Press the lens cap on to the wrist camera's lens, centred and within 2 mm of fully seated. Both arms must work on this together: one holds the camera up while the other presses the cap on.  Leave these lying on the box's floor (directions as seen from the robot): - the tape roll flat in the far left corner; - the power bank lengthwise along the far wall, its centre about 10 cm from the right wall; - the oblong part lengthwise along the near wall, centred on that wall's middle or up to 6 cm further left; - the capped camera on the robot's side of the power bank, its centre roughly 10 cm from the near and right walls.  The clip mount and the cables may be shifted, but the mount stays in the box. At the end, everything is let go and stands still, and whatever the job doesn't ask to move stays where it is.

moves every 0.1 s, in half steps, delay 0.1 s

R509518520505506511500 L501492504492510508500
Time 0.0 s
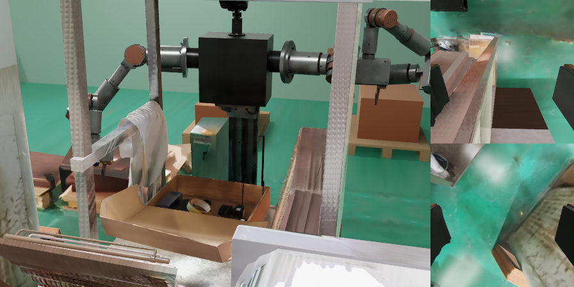C520 R388697696493596474410483460072e372673773 L634619682500600500598500478072e699587697

R520536538510510524500 L503484505483520515500
R535552559513518536500 L502472510475532525500
R547562575513524544500 L503464514467542533500
R571560577504524542500e567532504 L504456517461550541500
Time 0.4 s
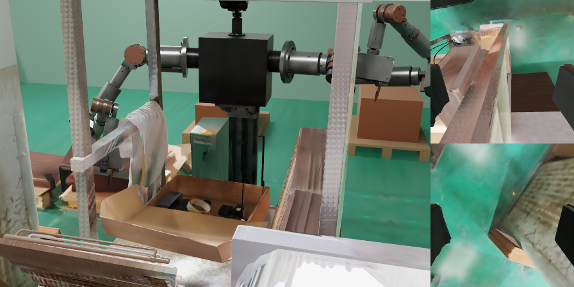C520 R392707707469594486410466471072e378676774 L634615684484598488590510458072e704593703

R583552576496524542500e581534509 L505450519456556546500
R600532564478522534500 L505448521454556548500
R618516553462520528500 L506448523455558550500
R624492533449514519500 L508450523456556548500
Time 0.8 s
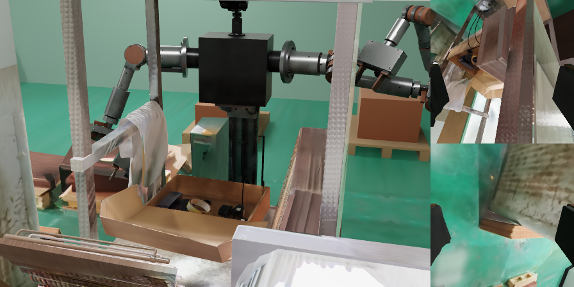C520 R414714723438577483422437502072e400684777 L634602690437573474550513414072e710617720

R628478524441508513500 L508450523458556547500
R628468516435506512500 L500452527457560544500e487570538
R627466514433504511500e614512560 L493456529456564540500e485550516
R626460510430500509500e614506570 L470470536455568528500
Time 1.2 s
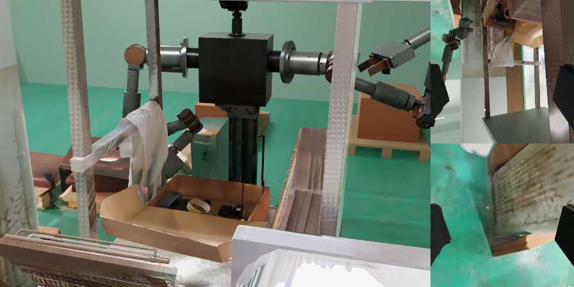C520 R437709727429558459430439536072e420688783 L634592695411543488509492401072e709631728

R625462514432500509500 L449480542452570516500
R615458506430492509500 L421498548450570496500
R605454501428486510500 L401512551448568482500
R592452496432478507500e548490519 L391522552450560471500
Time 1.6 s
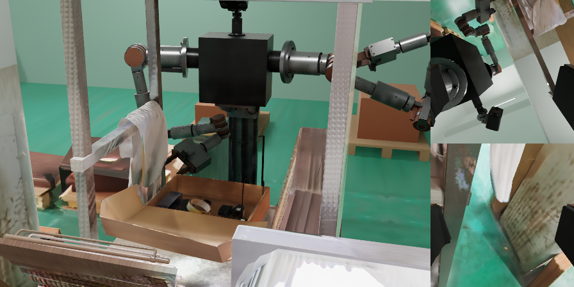C520 R461699728427523436432464564072e440687792 L621588704411539522461455419072e708626720

R578452491433472511500e528494512 L386532549450552463500
R559454489435468512500 L388536548449550461500
R551454483437460514500 L386538549449548459500
R538454480442456515494 L388538548449546459500
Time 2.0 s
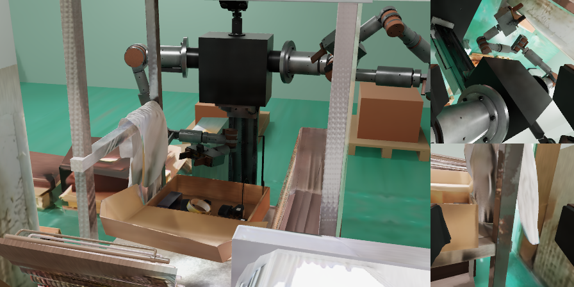C520 R479687727446476419417497556072e443686791 L592594716439573532421447470072e698582703

R529454476444454516494 L390538548448546457500
R525454477442454516489 L387538545446546458500e298282474
R525454477440452517491 L385538545447548460500e264316497
R524458480446456515490 L387544534453546462500
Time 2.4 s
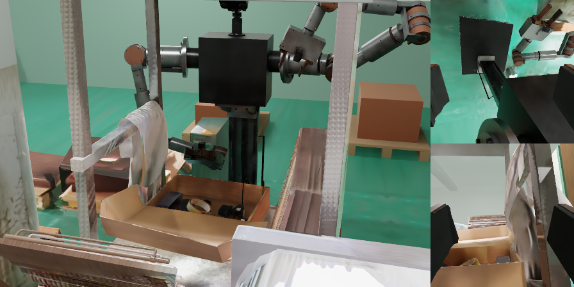C520 R484677723474440424404507527060e436686782 L570600725468594516407466513072e669541697

R522462480450462515492e477484442 L388552524454544464500
R519472485464472511493e487486458 L396562503462536470500
R514480488474480511495 L398570486469530477500e311492528
R506490492485490508500 L410580469479526481500e341524500
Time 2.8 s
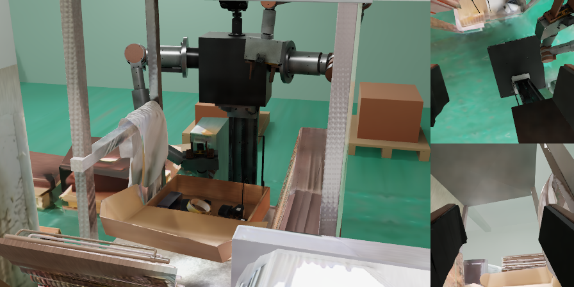C520 R489669720499416446400503497049e431683770 L543613728493599489413499550072e619522705

R501500496 L419584456486520487500
R500504498 L431586445494512491500
R500504498 L438586435500508494500
R501502498 L448588431503506495494
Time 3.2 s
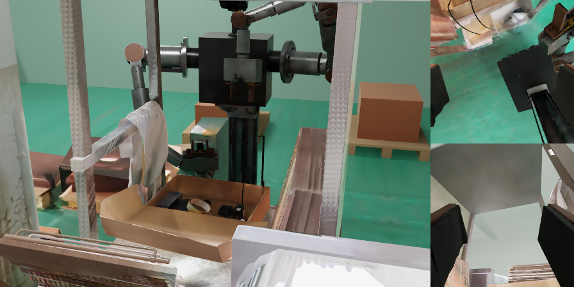C520 R489668719501414449400502496048e431682767 L528629719498599485420508560072e596529702

L451590426505504497494
L455588427506502499493e458586438
L455590427506502499494e462592439
Re499506513 L453590429508504498492
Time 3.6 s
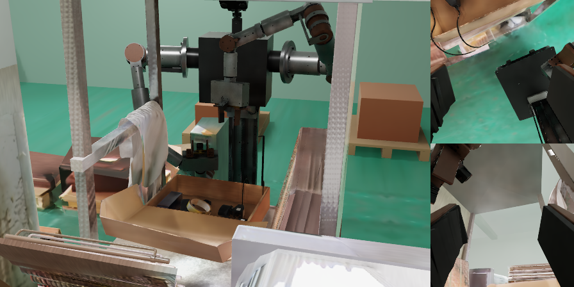C520 R489668719501414449400501496048e431682768 L516647704498599489423505563063e586545691

Re499506513 L453588429508502498493
L453590427506502499492
L453588425506502499493
L453590427507502496492
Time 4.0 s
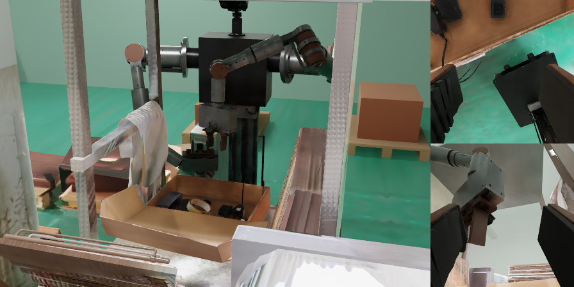C520 R489669719502414449400500496048e431683769 L504666688498600495425502566051e578565683

L454590431506502499493
L464574445504502499494e468600498
L474554455503502497500e474584504
L488532478
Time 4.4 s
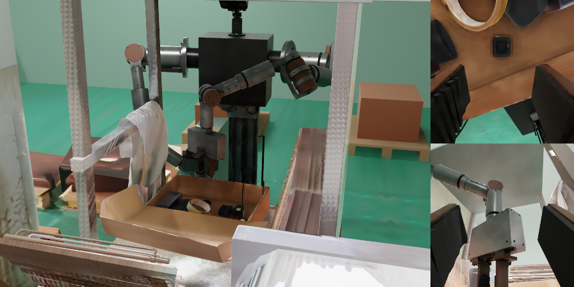C520 R489669719502414449400500496048e431683769 L496683673499600499427500568042e570584681

L499510494
hold
L503500497
L503500497
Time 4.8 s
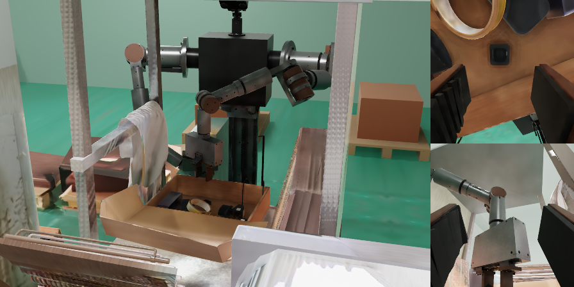C520 R489669719502414449400500496048e431683769 L494686673499600501427499568041e568591682

L503500497
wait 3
L502544501e494518501
L511624503500504500500e484552508
L520640505e482558511
L517568504e491530506
L506512499
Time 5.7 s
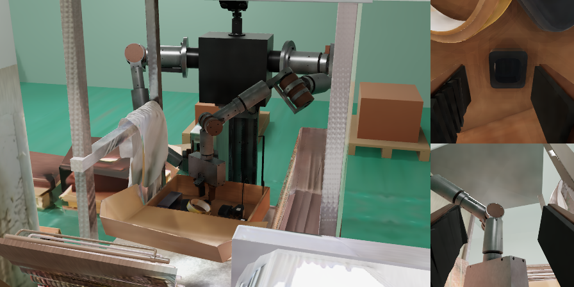C520 R489669719502414449400500496048e431683769 L498707673501600500428500569041e566598683

hold
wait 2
L494508500
L488516501
L492518500
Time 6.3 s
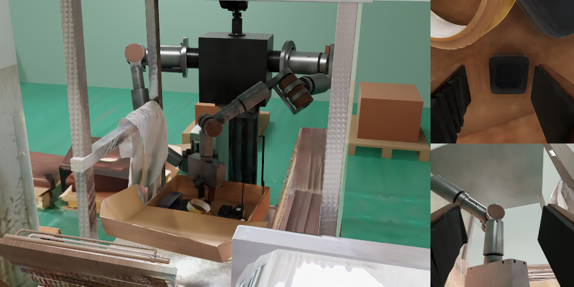C520 R489669719502414449400500496048e431683769 L495707672499600499428500569041e565599684

L499522502
L500512502
Le505512497
L500500500500500500460e505510497
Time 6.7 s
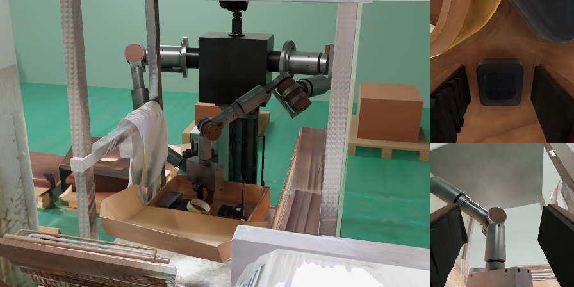C520 R489669719502414449400500496048e431683769 L495710673500600500428500570041e564602685

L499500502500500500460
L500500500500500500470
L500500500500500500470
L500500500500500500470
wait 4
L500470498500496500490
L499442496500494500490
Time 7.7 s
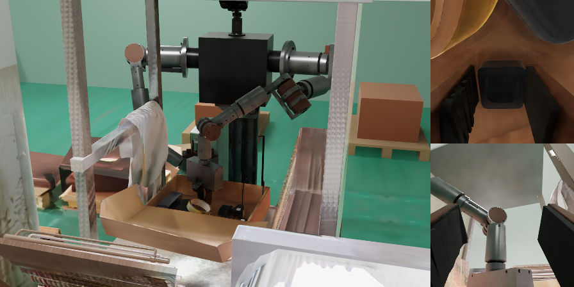C520 R489669719502414449400500496048e431683769 L495709674500600500428500570030e564602685

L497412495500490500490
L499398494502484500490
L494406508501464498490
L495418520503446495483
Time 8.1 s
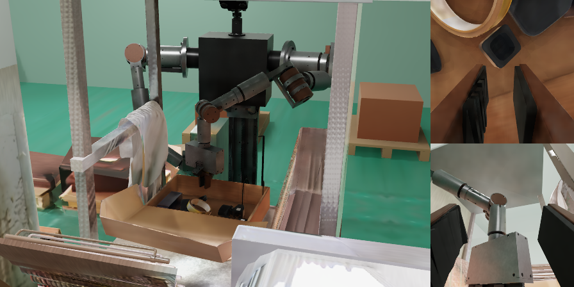C520 R489669719502414449400500496048e431683769 L495689673501600501416500555000e566590684

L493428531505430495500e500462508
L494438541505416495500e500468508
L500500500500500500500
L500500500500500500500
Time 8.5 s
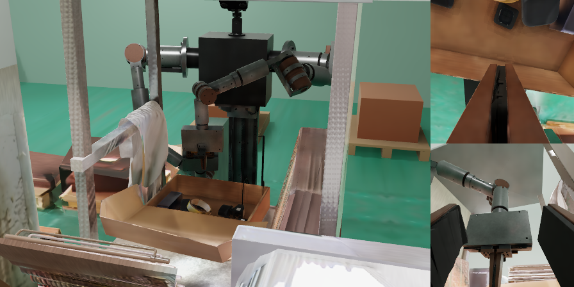C520 R489669719502414449400500496048e431683769 L493678678502600505404501527000e566583685

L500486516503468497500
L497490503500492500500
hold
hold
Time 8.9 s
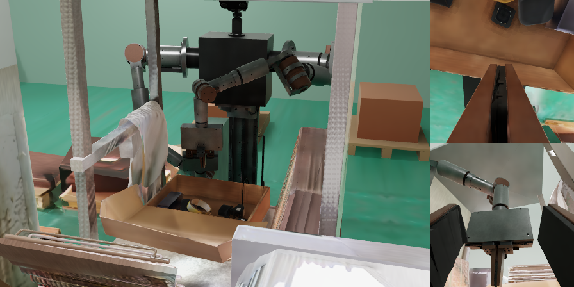C520 R489669719502414449400500496048e431683769 L494677680502600507401502513000e566583685

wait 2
L499502496498486500514
L498502492496472501508
L497502486494454501510
L494502483493440504510
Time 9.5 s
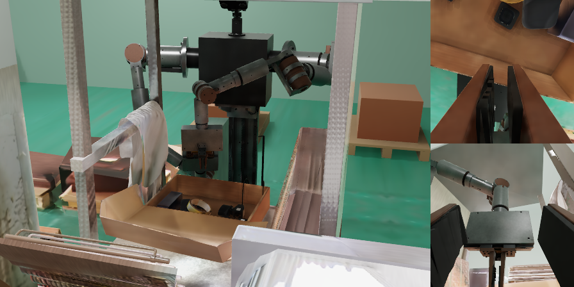C520 R489669719502414449400500496048e431683769 L493678679501600505400502491015e566582686

L493502479491428504514
L494502475489416505511
L494504475489410505500
L492506475491410506500
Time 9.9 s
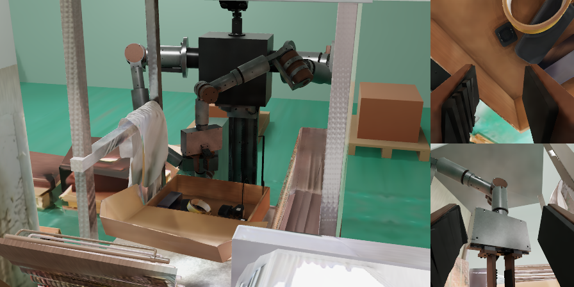C520 R489669719502414449400500496048e431683769 L492679674497600498420497440029e566579687

L492508475492410508500
L493508473490410511500
L493510473491412513500
L491510473491412515500e490500509
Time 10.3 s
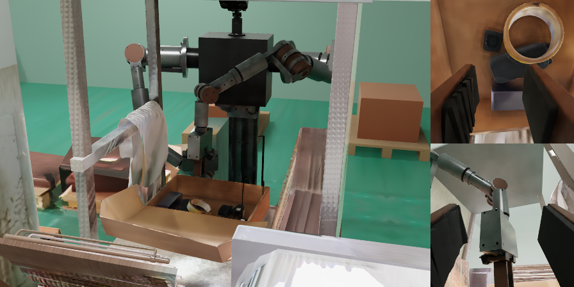C520 R489669719502414449400500496048e431683769 L490681669495599489480488403029e563576690

L492512475494410516500e491504506
L493516479495412520500
L492516477495414522500
L496516474495412522500
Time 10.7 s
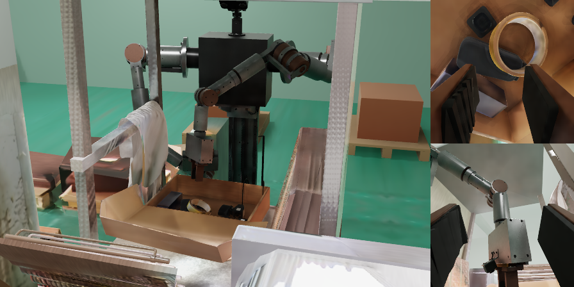C520 R489669719502414449400500496048e431683769 L488684663492598479557488419029e560576694

L493518473496412524500
L491520473496414526500
L492520475497416528500
L494520477497418528500e486516512
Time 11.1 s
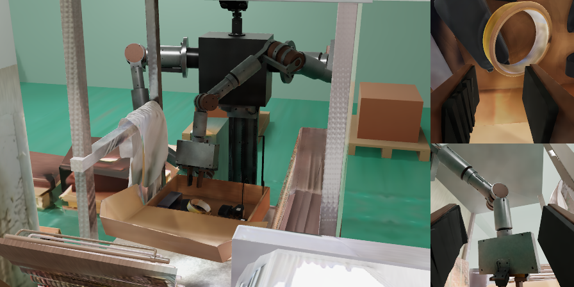C520 R489669719502414449400500496048e431683769 L485688657490595471597503474029e555576698

L497518478496430524500e489520507
L494518483497442521500
L495512489498456515500
L498508490499468511500
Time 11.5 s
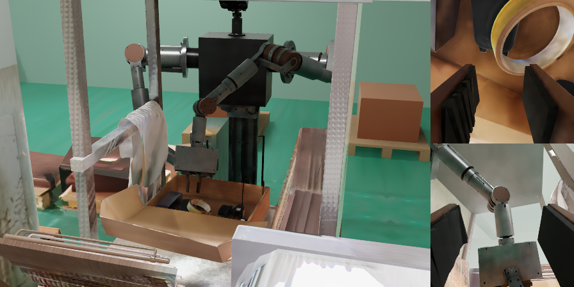C520 R489669719502414449400500496048e431683769 L485691653490593464597517517029e553579701

L499504494500484506500
Le504504493
Le504504493
hold
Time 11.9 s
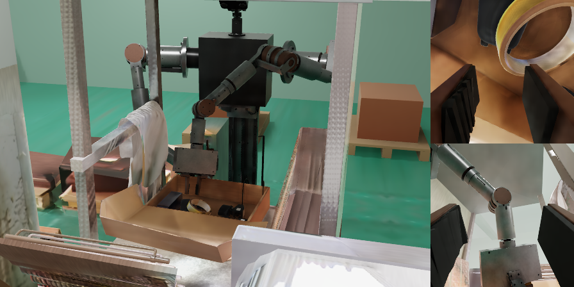C520 R489669719502414449400500496048e431683769 L484692652490592462594521526029e552581702

hold
hold
L499520494502500501500
L500538490506502500500
L496546491
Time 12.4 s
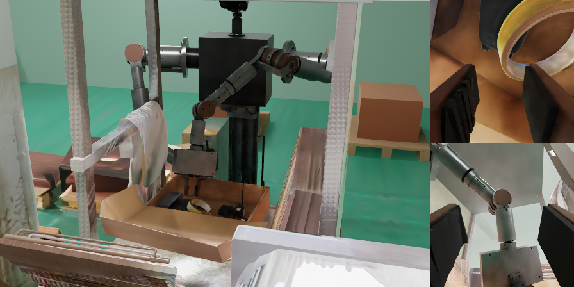C520 R489669719502414449400500496048e431683769 L484694652489593464594521527029e552583701

L490550492
L493528496
L499508502e506512490
L500500500500500500470e508504490
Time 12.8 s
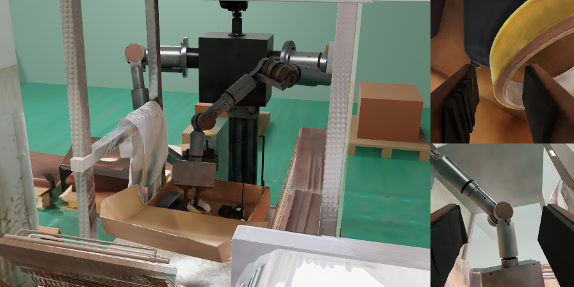C520 R489669719502414449400500496048e431683769 L483702650490593464594520526029e552592699

L499502504500498502470
L500500500500500500489
L500500500500500500490
L500500500500498502490
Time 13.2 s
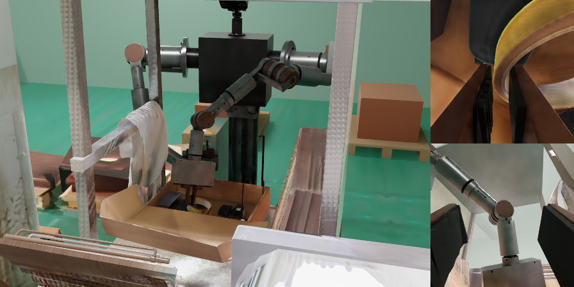C520 R489669719502414449400500496048e431683769 L482701650489593465594521527010e552592698

L500500500500500500490
hold
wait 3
L510474500
L522450499
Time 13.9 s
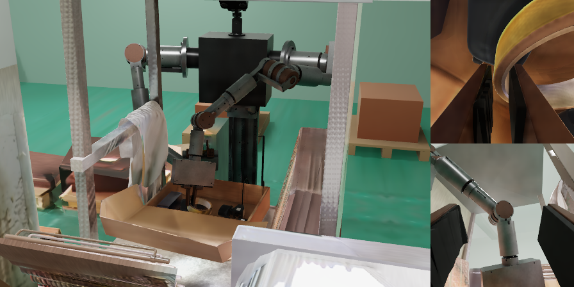C520 R489669719502414449400500496048e431683769 L483701650490593465594521527010e553590698

L534428479498506499490
L542420463497510497490
L537442433494520493490e547466457
L529466410489530488490e545504450
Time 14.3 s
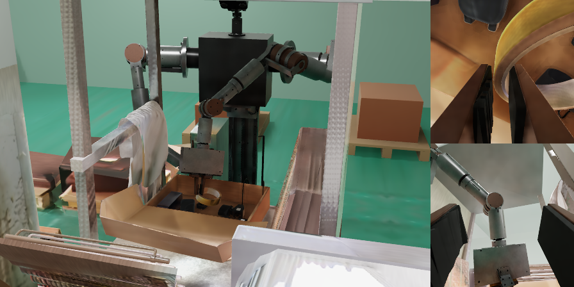C520 R489669719502414449400500496048e431683769 L491687644490593464596519520010e559578693

L525488403491532488490
L523498402491534488490
L523504402491534488490
L524504399491534488490
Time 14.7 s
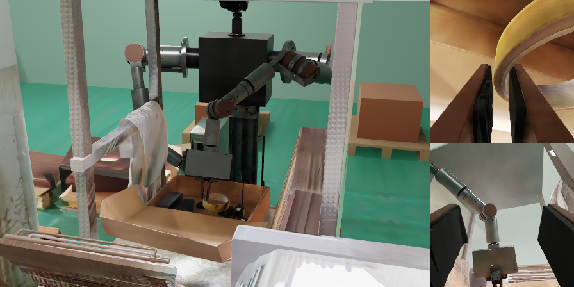C520 R489669719502414449400500496048e431683769 L496684623488590459599509492010e567583684

L522512414491526490490
L517522434494520491490
L510528467497512495490
L502528493
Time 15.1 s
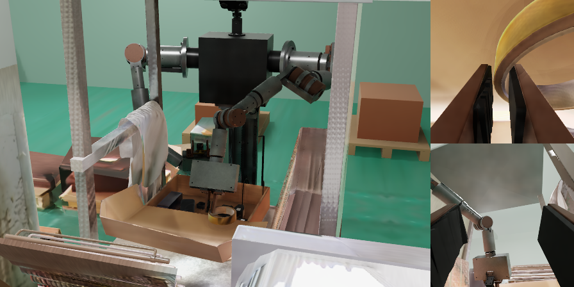C520 R489669719502414449400500496048e431683769 L500686606487589455596501473010e570594679

L502514500
L500506502
hold
hold
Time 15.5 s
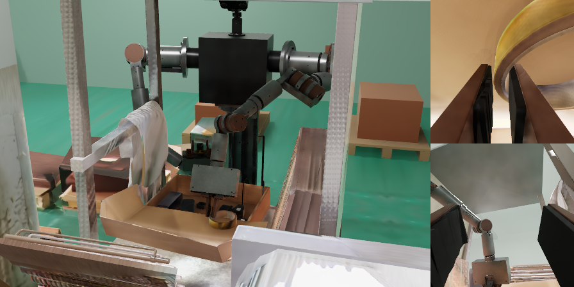C520 R489669719502414449400500496048e431683769 L501689606487589456596500473010e570597679

L500500500500500500516
L500500500500500500516
L500500498500500500507
hold
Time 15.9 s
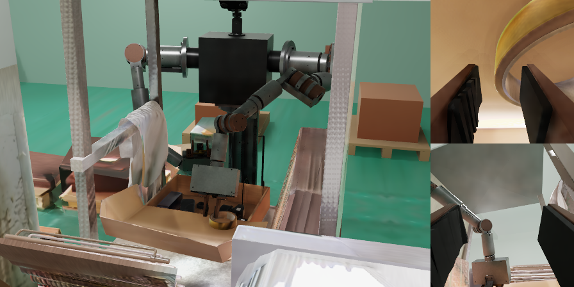C520 R489669719502414449400500496048e431683769 L501689606487589456596501473025e570597679

hold
hold
L501480504500500500510
L502462508500500500510
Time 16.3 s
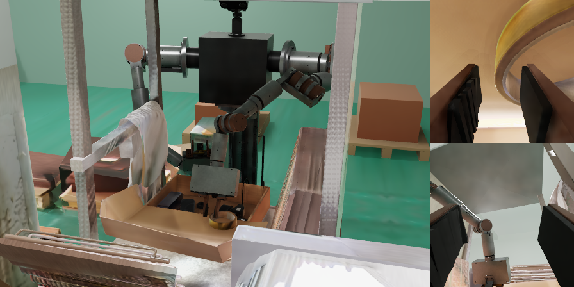C520 R489669719502414449400500496048e431683769 L501689606487589456596500473029e571596679

L501452520501510498500
L498448533503522495500
L497468530503522495506
L498488523501520496506
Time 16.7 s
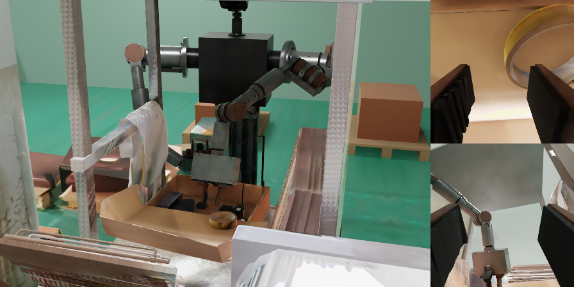C520 R489669719502414449400500496048e431683769 L500679612485590459592498461039e574586678

L499496511500512498500
hold
hold
hold
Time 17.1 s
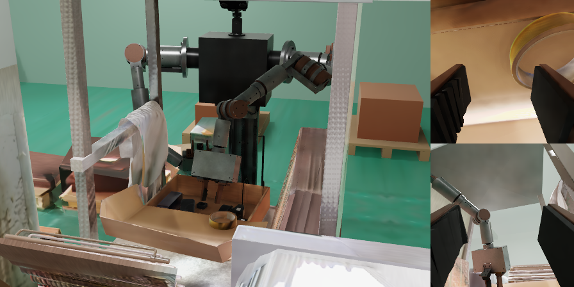C520 R489669719502414449400500496048e431683769 L500680615484590461590497456041e575583677

hold
L498500500e498502500
L498502507501504498500e496502501
L498508515503510495500e495502503
L495512520502516493500e493502504
L494514524501520489500e491504506
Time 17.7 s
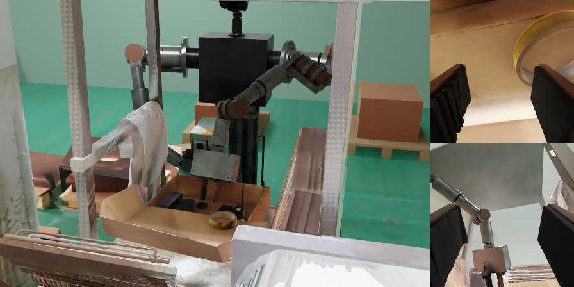C520 R489669719502414449400500496048e431683769 L499681616483591463586496450041e575583678

L494516532503524487500e489504507
L493520539505530488500e489502507
L492522541505532488500e488502509
L493522545506534484500e484506510
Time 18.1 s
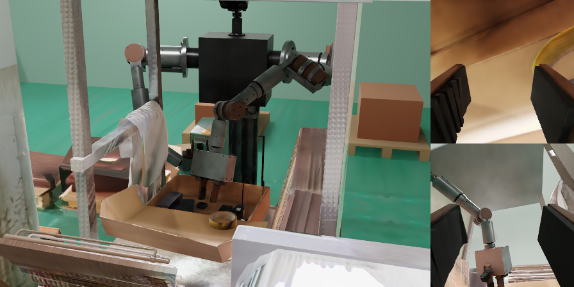C520 R489669719502414449400500496048e431683769 L498685624484594469572489432041e572584679

L491522548506538484500e484506510
L492524551507540486500e484504512
L493524553507542488500e486502512
L493524555507544488500e484504512
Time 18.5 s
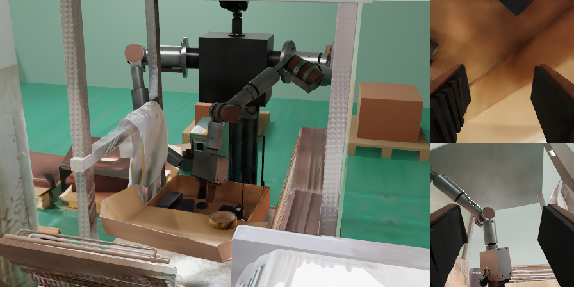C520 R489669719502414449400500496048e431683769 L496689635486597478546486412041e569585682

L495524555507544488500e483506513
L493522555510544489500e483508513
L493522555510544489500e483508515
L494520551508542492500e485506514
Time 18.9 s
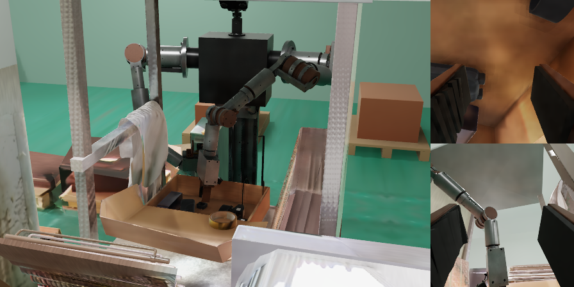C520 R489669719502414449400500496048e431683769 L495694646489599487516489402041e566586684

L497518552509540494500e486504512
L496516550507540494500e486504512
L497516546507538496500e486506512
L497514544507534496500e486506512
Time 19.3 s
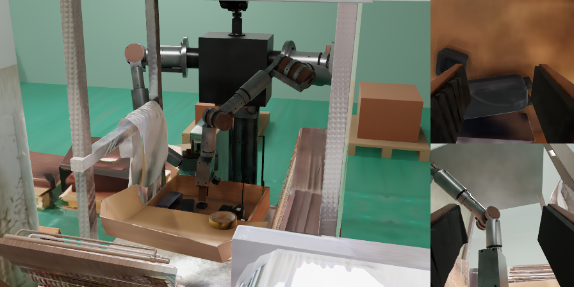C520 R489669719502414449400500496048e431683769 L494697657491599496484494401041e563587686

L497512538507530496500e488506511
L498510533506528499500e490504509
L499508527504522499500e494502508
L499506523506518499500e493504506
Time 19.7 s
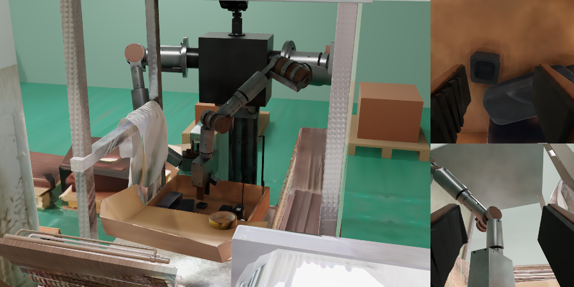C520 R489669719502414449400500496048e431683769 L494700665493600503462500408041e561588688

L498504517504514499500e495504505
L498502509502506500500e497500503
L499502504e500500500
hold
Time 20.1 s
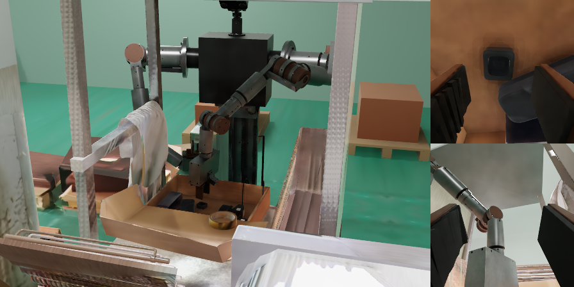C520 R489669719502414449400500496048e431683769 L493701668494600506454502411041e560588689

hold
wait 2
L501522504498500500500
L503546505
L502546508499500502500
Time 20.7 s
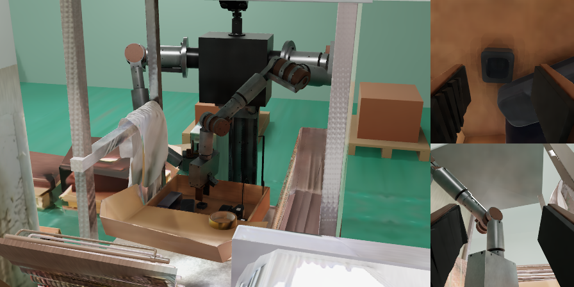C520 R489669719502414449400500496048e431683769 L493704668493600505454501411041e560589689

L501542504
L502522501
L502504500e505510495
L500500500500500500500
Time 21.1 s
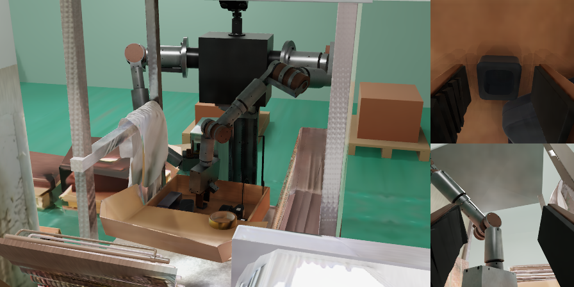C520 R489669719502414449400500496048e431683769 L493709668492600504454500411041e559593689

L500500500500500500500
L503508497
hold
hold
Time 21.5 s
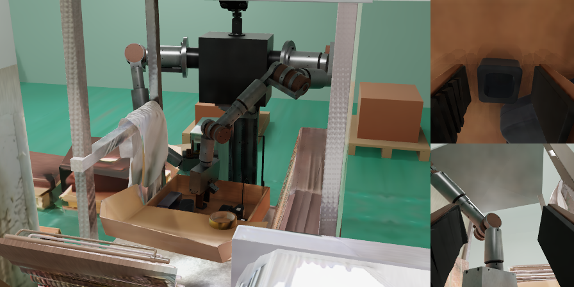C520 R489669719502414449400500496048e431683769 L493709668492600504454500411041e560594689

hold
hold
L500502500500500500496
L502504500
L502504500
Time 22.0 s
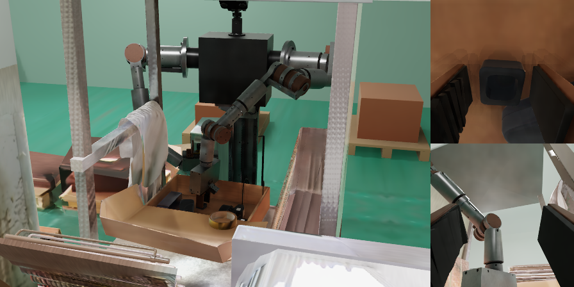C520 R489669719502414449400500496048e431683769 L493709668492600504454500411038e560594688

L500504500
L500506500
L500506500
Le510512489
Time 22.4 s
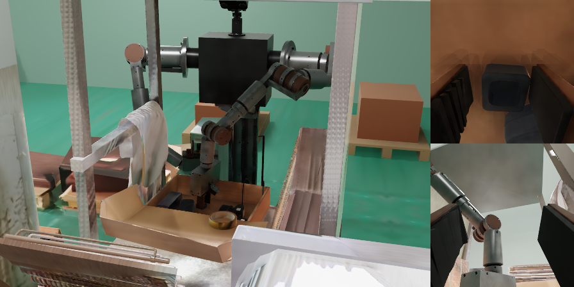C520 R489669719502414449400500496048e431683769 L494711669492600504454500411038e560595688

Le510510489
L497500505
L500500500500500500462
L500500500500500500462
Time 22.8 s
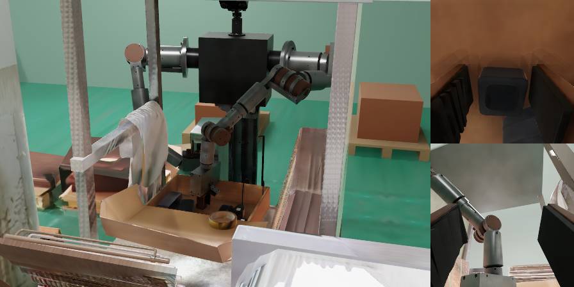C520 R489669719502414449400500496048e431683769 L494711668492600503454500411034e561596687

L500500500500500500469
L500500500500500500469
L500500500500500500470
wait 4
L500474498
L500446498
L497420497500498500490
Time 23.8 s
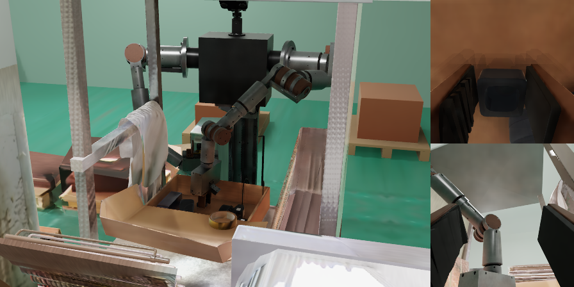C520 R489669719502414449400500496048e431683769 L494707669493600504454501411030e562592687

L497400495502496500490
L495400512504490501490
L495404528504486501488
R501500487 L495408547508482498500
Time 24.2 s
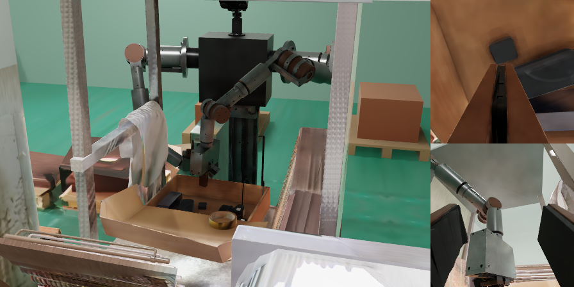C520 R489669719502414449400500496048e431683769 L494686671493600506460503408000e564579688

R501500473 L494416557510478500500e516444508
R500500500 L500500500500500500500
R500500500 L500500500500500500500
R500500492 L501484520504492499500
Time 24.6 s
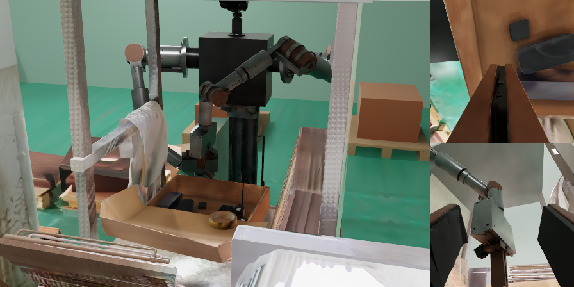C520 R489669717502414449400500496048e431683768 L493678676493599510467507406000e566572689

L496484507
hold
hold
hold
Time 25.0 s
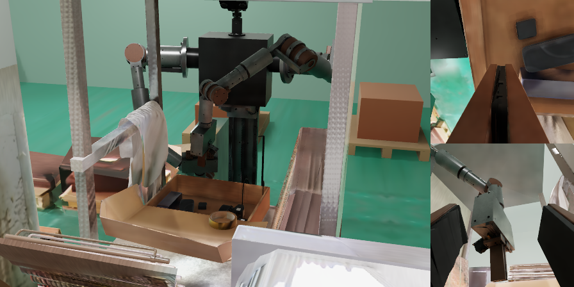C520 R489669717502414449400500496048e430683768 L492676678492599510469507405000e566570689

hold
R501500481515500500500 L501502487500484500514
R502500460531500499500 L502502475500468500513
R504496441545502497493 L502502458502450500527
R504496427555502499493 L503502446502436501522
R501496421561502497493 L504502441500432502530
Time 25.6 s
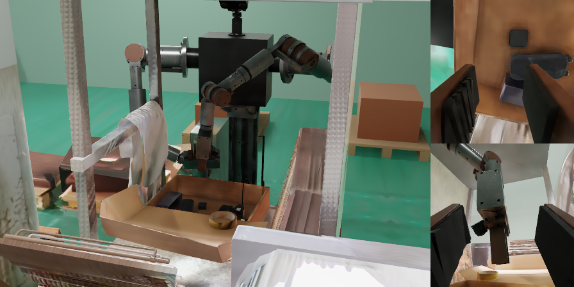C520 R491669707501432427400502497043e424683768 L493677672490599509498509400032e567571688

R501496419562504499494 L506502441500430502524
R501498428561502497500 L504504441502430501507e506508490
R502504434561502497500 L504504443502432500500e502512491
R502514450563504497500 L502502450500430502500
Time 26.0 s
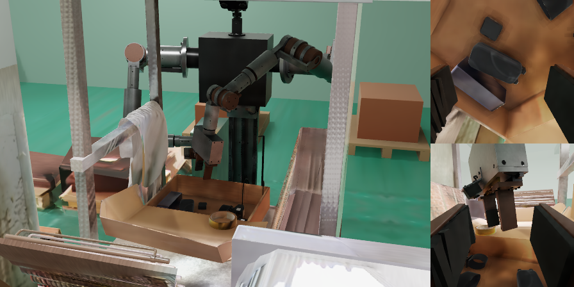C520 R492670690499474404400502500038e417683767 L493677658485599503550510414060e568571687

R502518468561504497500 L503506456500430502500
R505522478561502497500 L504506458502432500500
R506524482561502495500 L502506458500430502500
R506524484561502495500 L502508460500432502500
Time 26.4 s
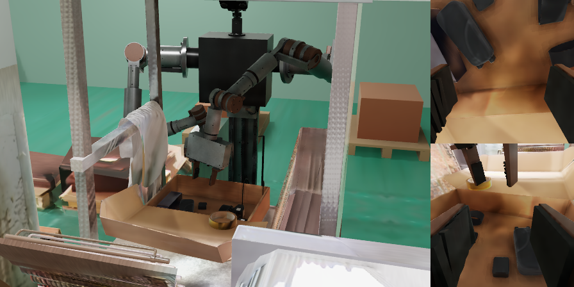C520 R492676683497522402400501503038e421681763 L495679649484599497588512453060e566573687

R507526486561502497500 L503508464502436500500
R506522484559504498500 L503506472500450500500
R506520484557504496500 L503504479500464500500e499516496
R505516488547502497500 L501502489500482500500e506514490
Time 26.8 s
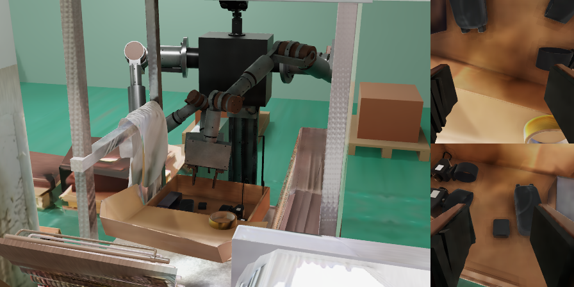C520 R493683680495568427400500507038e434676755 L495680641488599490599512498060e563575689

R506510490534502498500 L498502499
R503504495516502498500e510480475
Re496490484
hold
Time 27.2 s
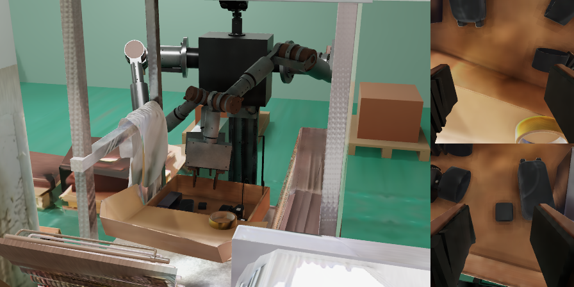C520 R494684679496579438400501508038e440671750 L495680640488599490599512500060e563576689

hold
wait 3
R500504492504500501500e509498502
R500514475511502501500e533500510
R495534462518504500500e557500521
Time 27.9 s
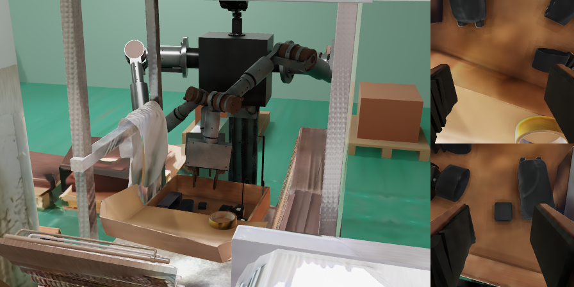C520 R494685677495580440400499508038e441671750 L495680640488599490599513500060e563576689

R496554466529502499500e573496527
R493572481534500498500e575490527
R501572496530498497500e564490525
R503550505520498497500e541492517
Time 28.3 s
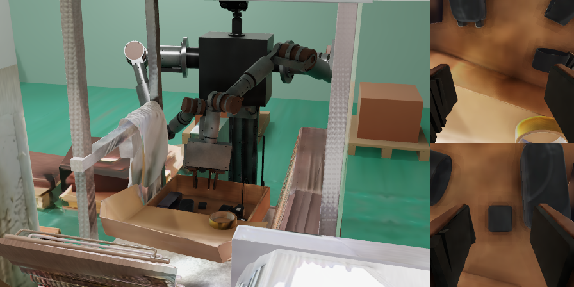C520 R492697671495590457400498507038e454669754 L495680640488599490599513500060e563576689

R501518506508500498500e516496506
R500504502
hold
hold
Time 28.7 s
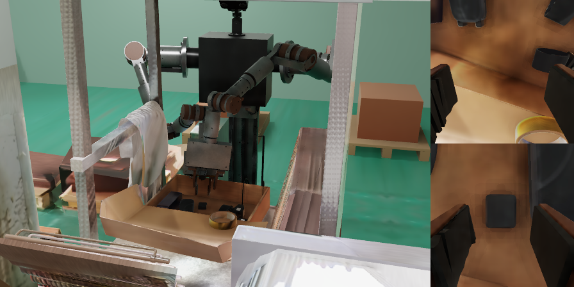C520 R493701671496593463400498506038e458669756 L495680640488599490599513500060e563576689

hold
R502502500
R502504500
R502504500e469500477
R502504500e461498468
R496502493
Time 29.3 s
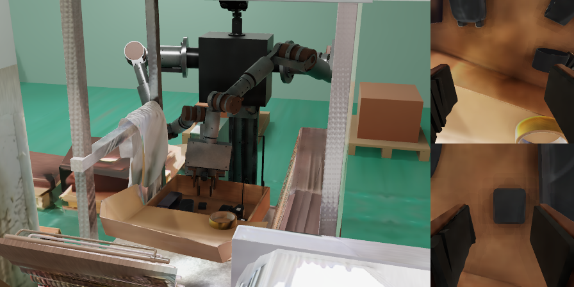C520 R494703672497593463400499506038e455669755 L495680640488599490599513500060e563576689

R499504496
R502504500e474494478
R502504500502502500500e468492473
R497502495
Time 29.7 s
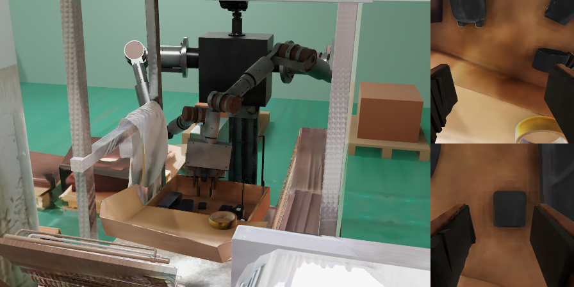C520 R494703672497593463400499507038e451669751 L495680640488599490599513500060e563576689

R500502498
R500504498e477496483
R500504498e472494478
R495504495
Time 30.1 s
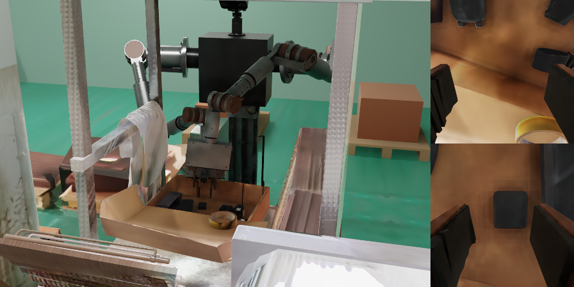C520 R494704671497593464400499507038e448668748 L495680640488599490599513500060e563576689

R499504496
R500504498
R500506498e480494484
R500506498e477492481
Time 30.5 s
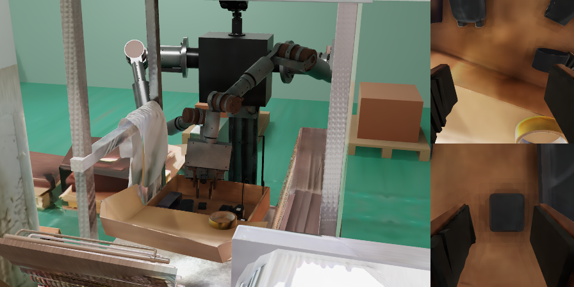C520 R494705671497593464400499508038e446667747 L495680640488599490599513500060e563576689

R497500497
R500502498
R500504498
R500504498e484494487
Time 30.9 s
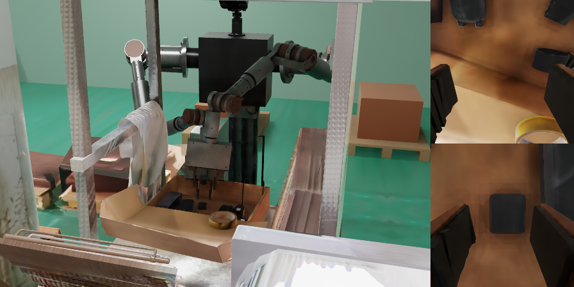C520 R494705671496593464400499507038e443666745 L495680640488599490599513500060e563576689

R500506498e482492484
R497504497
R500504498
R500504498
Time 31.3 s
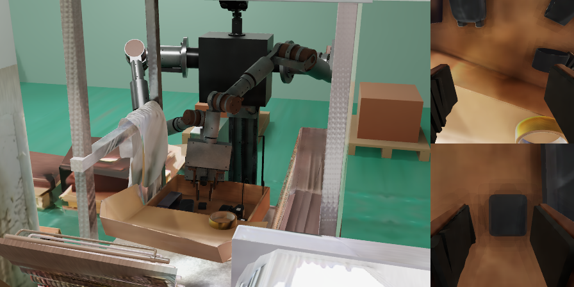C520 R494706670496593464400499507038e441666743 L495680640488599490599513500060e563576689

R500504498
R500506498e486492487
R500504498e484490485
R497502495
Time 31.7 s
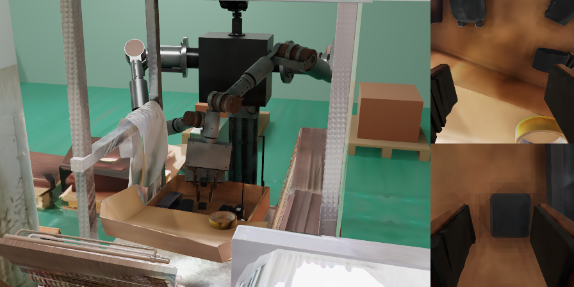C520 R494707670496593464400499507038e440665742 L495680640488599490599513500060e563577689

R499504496
R500506498
R500506498
R500504498e489494490
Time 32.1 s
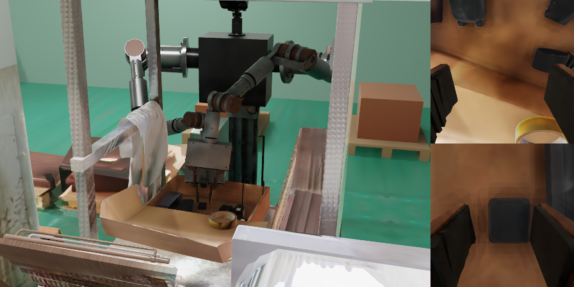C520 R494708669496593464400499507038e439664741 L495680640488599490599513500060e563577689

R500504498e487492489
R498504499
hold
R500504498
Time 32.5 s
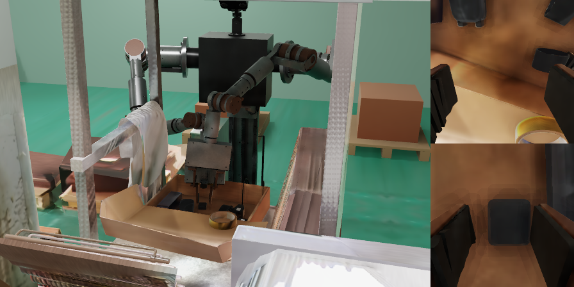C520 R494708669496593464400499507038e438664740 L495680640488599490599513500060e563577689

R500506498
R500506498
R500504498e491492490
R500500500
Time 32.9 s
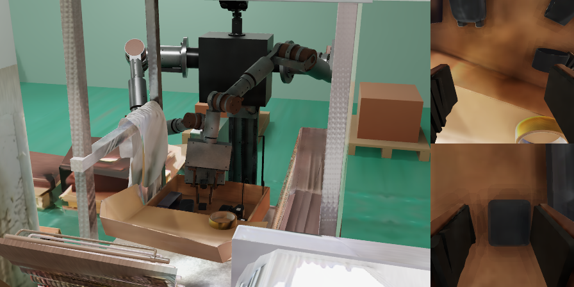C520 R494708668496593463400499507038e437663739 L495680640488599490599513500060e563577689

R500500500
hold
hold
R506498499500498498500e510504508
R521486493497496497500e537516526
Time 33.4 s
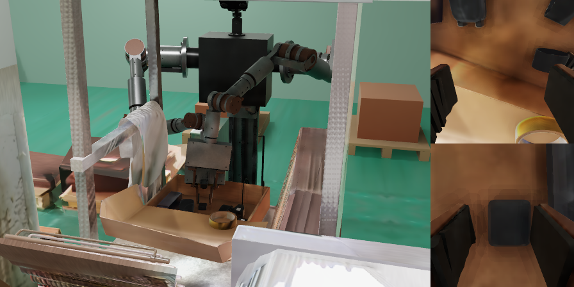C520 R494708668497593463400499507038e438663740 L495680640488599490599513500060e563577689

R526480489495496497500e567522545
R515484492e583524560
R494496501502504500500e587520567
R477508508505506503500e570512557
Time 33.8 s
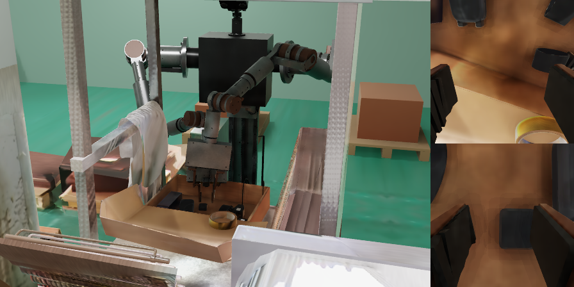C520 R495706666497592461400499505038e451667749 L495680640488599490599512500060e563577689

R483514513506504500500e545506538
R494508508e516502515
R500504502
hold
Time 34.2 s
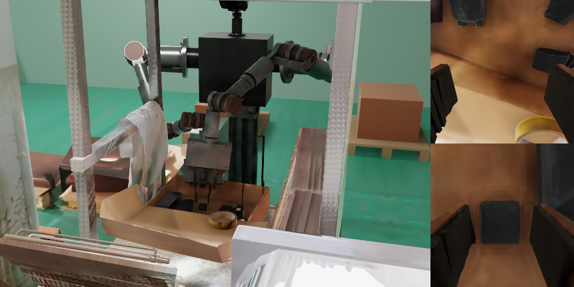C520 R493707667496593463400498507037e458668755 L495680640488599490599512500060e563577689

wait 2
R501508498e498502500
R503522495500498500500e497504503
R503526495e497504503
R501514498e499502502
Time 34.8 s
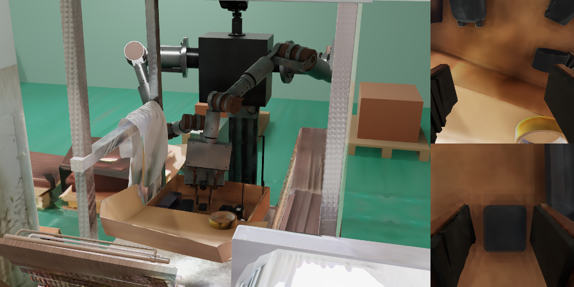C520 R494710666496593463400498506037e458668755 L495680640488599490599512500060e563577689

hold
hold
hold
hold
R500500500500500500463
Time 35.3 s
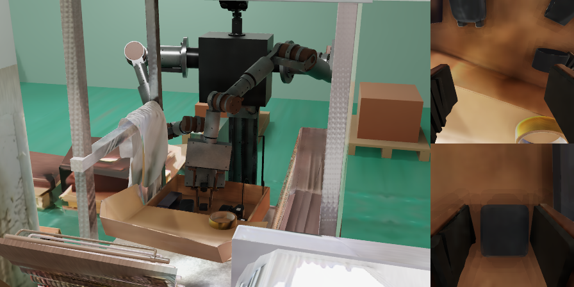C520 R494711666496593463400498506037e458668756 L495680640488599490599512500060e563577689

R500500500500500500463
R500500500500500500471
R500500500500500500471
R500500500500500500471
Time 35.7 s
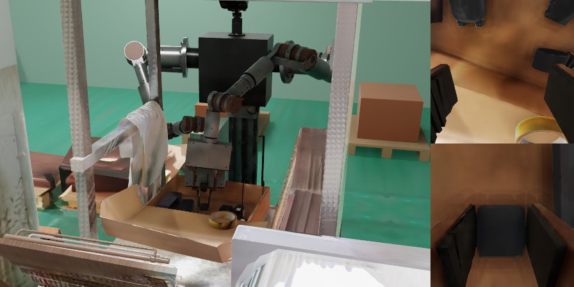C520 R494711666496593463400498506030e458669756 L495680640488599490599512500060e563577689

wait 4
R499488502496500501490e497504503
R496458507486500503490e489512513
R497424519476500504490e483522521
R501406537471500501490e478526528
R504404550471498499490e477528531
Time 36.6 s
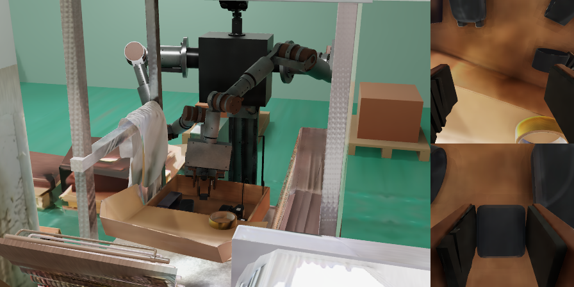C520 R494696670495586449400499507030e456672759 L495680640488599490599512500060e563577689

R505420554475498498490e478524528
R505450536483498496490e486514518
R502482516494498500490e494506508
R499498504
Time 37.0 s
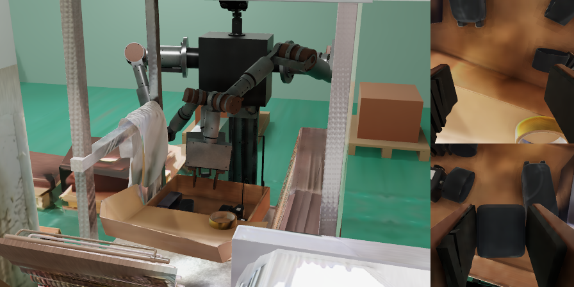C520 R495684678497579438400501505030e452676764 L495680640488599490599512500060e563577689

hold
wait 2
R499492502485500500490
R498486507473500500490
R495482514461498501490e426530516
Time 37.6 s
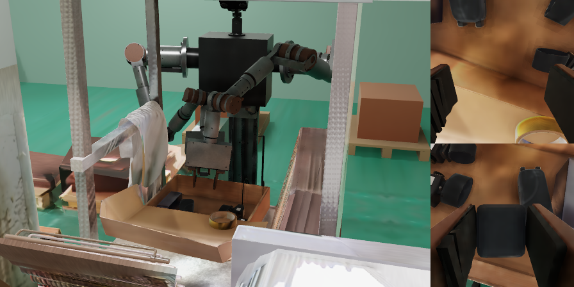C520 R494683678496574433400501506030e449677765 L495680640488599490599512500060e563577689

R496476516449498502490e407532517
R492474516444498506490
R495474520443498504490 Le510506489
R495476520445498503490 Le510506489
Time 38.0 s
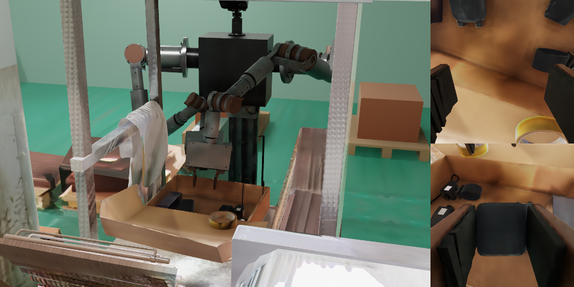C520 R493675681496537407400503505030e432684772 L495680640488599489599512500060e563577688

R495476522445498503490
R497482528447498503490e446508522
R498484533446498505490e456504515
R498486542444498506490 L484522518500500502500
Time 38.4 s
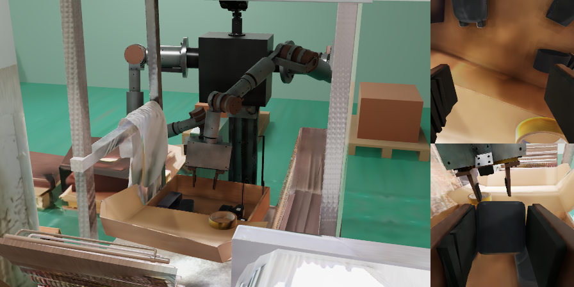C520 R492670685496500400400504504030e422687778 L495680640487599490599513500060e564577688

R500492549445498503490 L467542535499500504500
R503496553446498505490 L456560554499500504500
R505494552448498505490 L449566562499500504500
R506496542457498502490 L456560556499500504500e479544514
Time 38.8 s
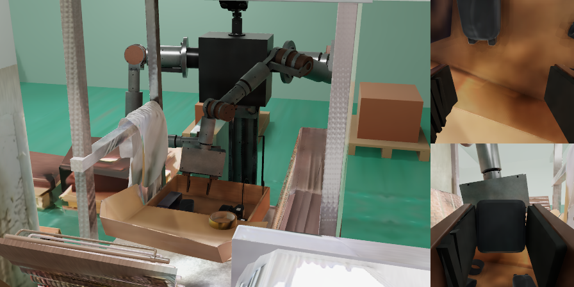C520 R491668698498454411400501502030e419687779 L486691650484598489599516500060e560583691

R506498532469498501490 L464550546e486540510
R502496516484498502490 L480528526
L496506507
L499498502
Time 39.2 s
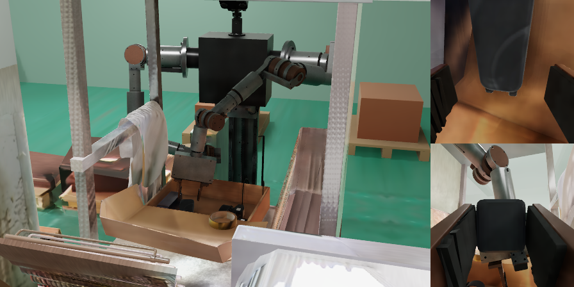C520 R492668702499442419400501501030e421687778 L481698658483598490598517500060e556589693

hold
hold
hold
hold
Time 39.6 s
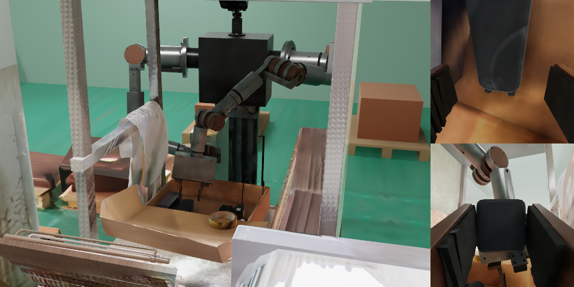C520 R492668702499442419400501501030e421687778 L482698657483598489599517500060e556589693

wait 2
L500502500e499496502
L499504502500502500500e491492513
L500502498e483490523
L500498490498502500500e480488528
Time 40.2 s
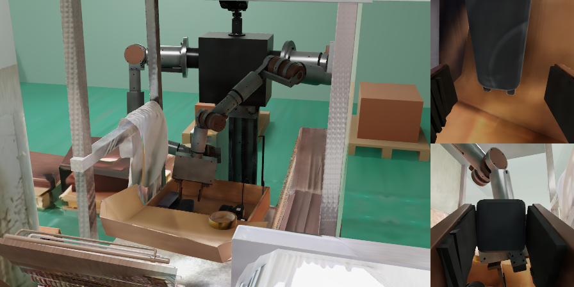C520 R492668702499442419400501501030e421687778 L481698657482598490598518500060e555588694

L500496484497502503500e482488525
L500496485e488490517
L500496494e494496508
L500498498
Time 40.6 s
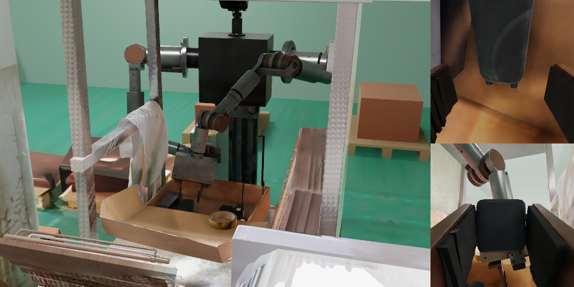C520 R492668702499442419400501501030e421687778 L481698654481597488598519499060e552587699

hold
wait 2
L497514503498500499500
L496526507497502497500
L495534503
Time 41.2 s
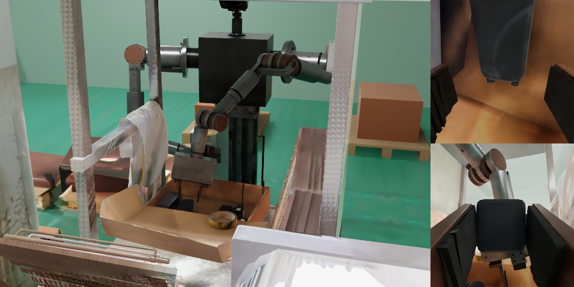C520 R492668702499442419400501501030e421687778 L480698654481597487598519498060e551588699

L493538498e506550484
L495538495e510552481
L492536500
L495528497
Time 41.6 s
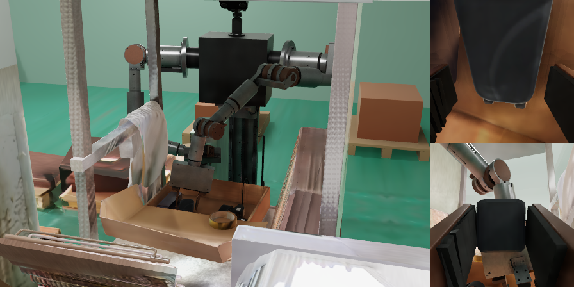C520 R492668702499442419400501501030e421687778 L479706654482597487598518497060e551597698

L498524499
L498512499
L500504500
L500500500500500500460
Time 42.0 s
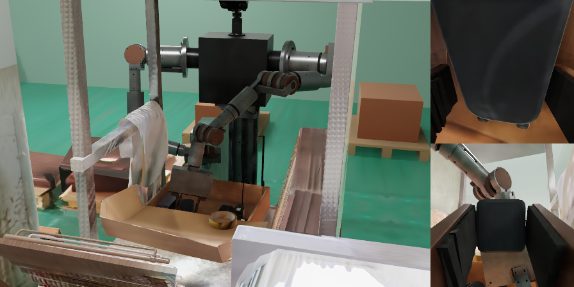C520 R492668702499442419400501501030e421687778 L479710653482597487598518497060e552603698

L500500500500500500460
L500500500500500500460
L500500500500500500460
L500500500500500500460
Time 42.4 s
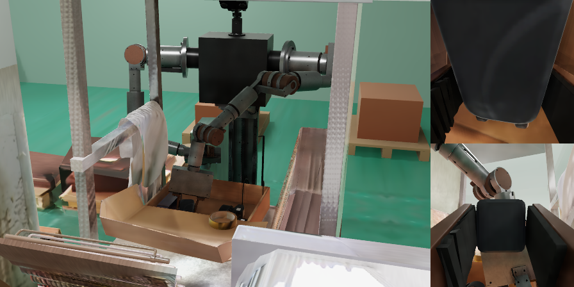C520 R492668702499442419400501501030e421687778 L479710653482597487598518497051e552602698

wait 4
L503468503
L505438505
L510416506500516500490
L510404508500534502490
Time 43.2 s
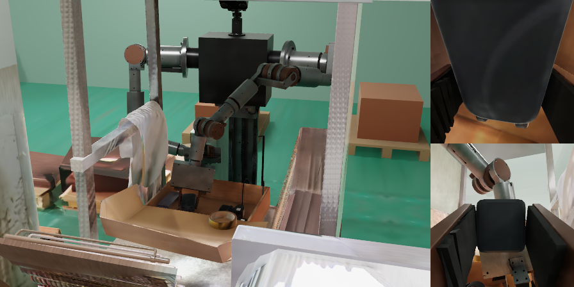C520 R492668702499442419400501501030e421687778 L480703655483598488598516495051e552594697

L510438508502554501490e548452453
L510480508502572501490e550500444
L511498510502574501490
L514502507502572501490
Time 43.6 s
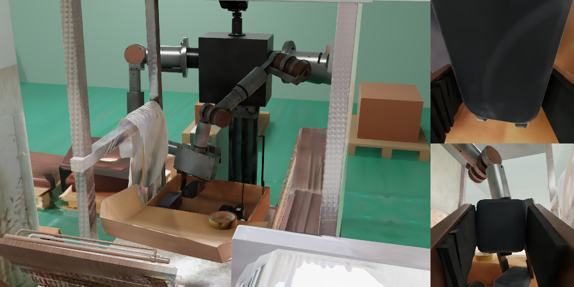C520 R492668702499442419400501501030e421687778 L483692657479598499582517445051e561586689

L512500507502574501490
L512502507502572500490
L515502511500574502490
L520502514500574502490
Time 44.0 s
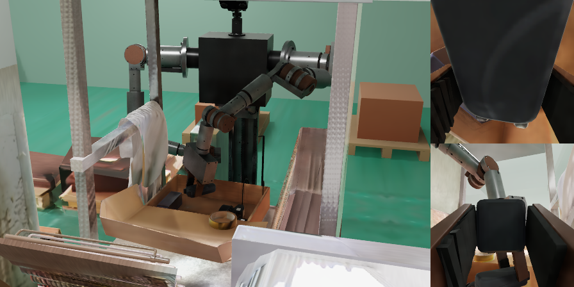C520 R492668702499442419400501501030e421687778 L486692658481598510544518412051e565592684

L543502533502574500490
L567504545502572500490
L583512551502566500490
L585520551502560501490
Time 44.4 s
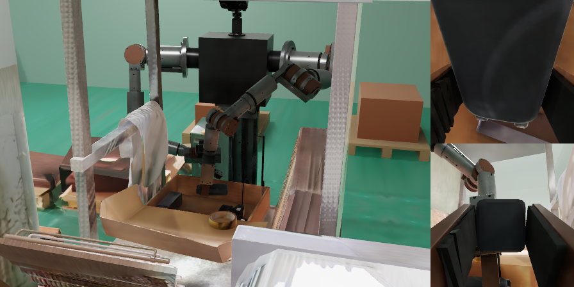C520 R492668702499442419400501501030e421687778 L499695668491598520484518403051e570592680

L554554534502536500490e529516476
L517586512500510500490
L503568505
L501540506
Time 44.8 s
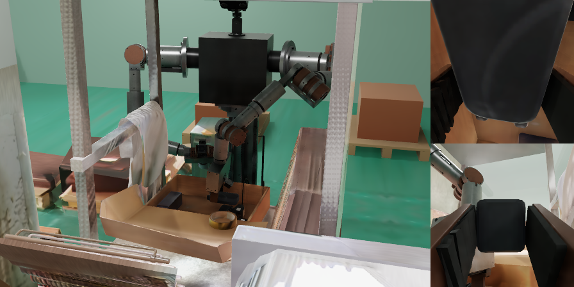C520 R492668702499442419400501501030e421687778 L506706672494597522469519407051e575593676

L500518498
L502506500
hold
hold
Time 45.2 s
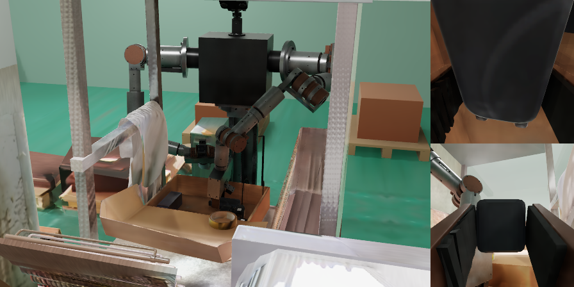C520 R492668702499442419400501501030e421687778 L507710672494597522469519407051e574597676

hold
L500498500500500500514
L500500500500500500509
hold
hold
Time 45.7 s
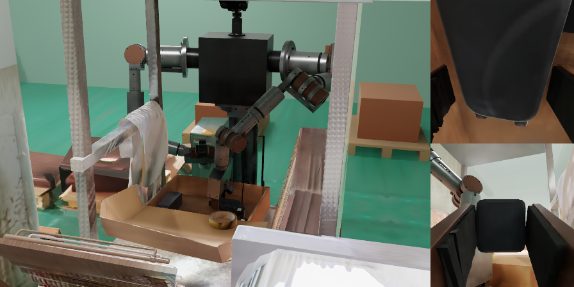C520 R492668702499442419400501501030e421687778 L507710672494597522469519407062e574597676

hold
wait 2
L499470494500498500500
L499440486500496500500
L473444484500468502500
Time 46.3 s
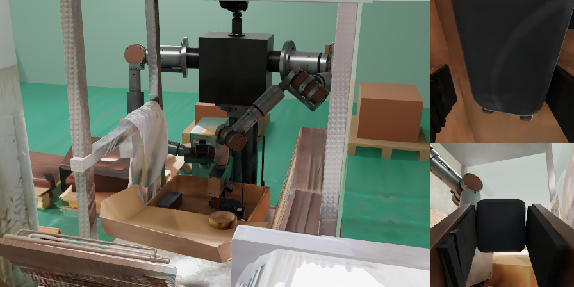C520 R492668702499442419400501501030e421687778 L507706672495597522469519407060e574595677

L450454482501440504500
L443468485500430502500
L439478488502426501500
L437484489505428505500
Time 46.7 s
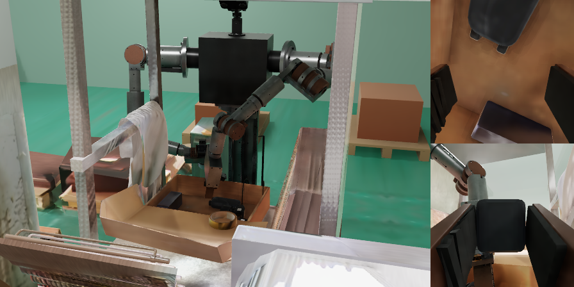C520 R492668702499442419400501501030e421687778 L496697668483597519513521403060e573589678

L439488488509428504500
L437492489514426505500
L437496489514428507500
L442500490516432508500
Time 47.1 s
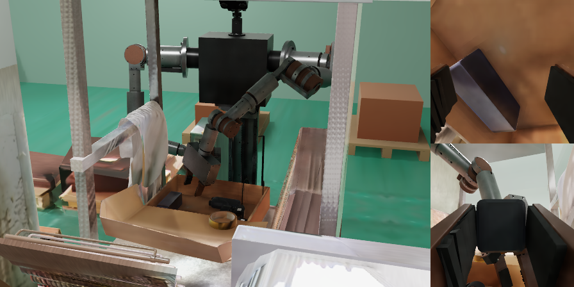C520 R492668702499442419400501501030e421687778 L482694665470595513563530428060e568589681

L444500491519436510500
L459502494514452507500
L470502495509466504500
L483500498505482503500
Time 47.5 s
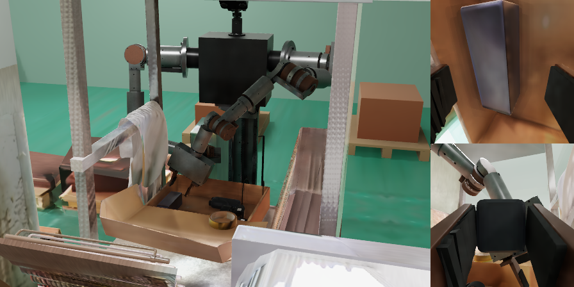C520 R492668702499442419400501501030e421687778 L471693663460591509584541465060e565591684

hold
hold
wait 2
L495500470490494502500
L489502441478488503500
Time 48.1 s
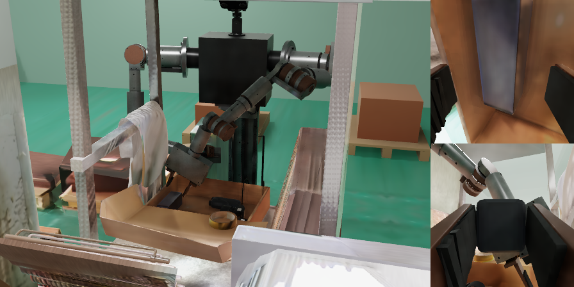C520 R492668702499442419400501501030e421687778 L469693662458590506586542470060e564592685

L486502427472484505500
L486500421468484506500
L489512433472488505500
L490522445478488503500
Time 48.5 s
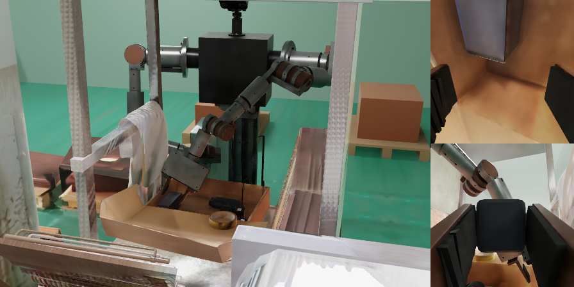C520 R492668702499442419400501501030e421687778 L467694646455588483587539472060e561592687

L495536470490494500500
L499552494
L500552502
L503546505
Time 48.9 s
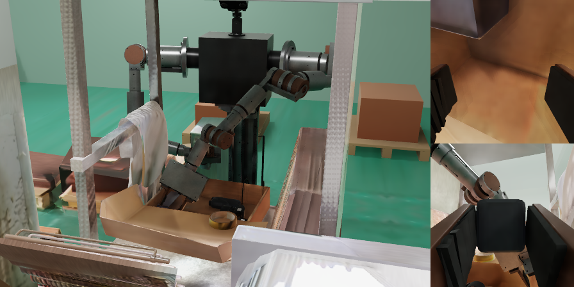C520 R492668702499442419400501501030e421687778 L466702640455585474588538472060e559599689

L511526512
L518508516e513480484
L523500517e517472484
L521498517
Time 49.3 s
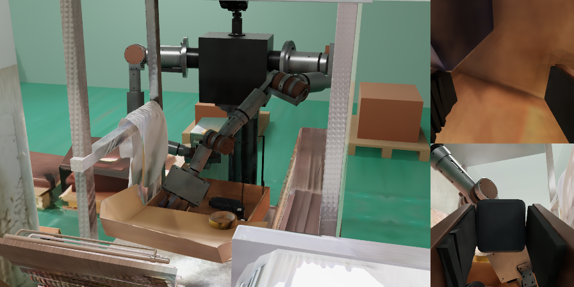C520 R492668702499442419400501501030e421687778 L468706642455585474588538472060e559600689

L524500515
L524500513
L524500515
L524500515
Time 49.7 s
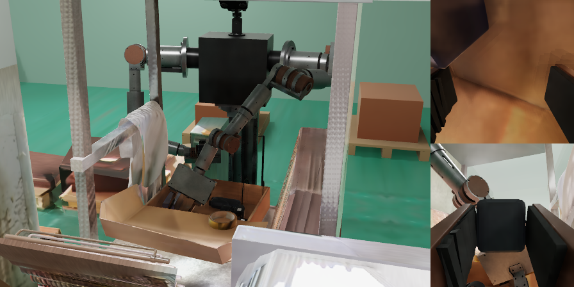C520 R492668702499442419400501501030e421687778 L473706645455585473588538472060e562594687

L524500515
L524500513
L524500513
L522498513
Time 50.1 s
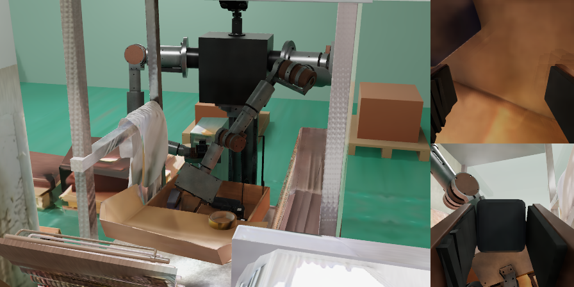C520 R492668702499442419400501501030e421687778 L478706647455585473588538473060e564589685

L511476503
L500454492
L495442505504498499500
L493434522510498500500
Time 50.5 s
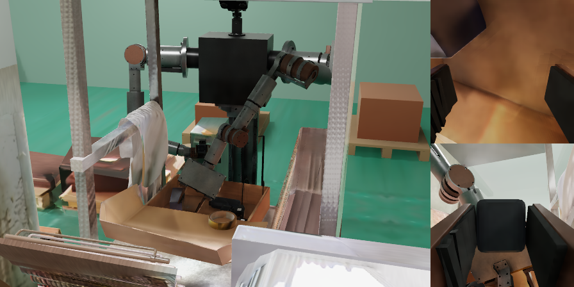C520 R492668702499442419400501501030e421687778 L481702650456586475589537473060e565584685

L483462548528494497500e517492487
L474494570544492493500
L471500565540492494500
L477502555534492496500
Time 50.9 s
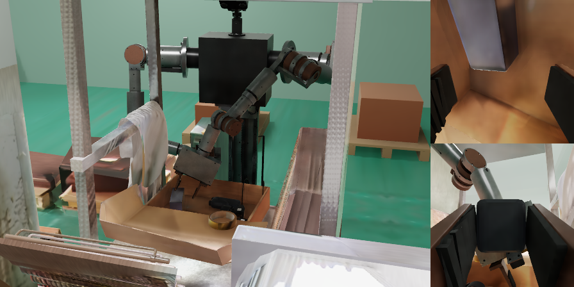C520 R492668702499442419400501501030e421687778 L477695662461592497592538488060e567583684

L489504530518496498500
L495502503
hold
hold
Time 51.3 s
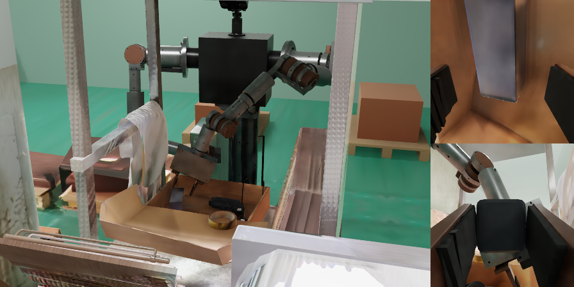C520 R492668702499442419400501501030e421687778 L475695666462592503592539492060e566587684

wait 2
L493510496503496497500
L484520492507490494500
L483532496503494495500
L486538501
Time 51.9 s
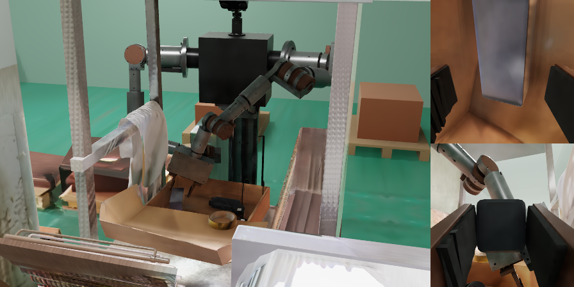C520 R492668702499442419400501501030e421687778 L472697665463593504593537497060e563592686

L489536505
L488532503
L490526502
L495522503
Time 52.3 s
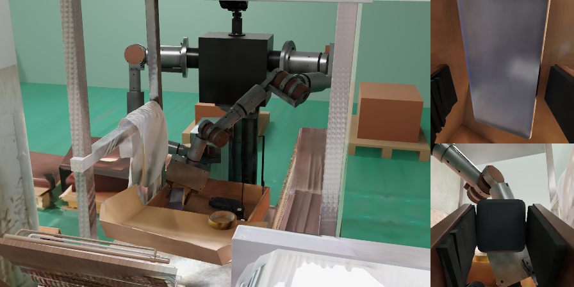C520 R492668702499442419400501501030e421687778 L469704665464593504593536498060e560600688

L496512501e503518497
Le505510495
L498500500500498502460
L500500500500498500460
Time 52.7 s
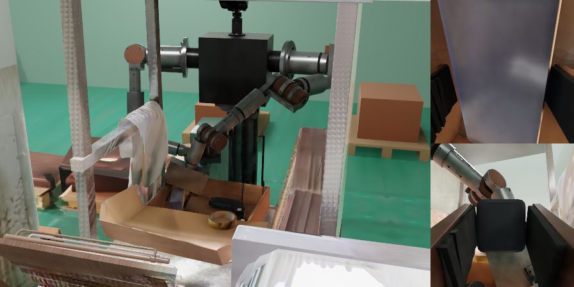C520 R492668702499442419400501501030e421687778 L469707666464593504593536497057e560604689

L500498500500500500460
L500500502500500500460
L500500500500500500460
hold
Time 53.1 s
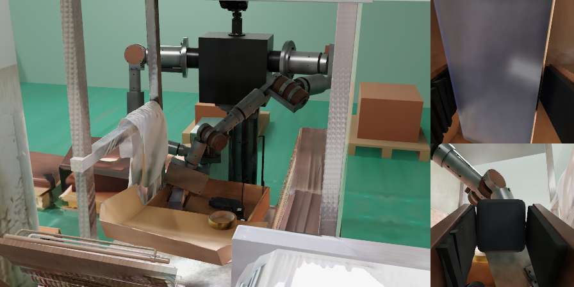C520 R492668702499442419400501501030e421687778 L469707666464593504593536497054e560602688

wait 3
L510474498
L522448497
L534442479501478496490
L542442461502456491490
L542472454501444489490
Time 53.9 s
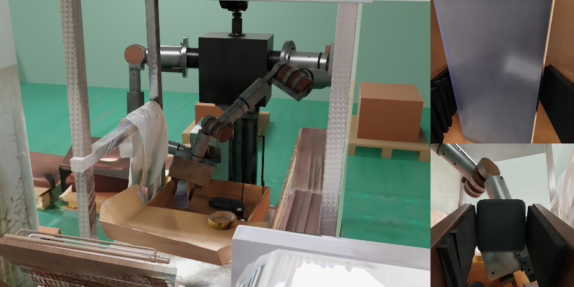C520 R492668702499442419400501501030e421687778 L476699664467594502594533509053e562592686

L536494446501436489490
L527502444500434492490
L519504444499432496490
L507504445495432503490e482510519
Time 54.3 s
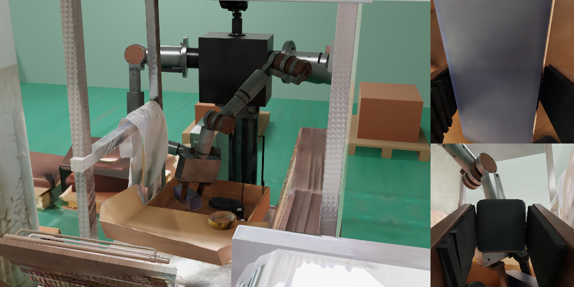C520 R492668702499442419400501501030e421687778 L483697651477596487575526561053e559586691

L498504443492434508490e480516519
L494504450494440510490
L495504454492444508490
L496524468493466506490
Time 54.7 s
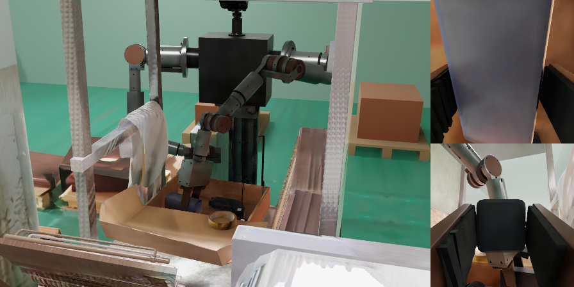C520 R492668702499442419400501501030e421687778 L482697641480594474540533585053e554589695

L496542483496488501490
L498528492e504540491
L500508498e508514490
L498500499
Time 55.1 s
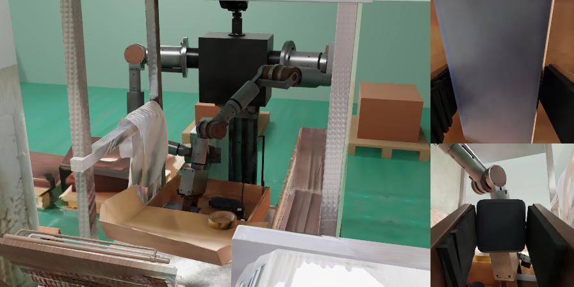C520 R492668702499442419400501501030e421687778 L482703637482593469530536588053e552597697

hold
hold
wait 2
L498510499
L497520497
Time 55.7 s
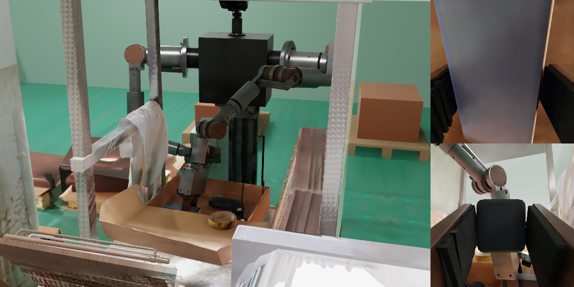C520 R492668702499442419400501501030e421687778 L481703637481593469530536588053e552598697

L499518496
L500512498
L500506498500500500514
L500504500500500500506e506506492
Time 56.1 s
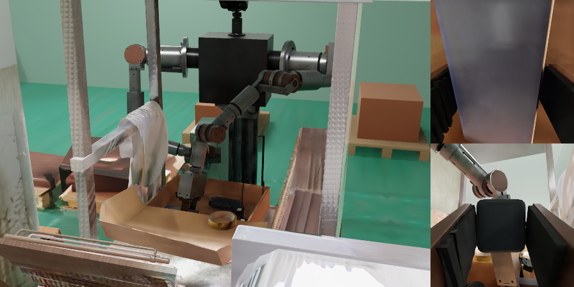C520 R492668702499442419400501501030e421687778 L480706637481593469530535588055e553602696

hold
hold
hold
hold
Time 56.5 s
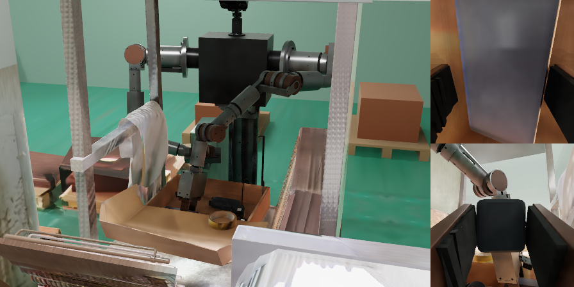C520 R492668702499442419400501501030e421687778 L480705636481593468530536588059e553599695

hold
L506480507
L510458514
L533448510506494499500
L556446502510488498500
L577474493513484495500
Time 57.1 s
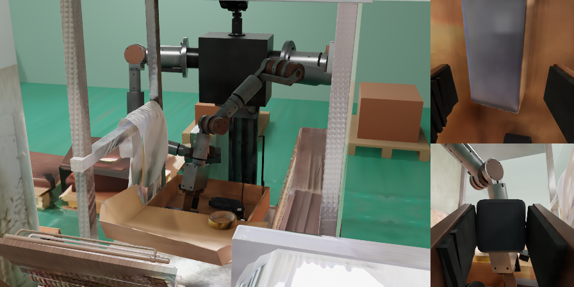C520 R492668702499442419400501501030e421687778 L488697639484595472526532591059e556589693

L584500483515482492500
L587512478515480492493e546492452
L585514479515480492493e548500451
L571512480513484495495
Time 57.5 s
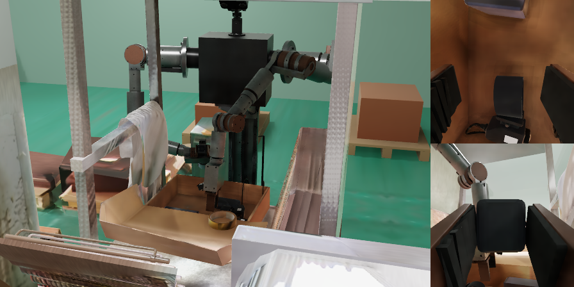C520 R492668702499442419400501501030e421687778 L504697634492597479516523596054e563583687

L554510485509488496500
L529504491506494499500
L508502498
L500500502
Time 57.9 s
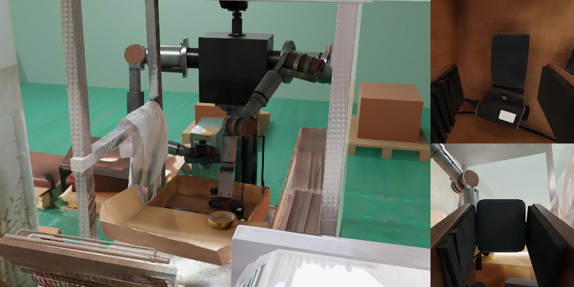C520 R492668702499442419400501501030e421687778 L513699632495599484509516598050e568583682

hold
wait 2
L502522500
L506542500
L504550501
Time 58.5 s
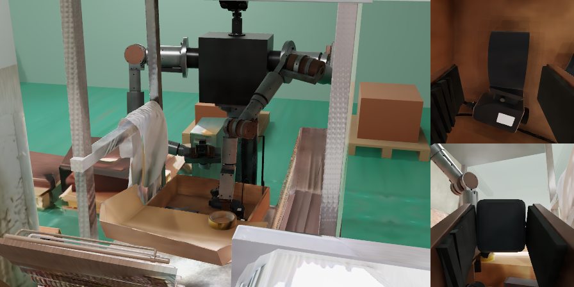C520 R492668702499442419400501501030e421687778 L513702633495599485509515598050e568585681

L499552496
L499530496
L502510501
L500500500500502500460
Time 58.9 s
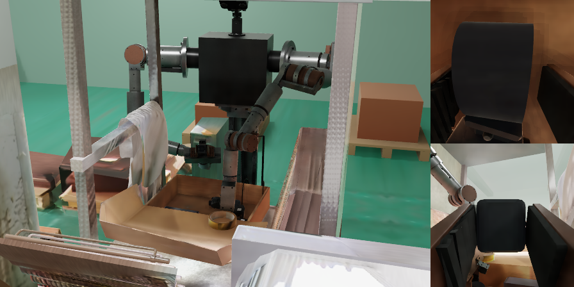C520 R492668702499442419400501501030e421687778 L514711633495599486509514599050e568592681

L500500500500502500460
L500500500500500500467
L500500500500500500467
L500500500500500500467
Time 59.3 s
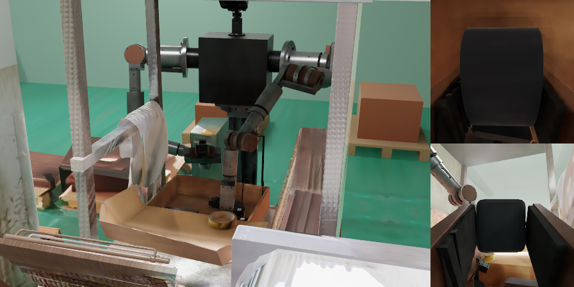C520 R492668702499442419400501501030e421687778 L514711632495599485510515598034e568592681

hold
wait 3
L497474505
L494448510
L487428516498498500490
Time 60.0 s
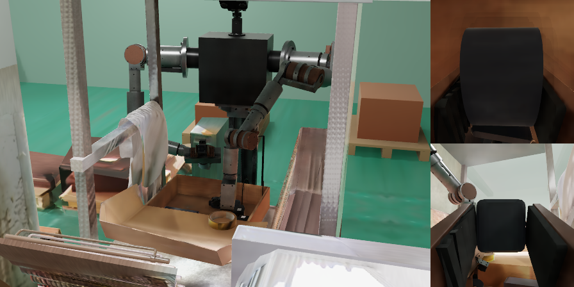C520 R492668702499442419400501501030e421687778 L514708633496599486510515598034e568589681

L481422523498496500490
R511508485504500499490 L473426532500492500490
R519514470510500500490 L466434537500488500490
R522514466513500501490 L460440545500486500490
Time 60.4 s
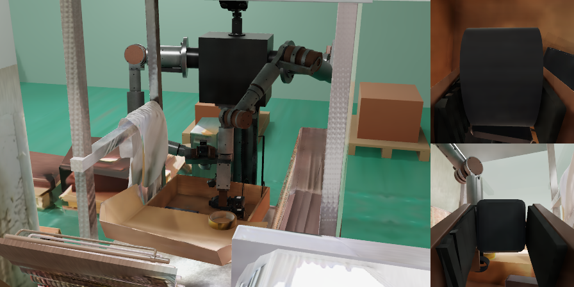C520 R494670700500445417400501500030e423687778 L509690640497599485503515599034e565576687

R522514464512500499490 L457444550498486500490
R522514464512500499490 L455450550498486500490
R524514463513500501490 L455448552500484500490e480480536
R522514464512502499490 L457450552500484500490e482482533
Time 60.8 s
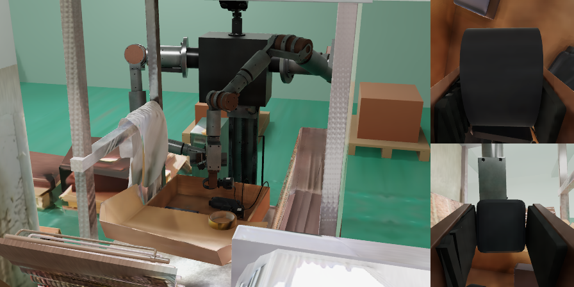C520 R498673693500452412400501499030e427686776 L501681650498599485492515599034e560570695

R522514464512502499490 L455450552500484500490
R522514466513500501490 L460456547498486500490
R520514466512500499490 L465462540498488500490
R510506481506500499490 L481480521
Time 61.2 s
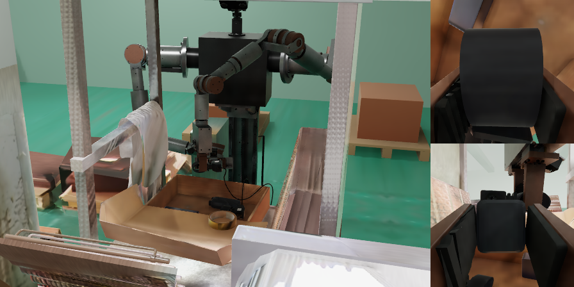C520 R504677684500462407400501500030e432685774 L491670662501599485479515597034e556566703

R501500496 L495496503
hold
hold
hold
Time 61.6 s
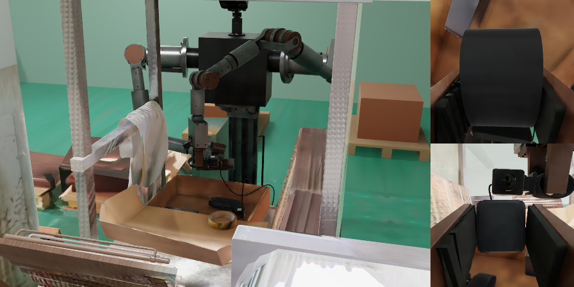C520 R504677683499463407400501500030e434684774 L490669663500599485480515597034e554566705

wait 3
R499492494
R495482487496498501490
R492480485494498500490
R492482484494498500490
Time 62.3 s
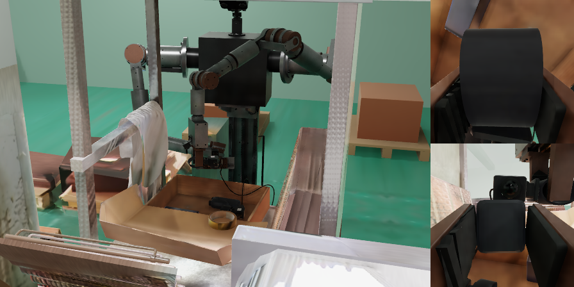C520 R504674682500461408400501499030e433684772 L490669663500599485480515597034e554566705

R494482483494498500490
R494480483494498500490
R496488491
hold
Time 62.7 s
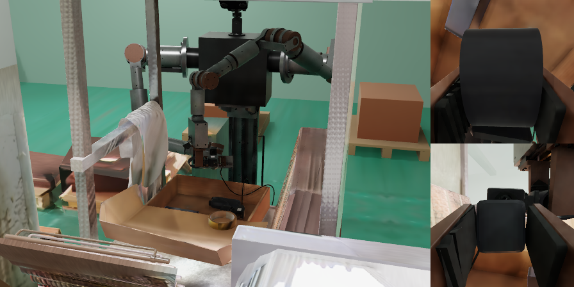C520 R503671678501458409400501498030e431683769 L490669663500599485480515597034e554566705

hold
hold
R500492500
R499484502
R497484503
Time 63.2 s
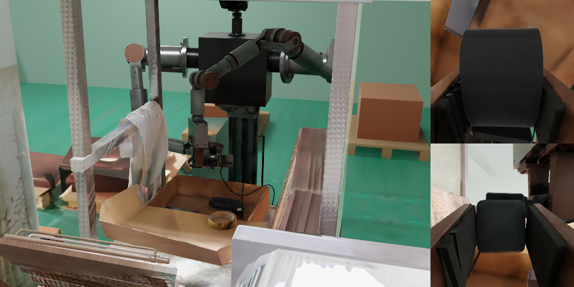C520 R502668678502457410400502497030e430683769 L490669663500599485480515597034e554566705

R496486501
R498492499
hold
hold
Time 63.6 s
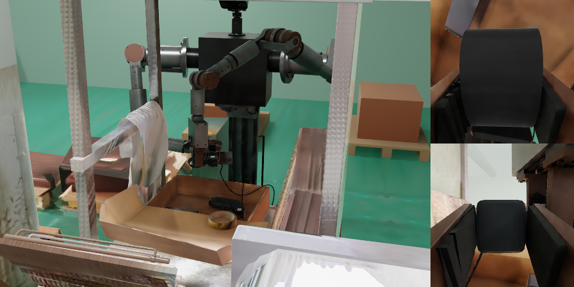C520 R502667678502457410400502497030e429683769 L490669663500599485480515597034e554566705

hold
R499500496
R498500492
R500500490
R501498487
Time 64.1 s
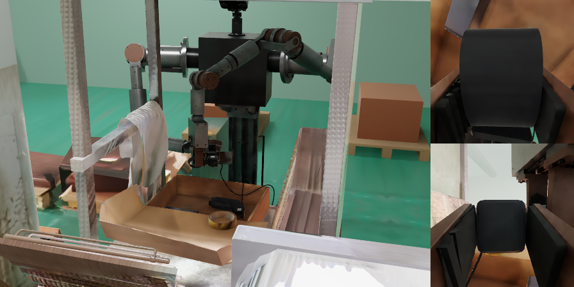C520 R502666677502457410400501498030e429683768 L490669663500599485480515597033e554566705

R500498490
R500498490
R500498490
R500498492
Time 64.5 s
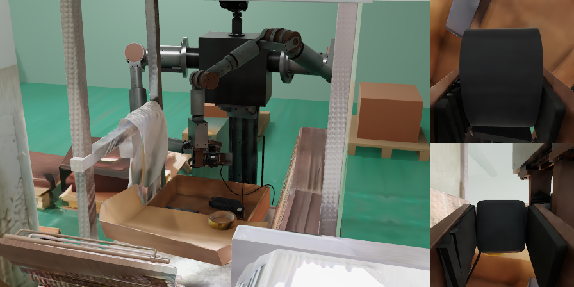C520 R502667675502457410400501497030e429682767 L490669663500599485480515597033e554566705

R499500496
hold
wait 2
R500498494
R502498491
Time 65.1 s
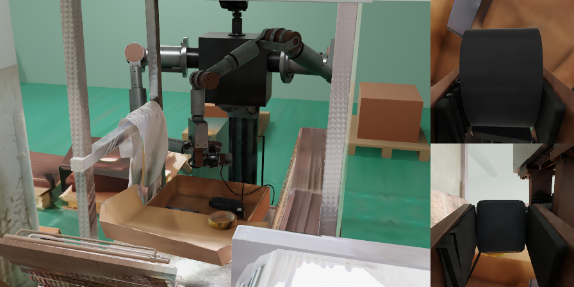C520 R502667674503457410400500497030e430682766 L490669662500599484479515597033e554566705

R502498491
R501498489
R501500489
R500500494
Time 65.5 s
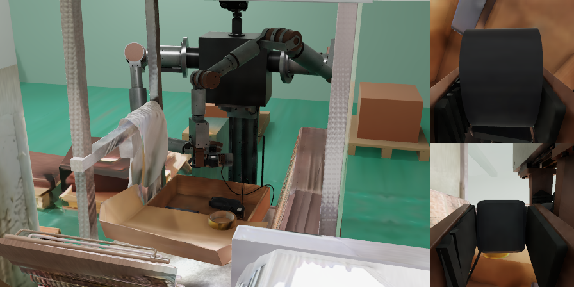C520 R503666672502457410400501497030e430681765 L490668661500599484479516596033e555566705

hold
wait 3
R501500496
R502498491
R500498490
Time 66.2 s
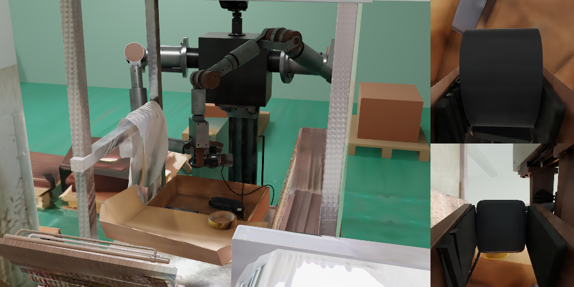C520 R503665671502457410400501497030e431681764 L490668661500599483480516596033e555566705

R500500490
R500500494
hold
L499500504
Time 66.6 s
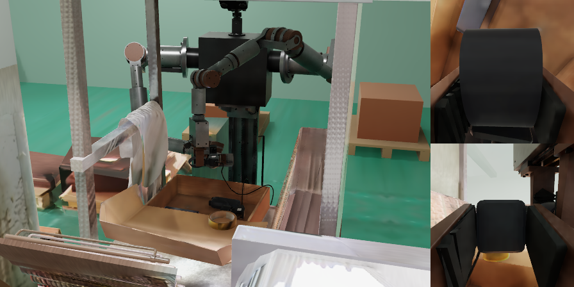C520 R503665670502456410400501497030e431681764 L490667660500598482480517597033e555566705

L499500504
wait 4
R498502509502500500518
R498504517500500500518
R499504511500500500511 L499502504
hold
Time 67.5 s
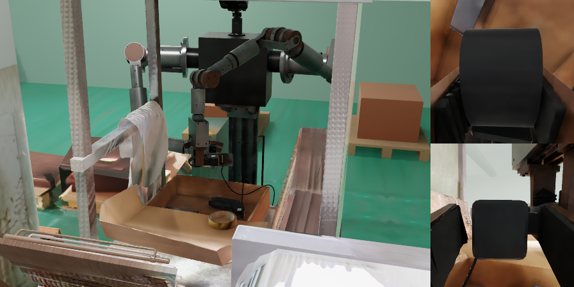C520 R502665671501457410400501498048e431681765 L490668662500599484478516596033e554566705

R500502525
R499504548
R500504560 L488524501500510502490
R499500564 L476548502503520503490
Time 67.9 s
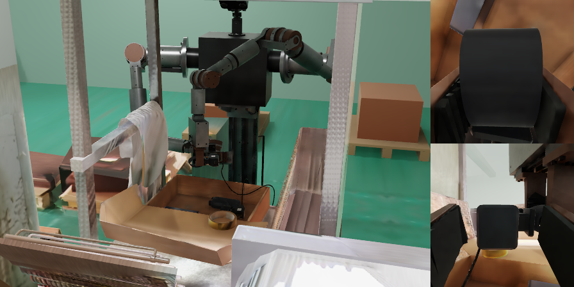C520 R502665677501457410400502498048e429683768 L490669662499599484480516597033e554567705

R500498560 L472564503505524503490
R499496556 L468574504505528503490
R499498531 L468574504503528503490
R502502508 L468576506503526503490
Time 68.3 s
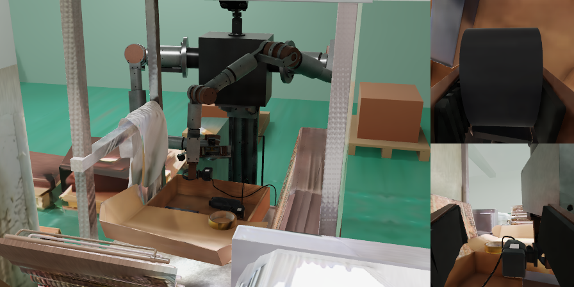C520 R502664689501457410400502498048e427685774 L483682663494599488499512599033e552579701

L476578504505520503490
L482582502502514501490
L493578504502506500490
L500572502e505576495
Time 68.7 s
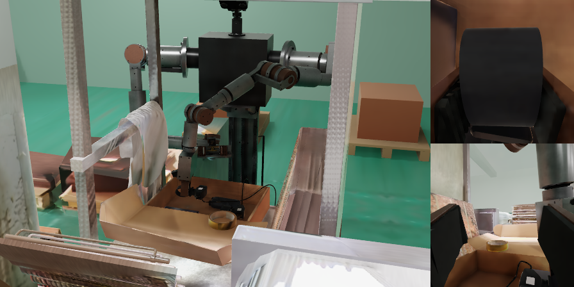C520 R502665690502457410400502497048e427685774 L478698663490599490513511599033e551596700

L503552503e508552492
L501530504
L500512502
hold
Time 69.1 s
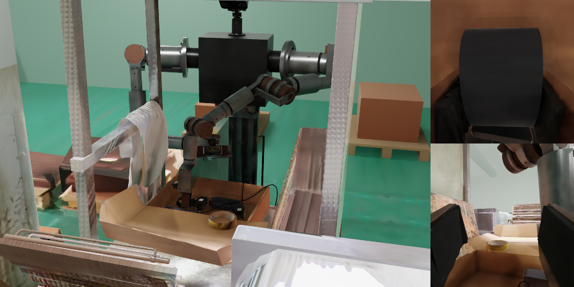C520 R502665690502457410400502497048e427685774 L478708664491599491514510599033e551607700

hold
hold
hold
L500500500500502500514
L500500500500502500512
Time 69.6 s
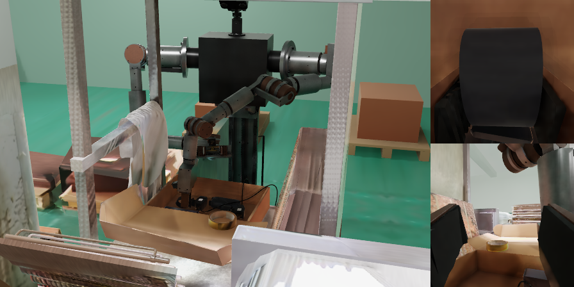C520 R502665690502457410400502497048e427685774 L478708664491599491514511599037e551607700

L500500500500500500507
hold
hold
hold
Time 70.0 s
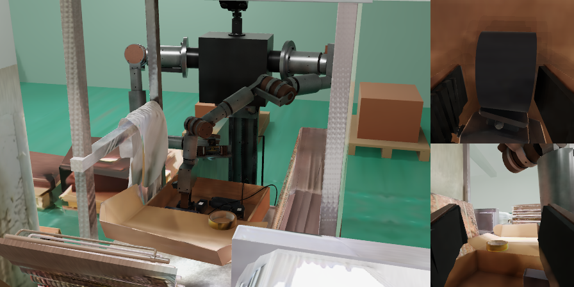C520 R502665690502457410400502497048e427685774 L478708664491599491514511598046e551604699

hold
L504472501
L506446500498504500500
L513430470491528498500
L525432444484550496500
L527442427480558495500
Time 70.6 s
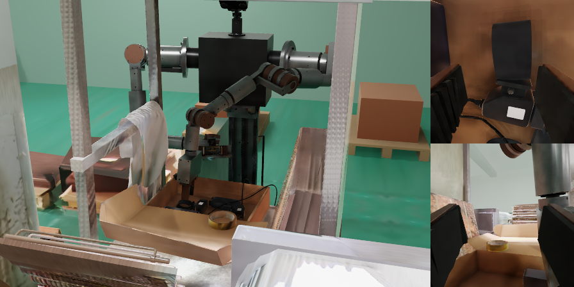C520 R502665690502457410400502497048e427685774 L481698660491599488529514595046e553595697

L532454420479566491500
L532460414479568489500e541478459
L533466416481566488500e543486458
L530476420482564486500
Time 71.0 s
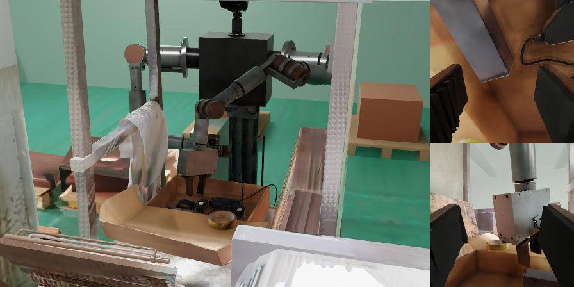C520 R502665690502457410400502497048e427685774 L488686639488596475577525559046e561586689

L533480418479564483500
L533486416479564481500
L533494418478562479500
L530498422478558479488
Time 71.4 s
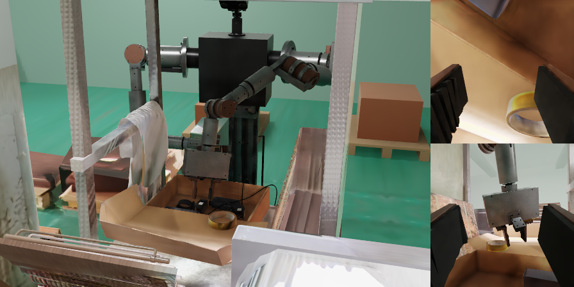C520 R502665690502457410400502497048e427685774 L495683624488594467597518516046e566587683

L529500425480556476488
L521502443485542481492
L517502459489530488495
L509500479495516495500
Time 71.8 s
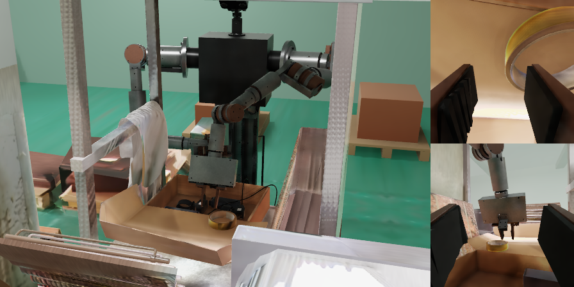C520 R502665690502457410400502497048e427685774 L500683609488590458597502477031e570590680

L503500497
hold
hold
hold
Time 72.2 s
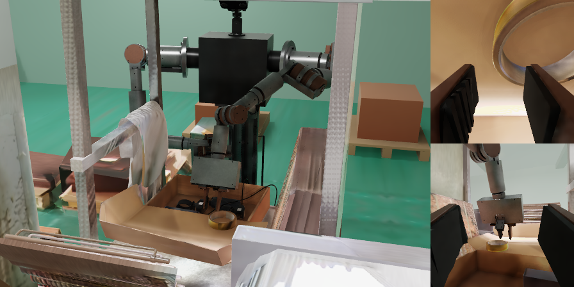C520 R502665690502457410400502497048e427685774 L501683607487590457596501473030e571591679

hold
L496514501498500500500
L492530502496500501500
L496538499
L499538494
L499522496
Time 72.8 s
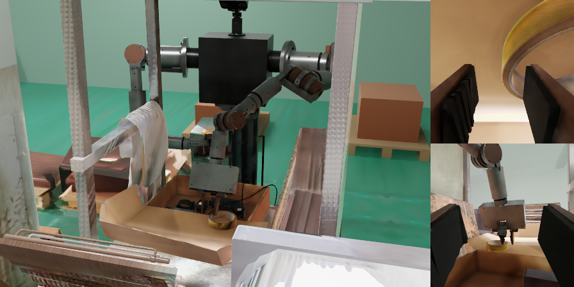C520 R502665690502457410400502497048e427685774 L500689607486589456596502473030e570595679

L500508500
L500500500500500500469
L500500500500500500469
L500500500498500500486
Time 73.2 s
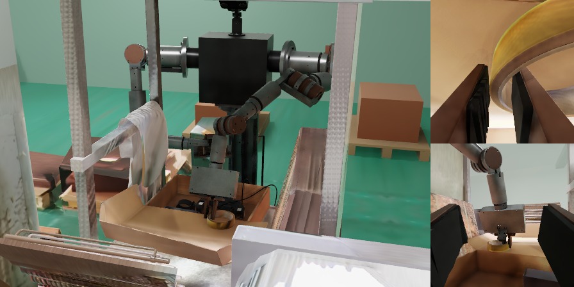C520 R502665690502457410400502497048e427685774 L500691607486589456596502473014e570597680

L500500500500500500486
L500500500500500500486
hold
hold
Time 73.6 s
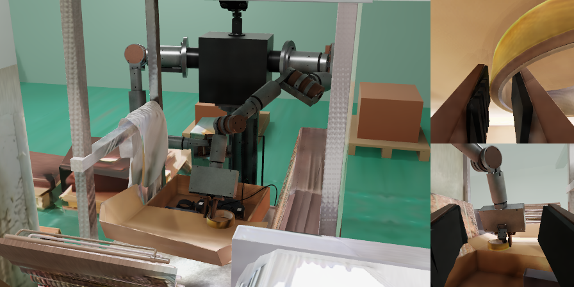C520 R502665690502457410400502497048e427685774 L500691607486589456596502473014e570597680

hold
hold
L504482509500498500490
L509466520500496500490
L524466548500490498490
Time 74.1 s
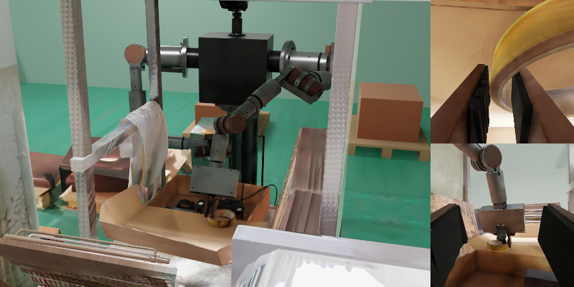C520 R502665690502457410400502497048e427685774 L500690609487589456597501474014e570593680

L539476575500482498490
L546498575500482498490
L545526573501484498490
L531560535500490498490
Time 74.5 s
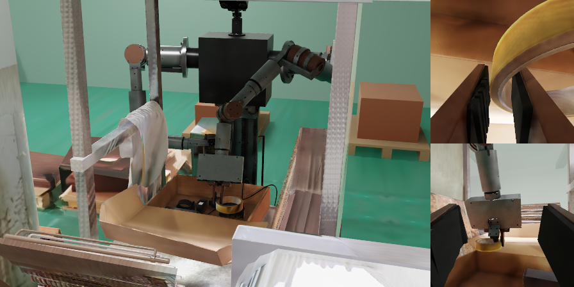C520 R502665690502457410400502497048e427685774 L509688625494589455599501489014e569578683

L515586502
L511592495
L509582494
L507556494
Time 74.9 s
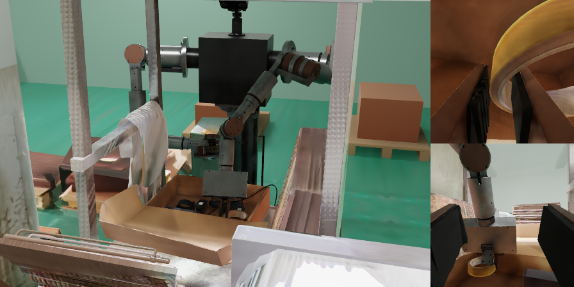C520 R502665690502457410400502497048e427685774 L511703625495589454599501490014e566584684

L503534497
L502514500
L500504502
Le507504494
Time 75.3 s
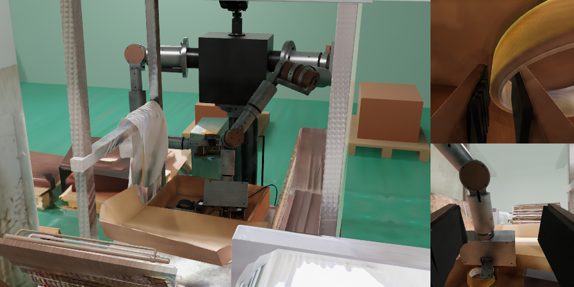C520 R502665690502457410400502497048e427685774 L512710624495589455600501490014e565591683

Le507504494
hold
hold
hold
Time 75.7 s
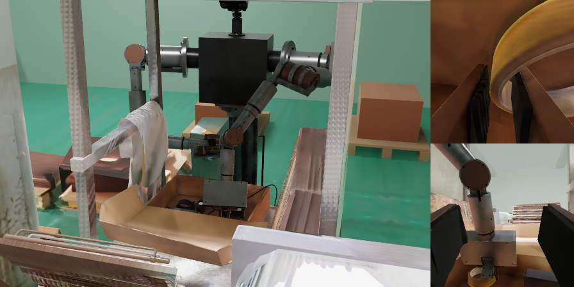C520 R502665690502457410400502497048e427685774 L511710625495589454599501489014e565591683

hold
L502500500500500500514
L500500500500500500512
hold
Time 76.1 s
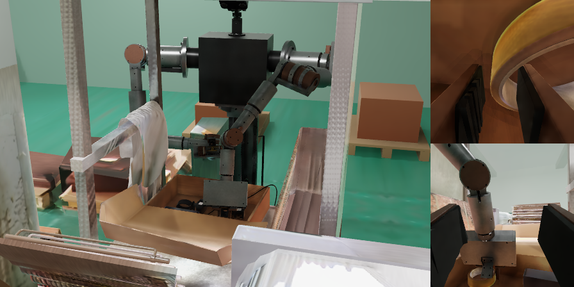C520 R502665690502457410400502497048e427685774 L511710624495589454599500489024e565591683

hold
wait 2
L500472506
L501444514
L491416523
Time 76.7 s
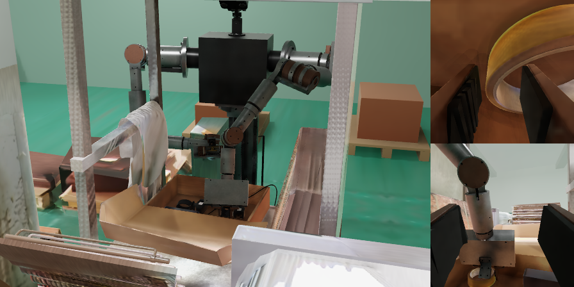C520 R502665690502457410400502497048e427685774 L512705626496589455599500490026e566585684

L483398531
L481412530
L483428523
L490462511
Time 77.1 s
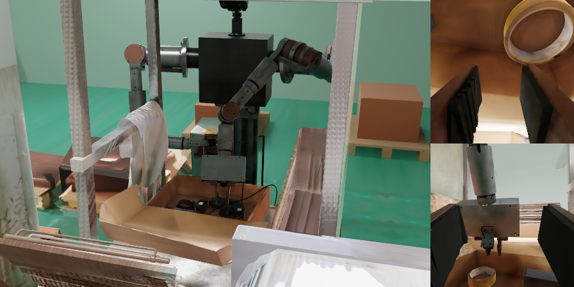C520 R502665690502457410400502497048e427685774 L509687632495589454599500490026e567572687

L497492503
hold
hold
hold
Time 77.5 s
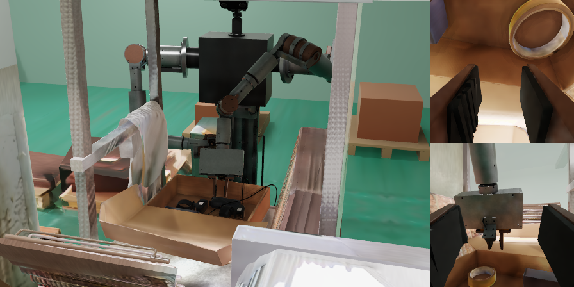C520 R502665690502457410400502497048e427685774 L508685632494589454599501489026e567569688

hold
hold
hold
hold
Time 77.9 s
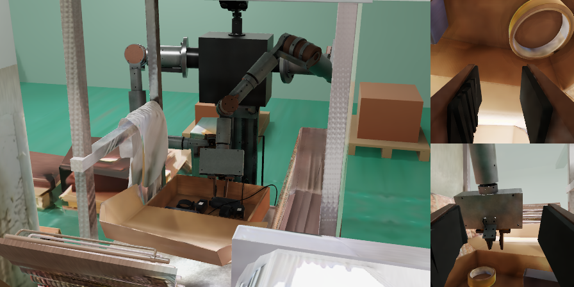C520 R502665690502457410400502497048e427685774 L508685632494589454599501489026e567569688

hold
hold
hold
hold
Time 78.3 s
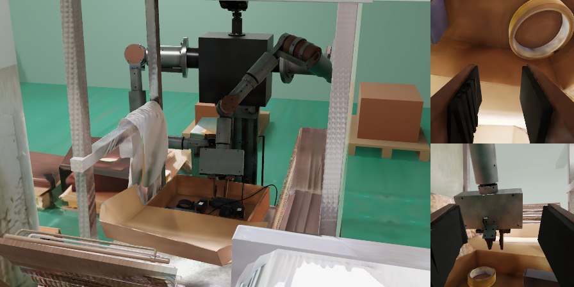C520 R502665690502457410400502497048e427685774 L508685632494589454599501489026e567569688

hold
hold
hold
hold
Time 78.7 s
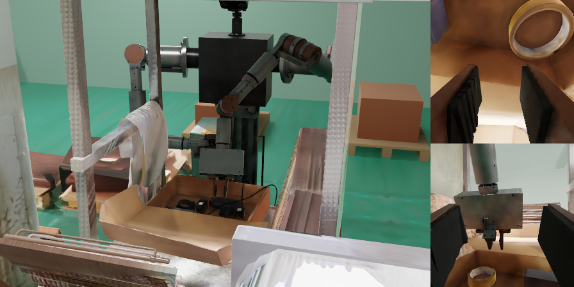C520 R502665690502457410400502497048e427685774 L508685632494589454599501489026e567569688

done
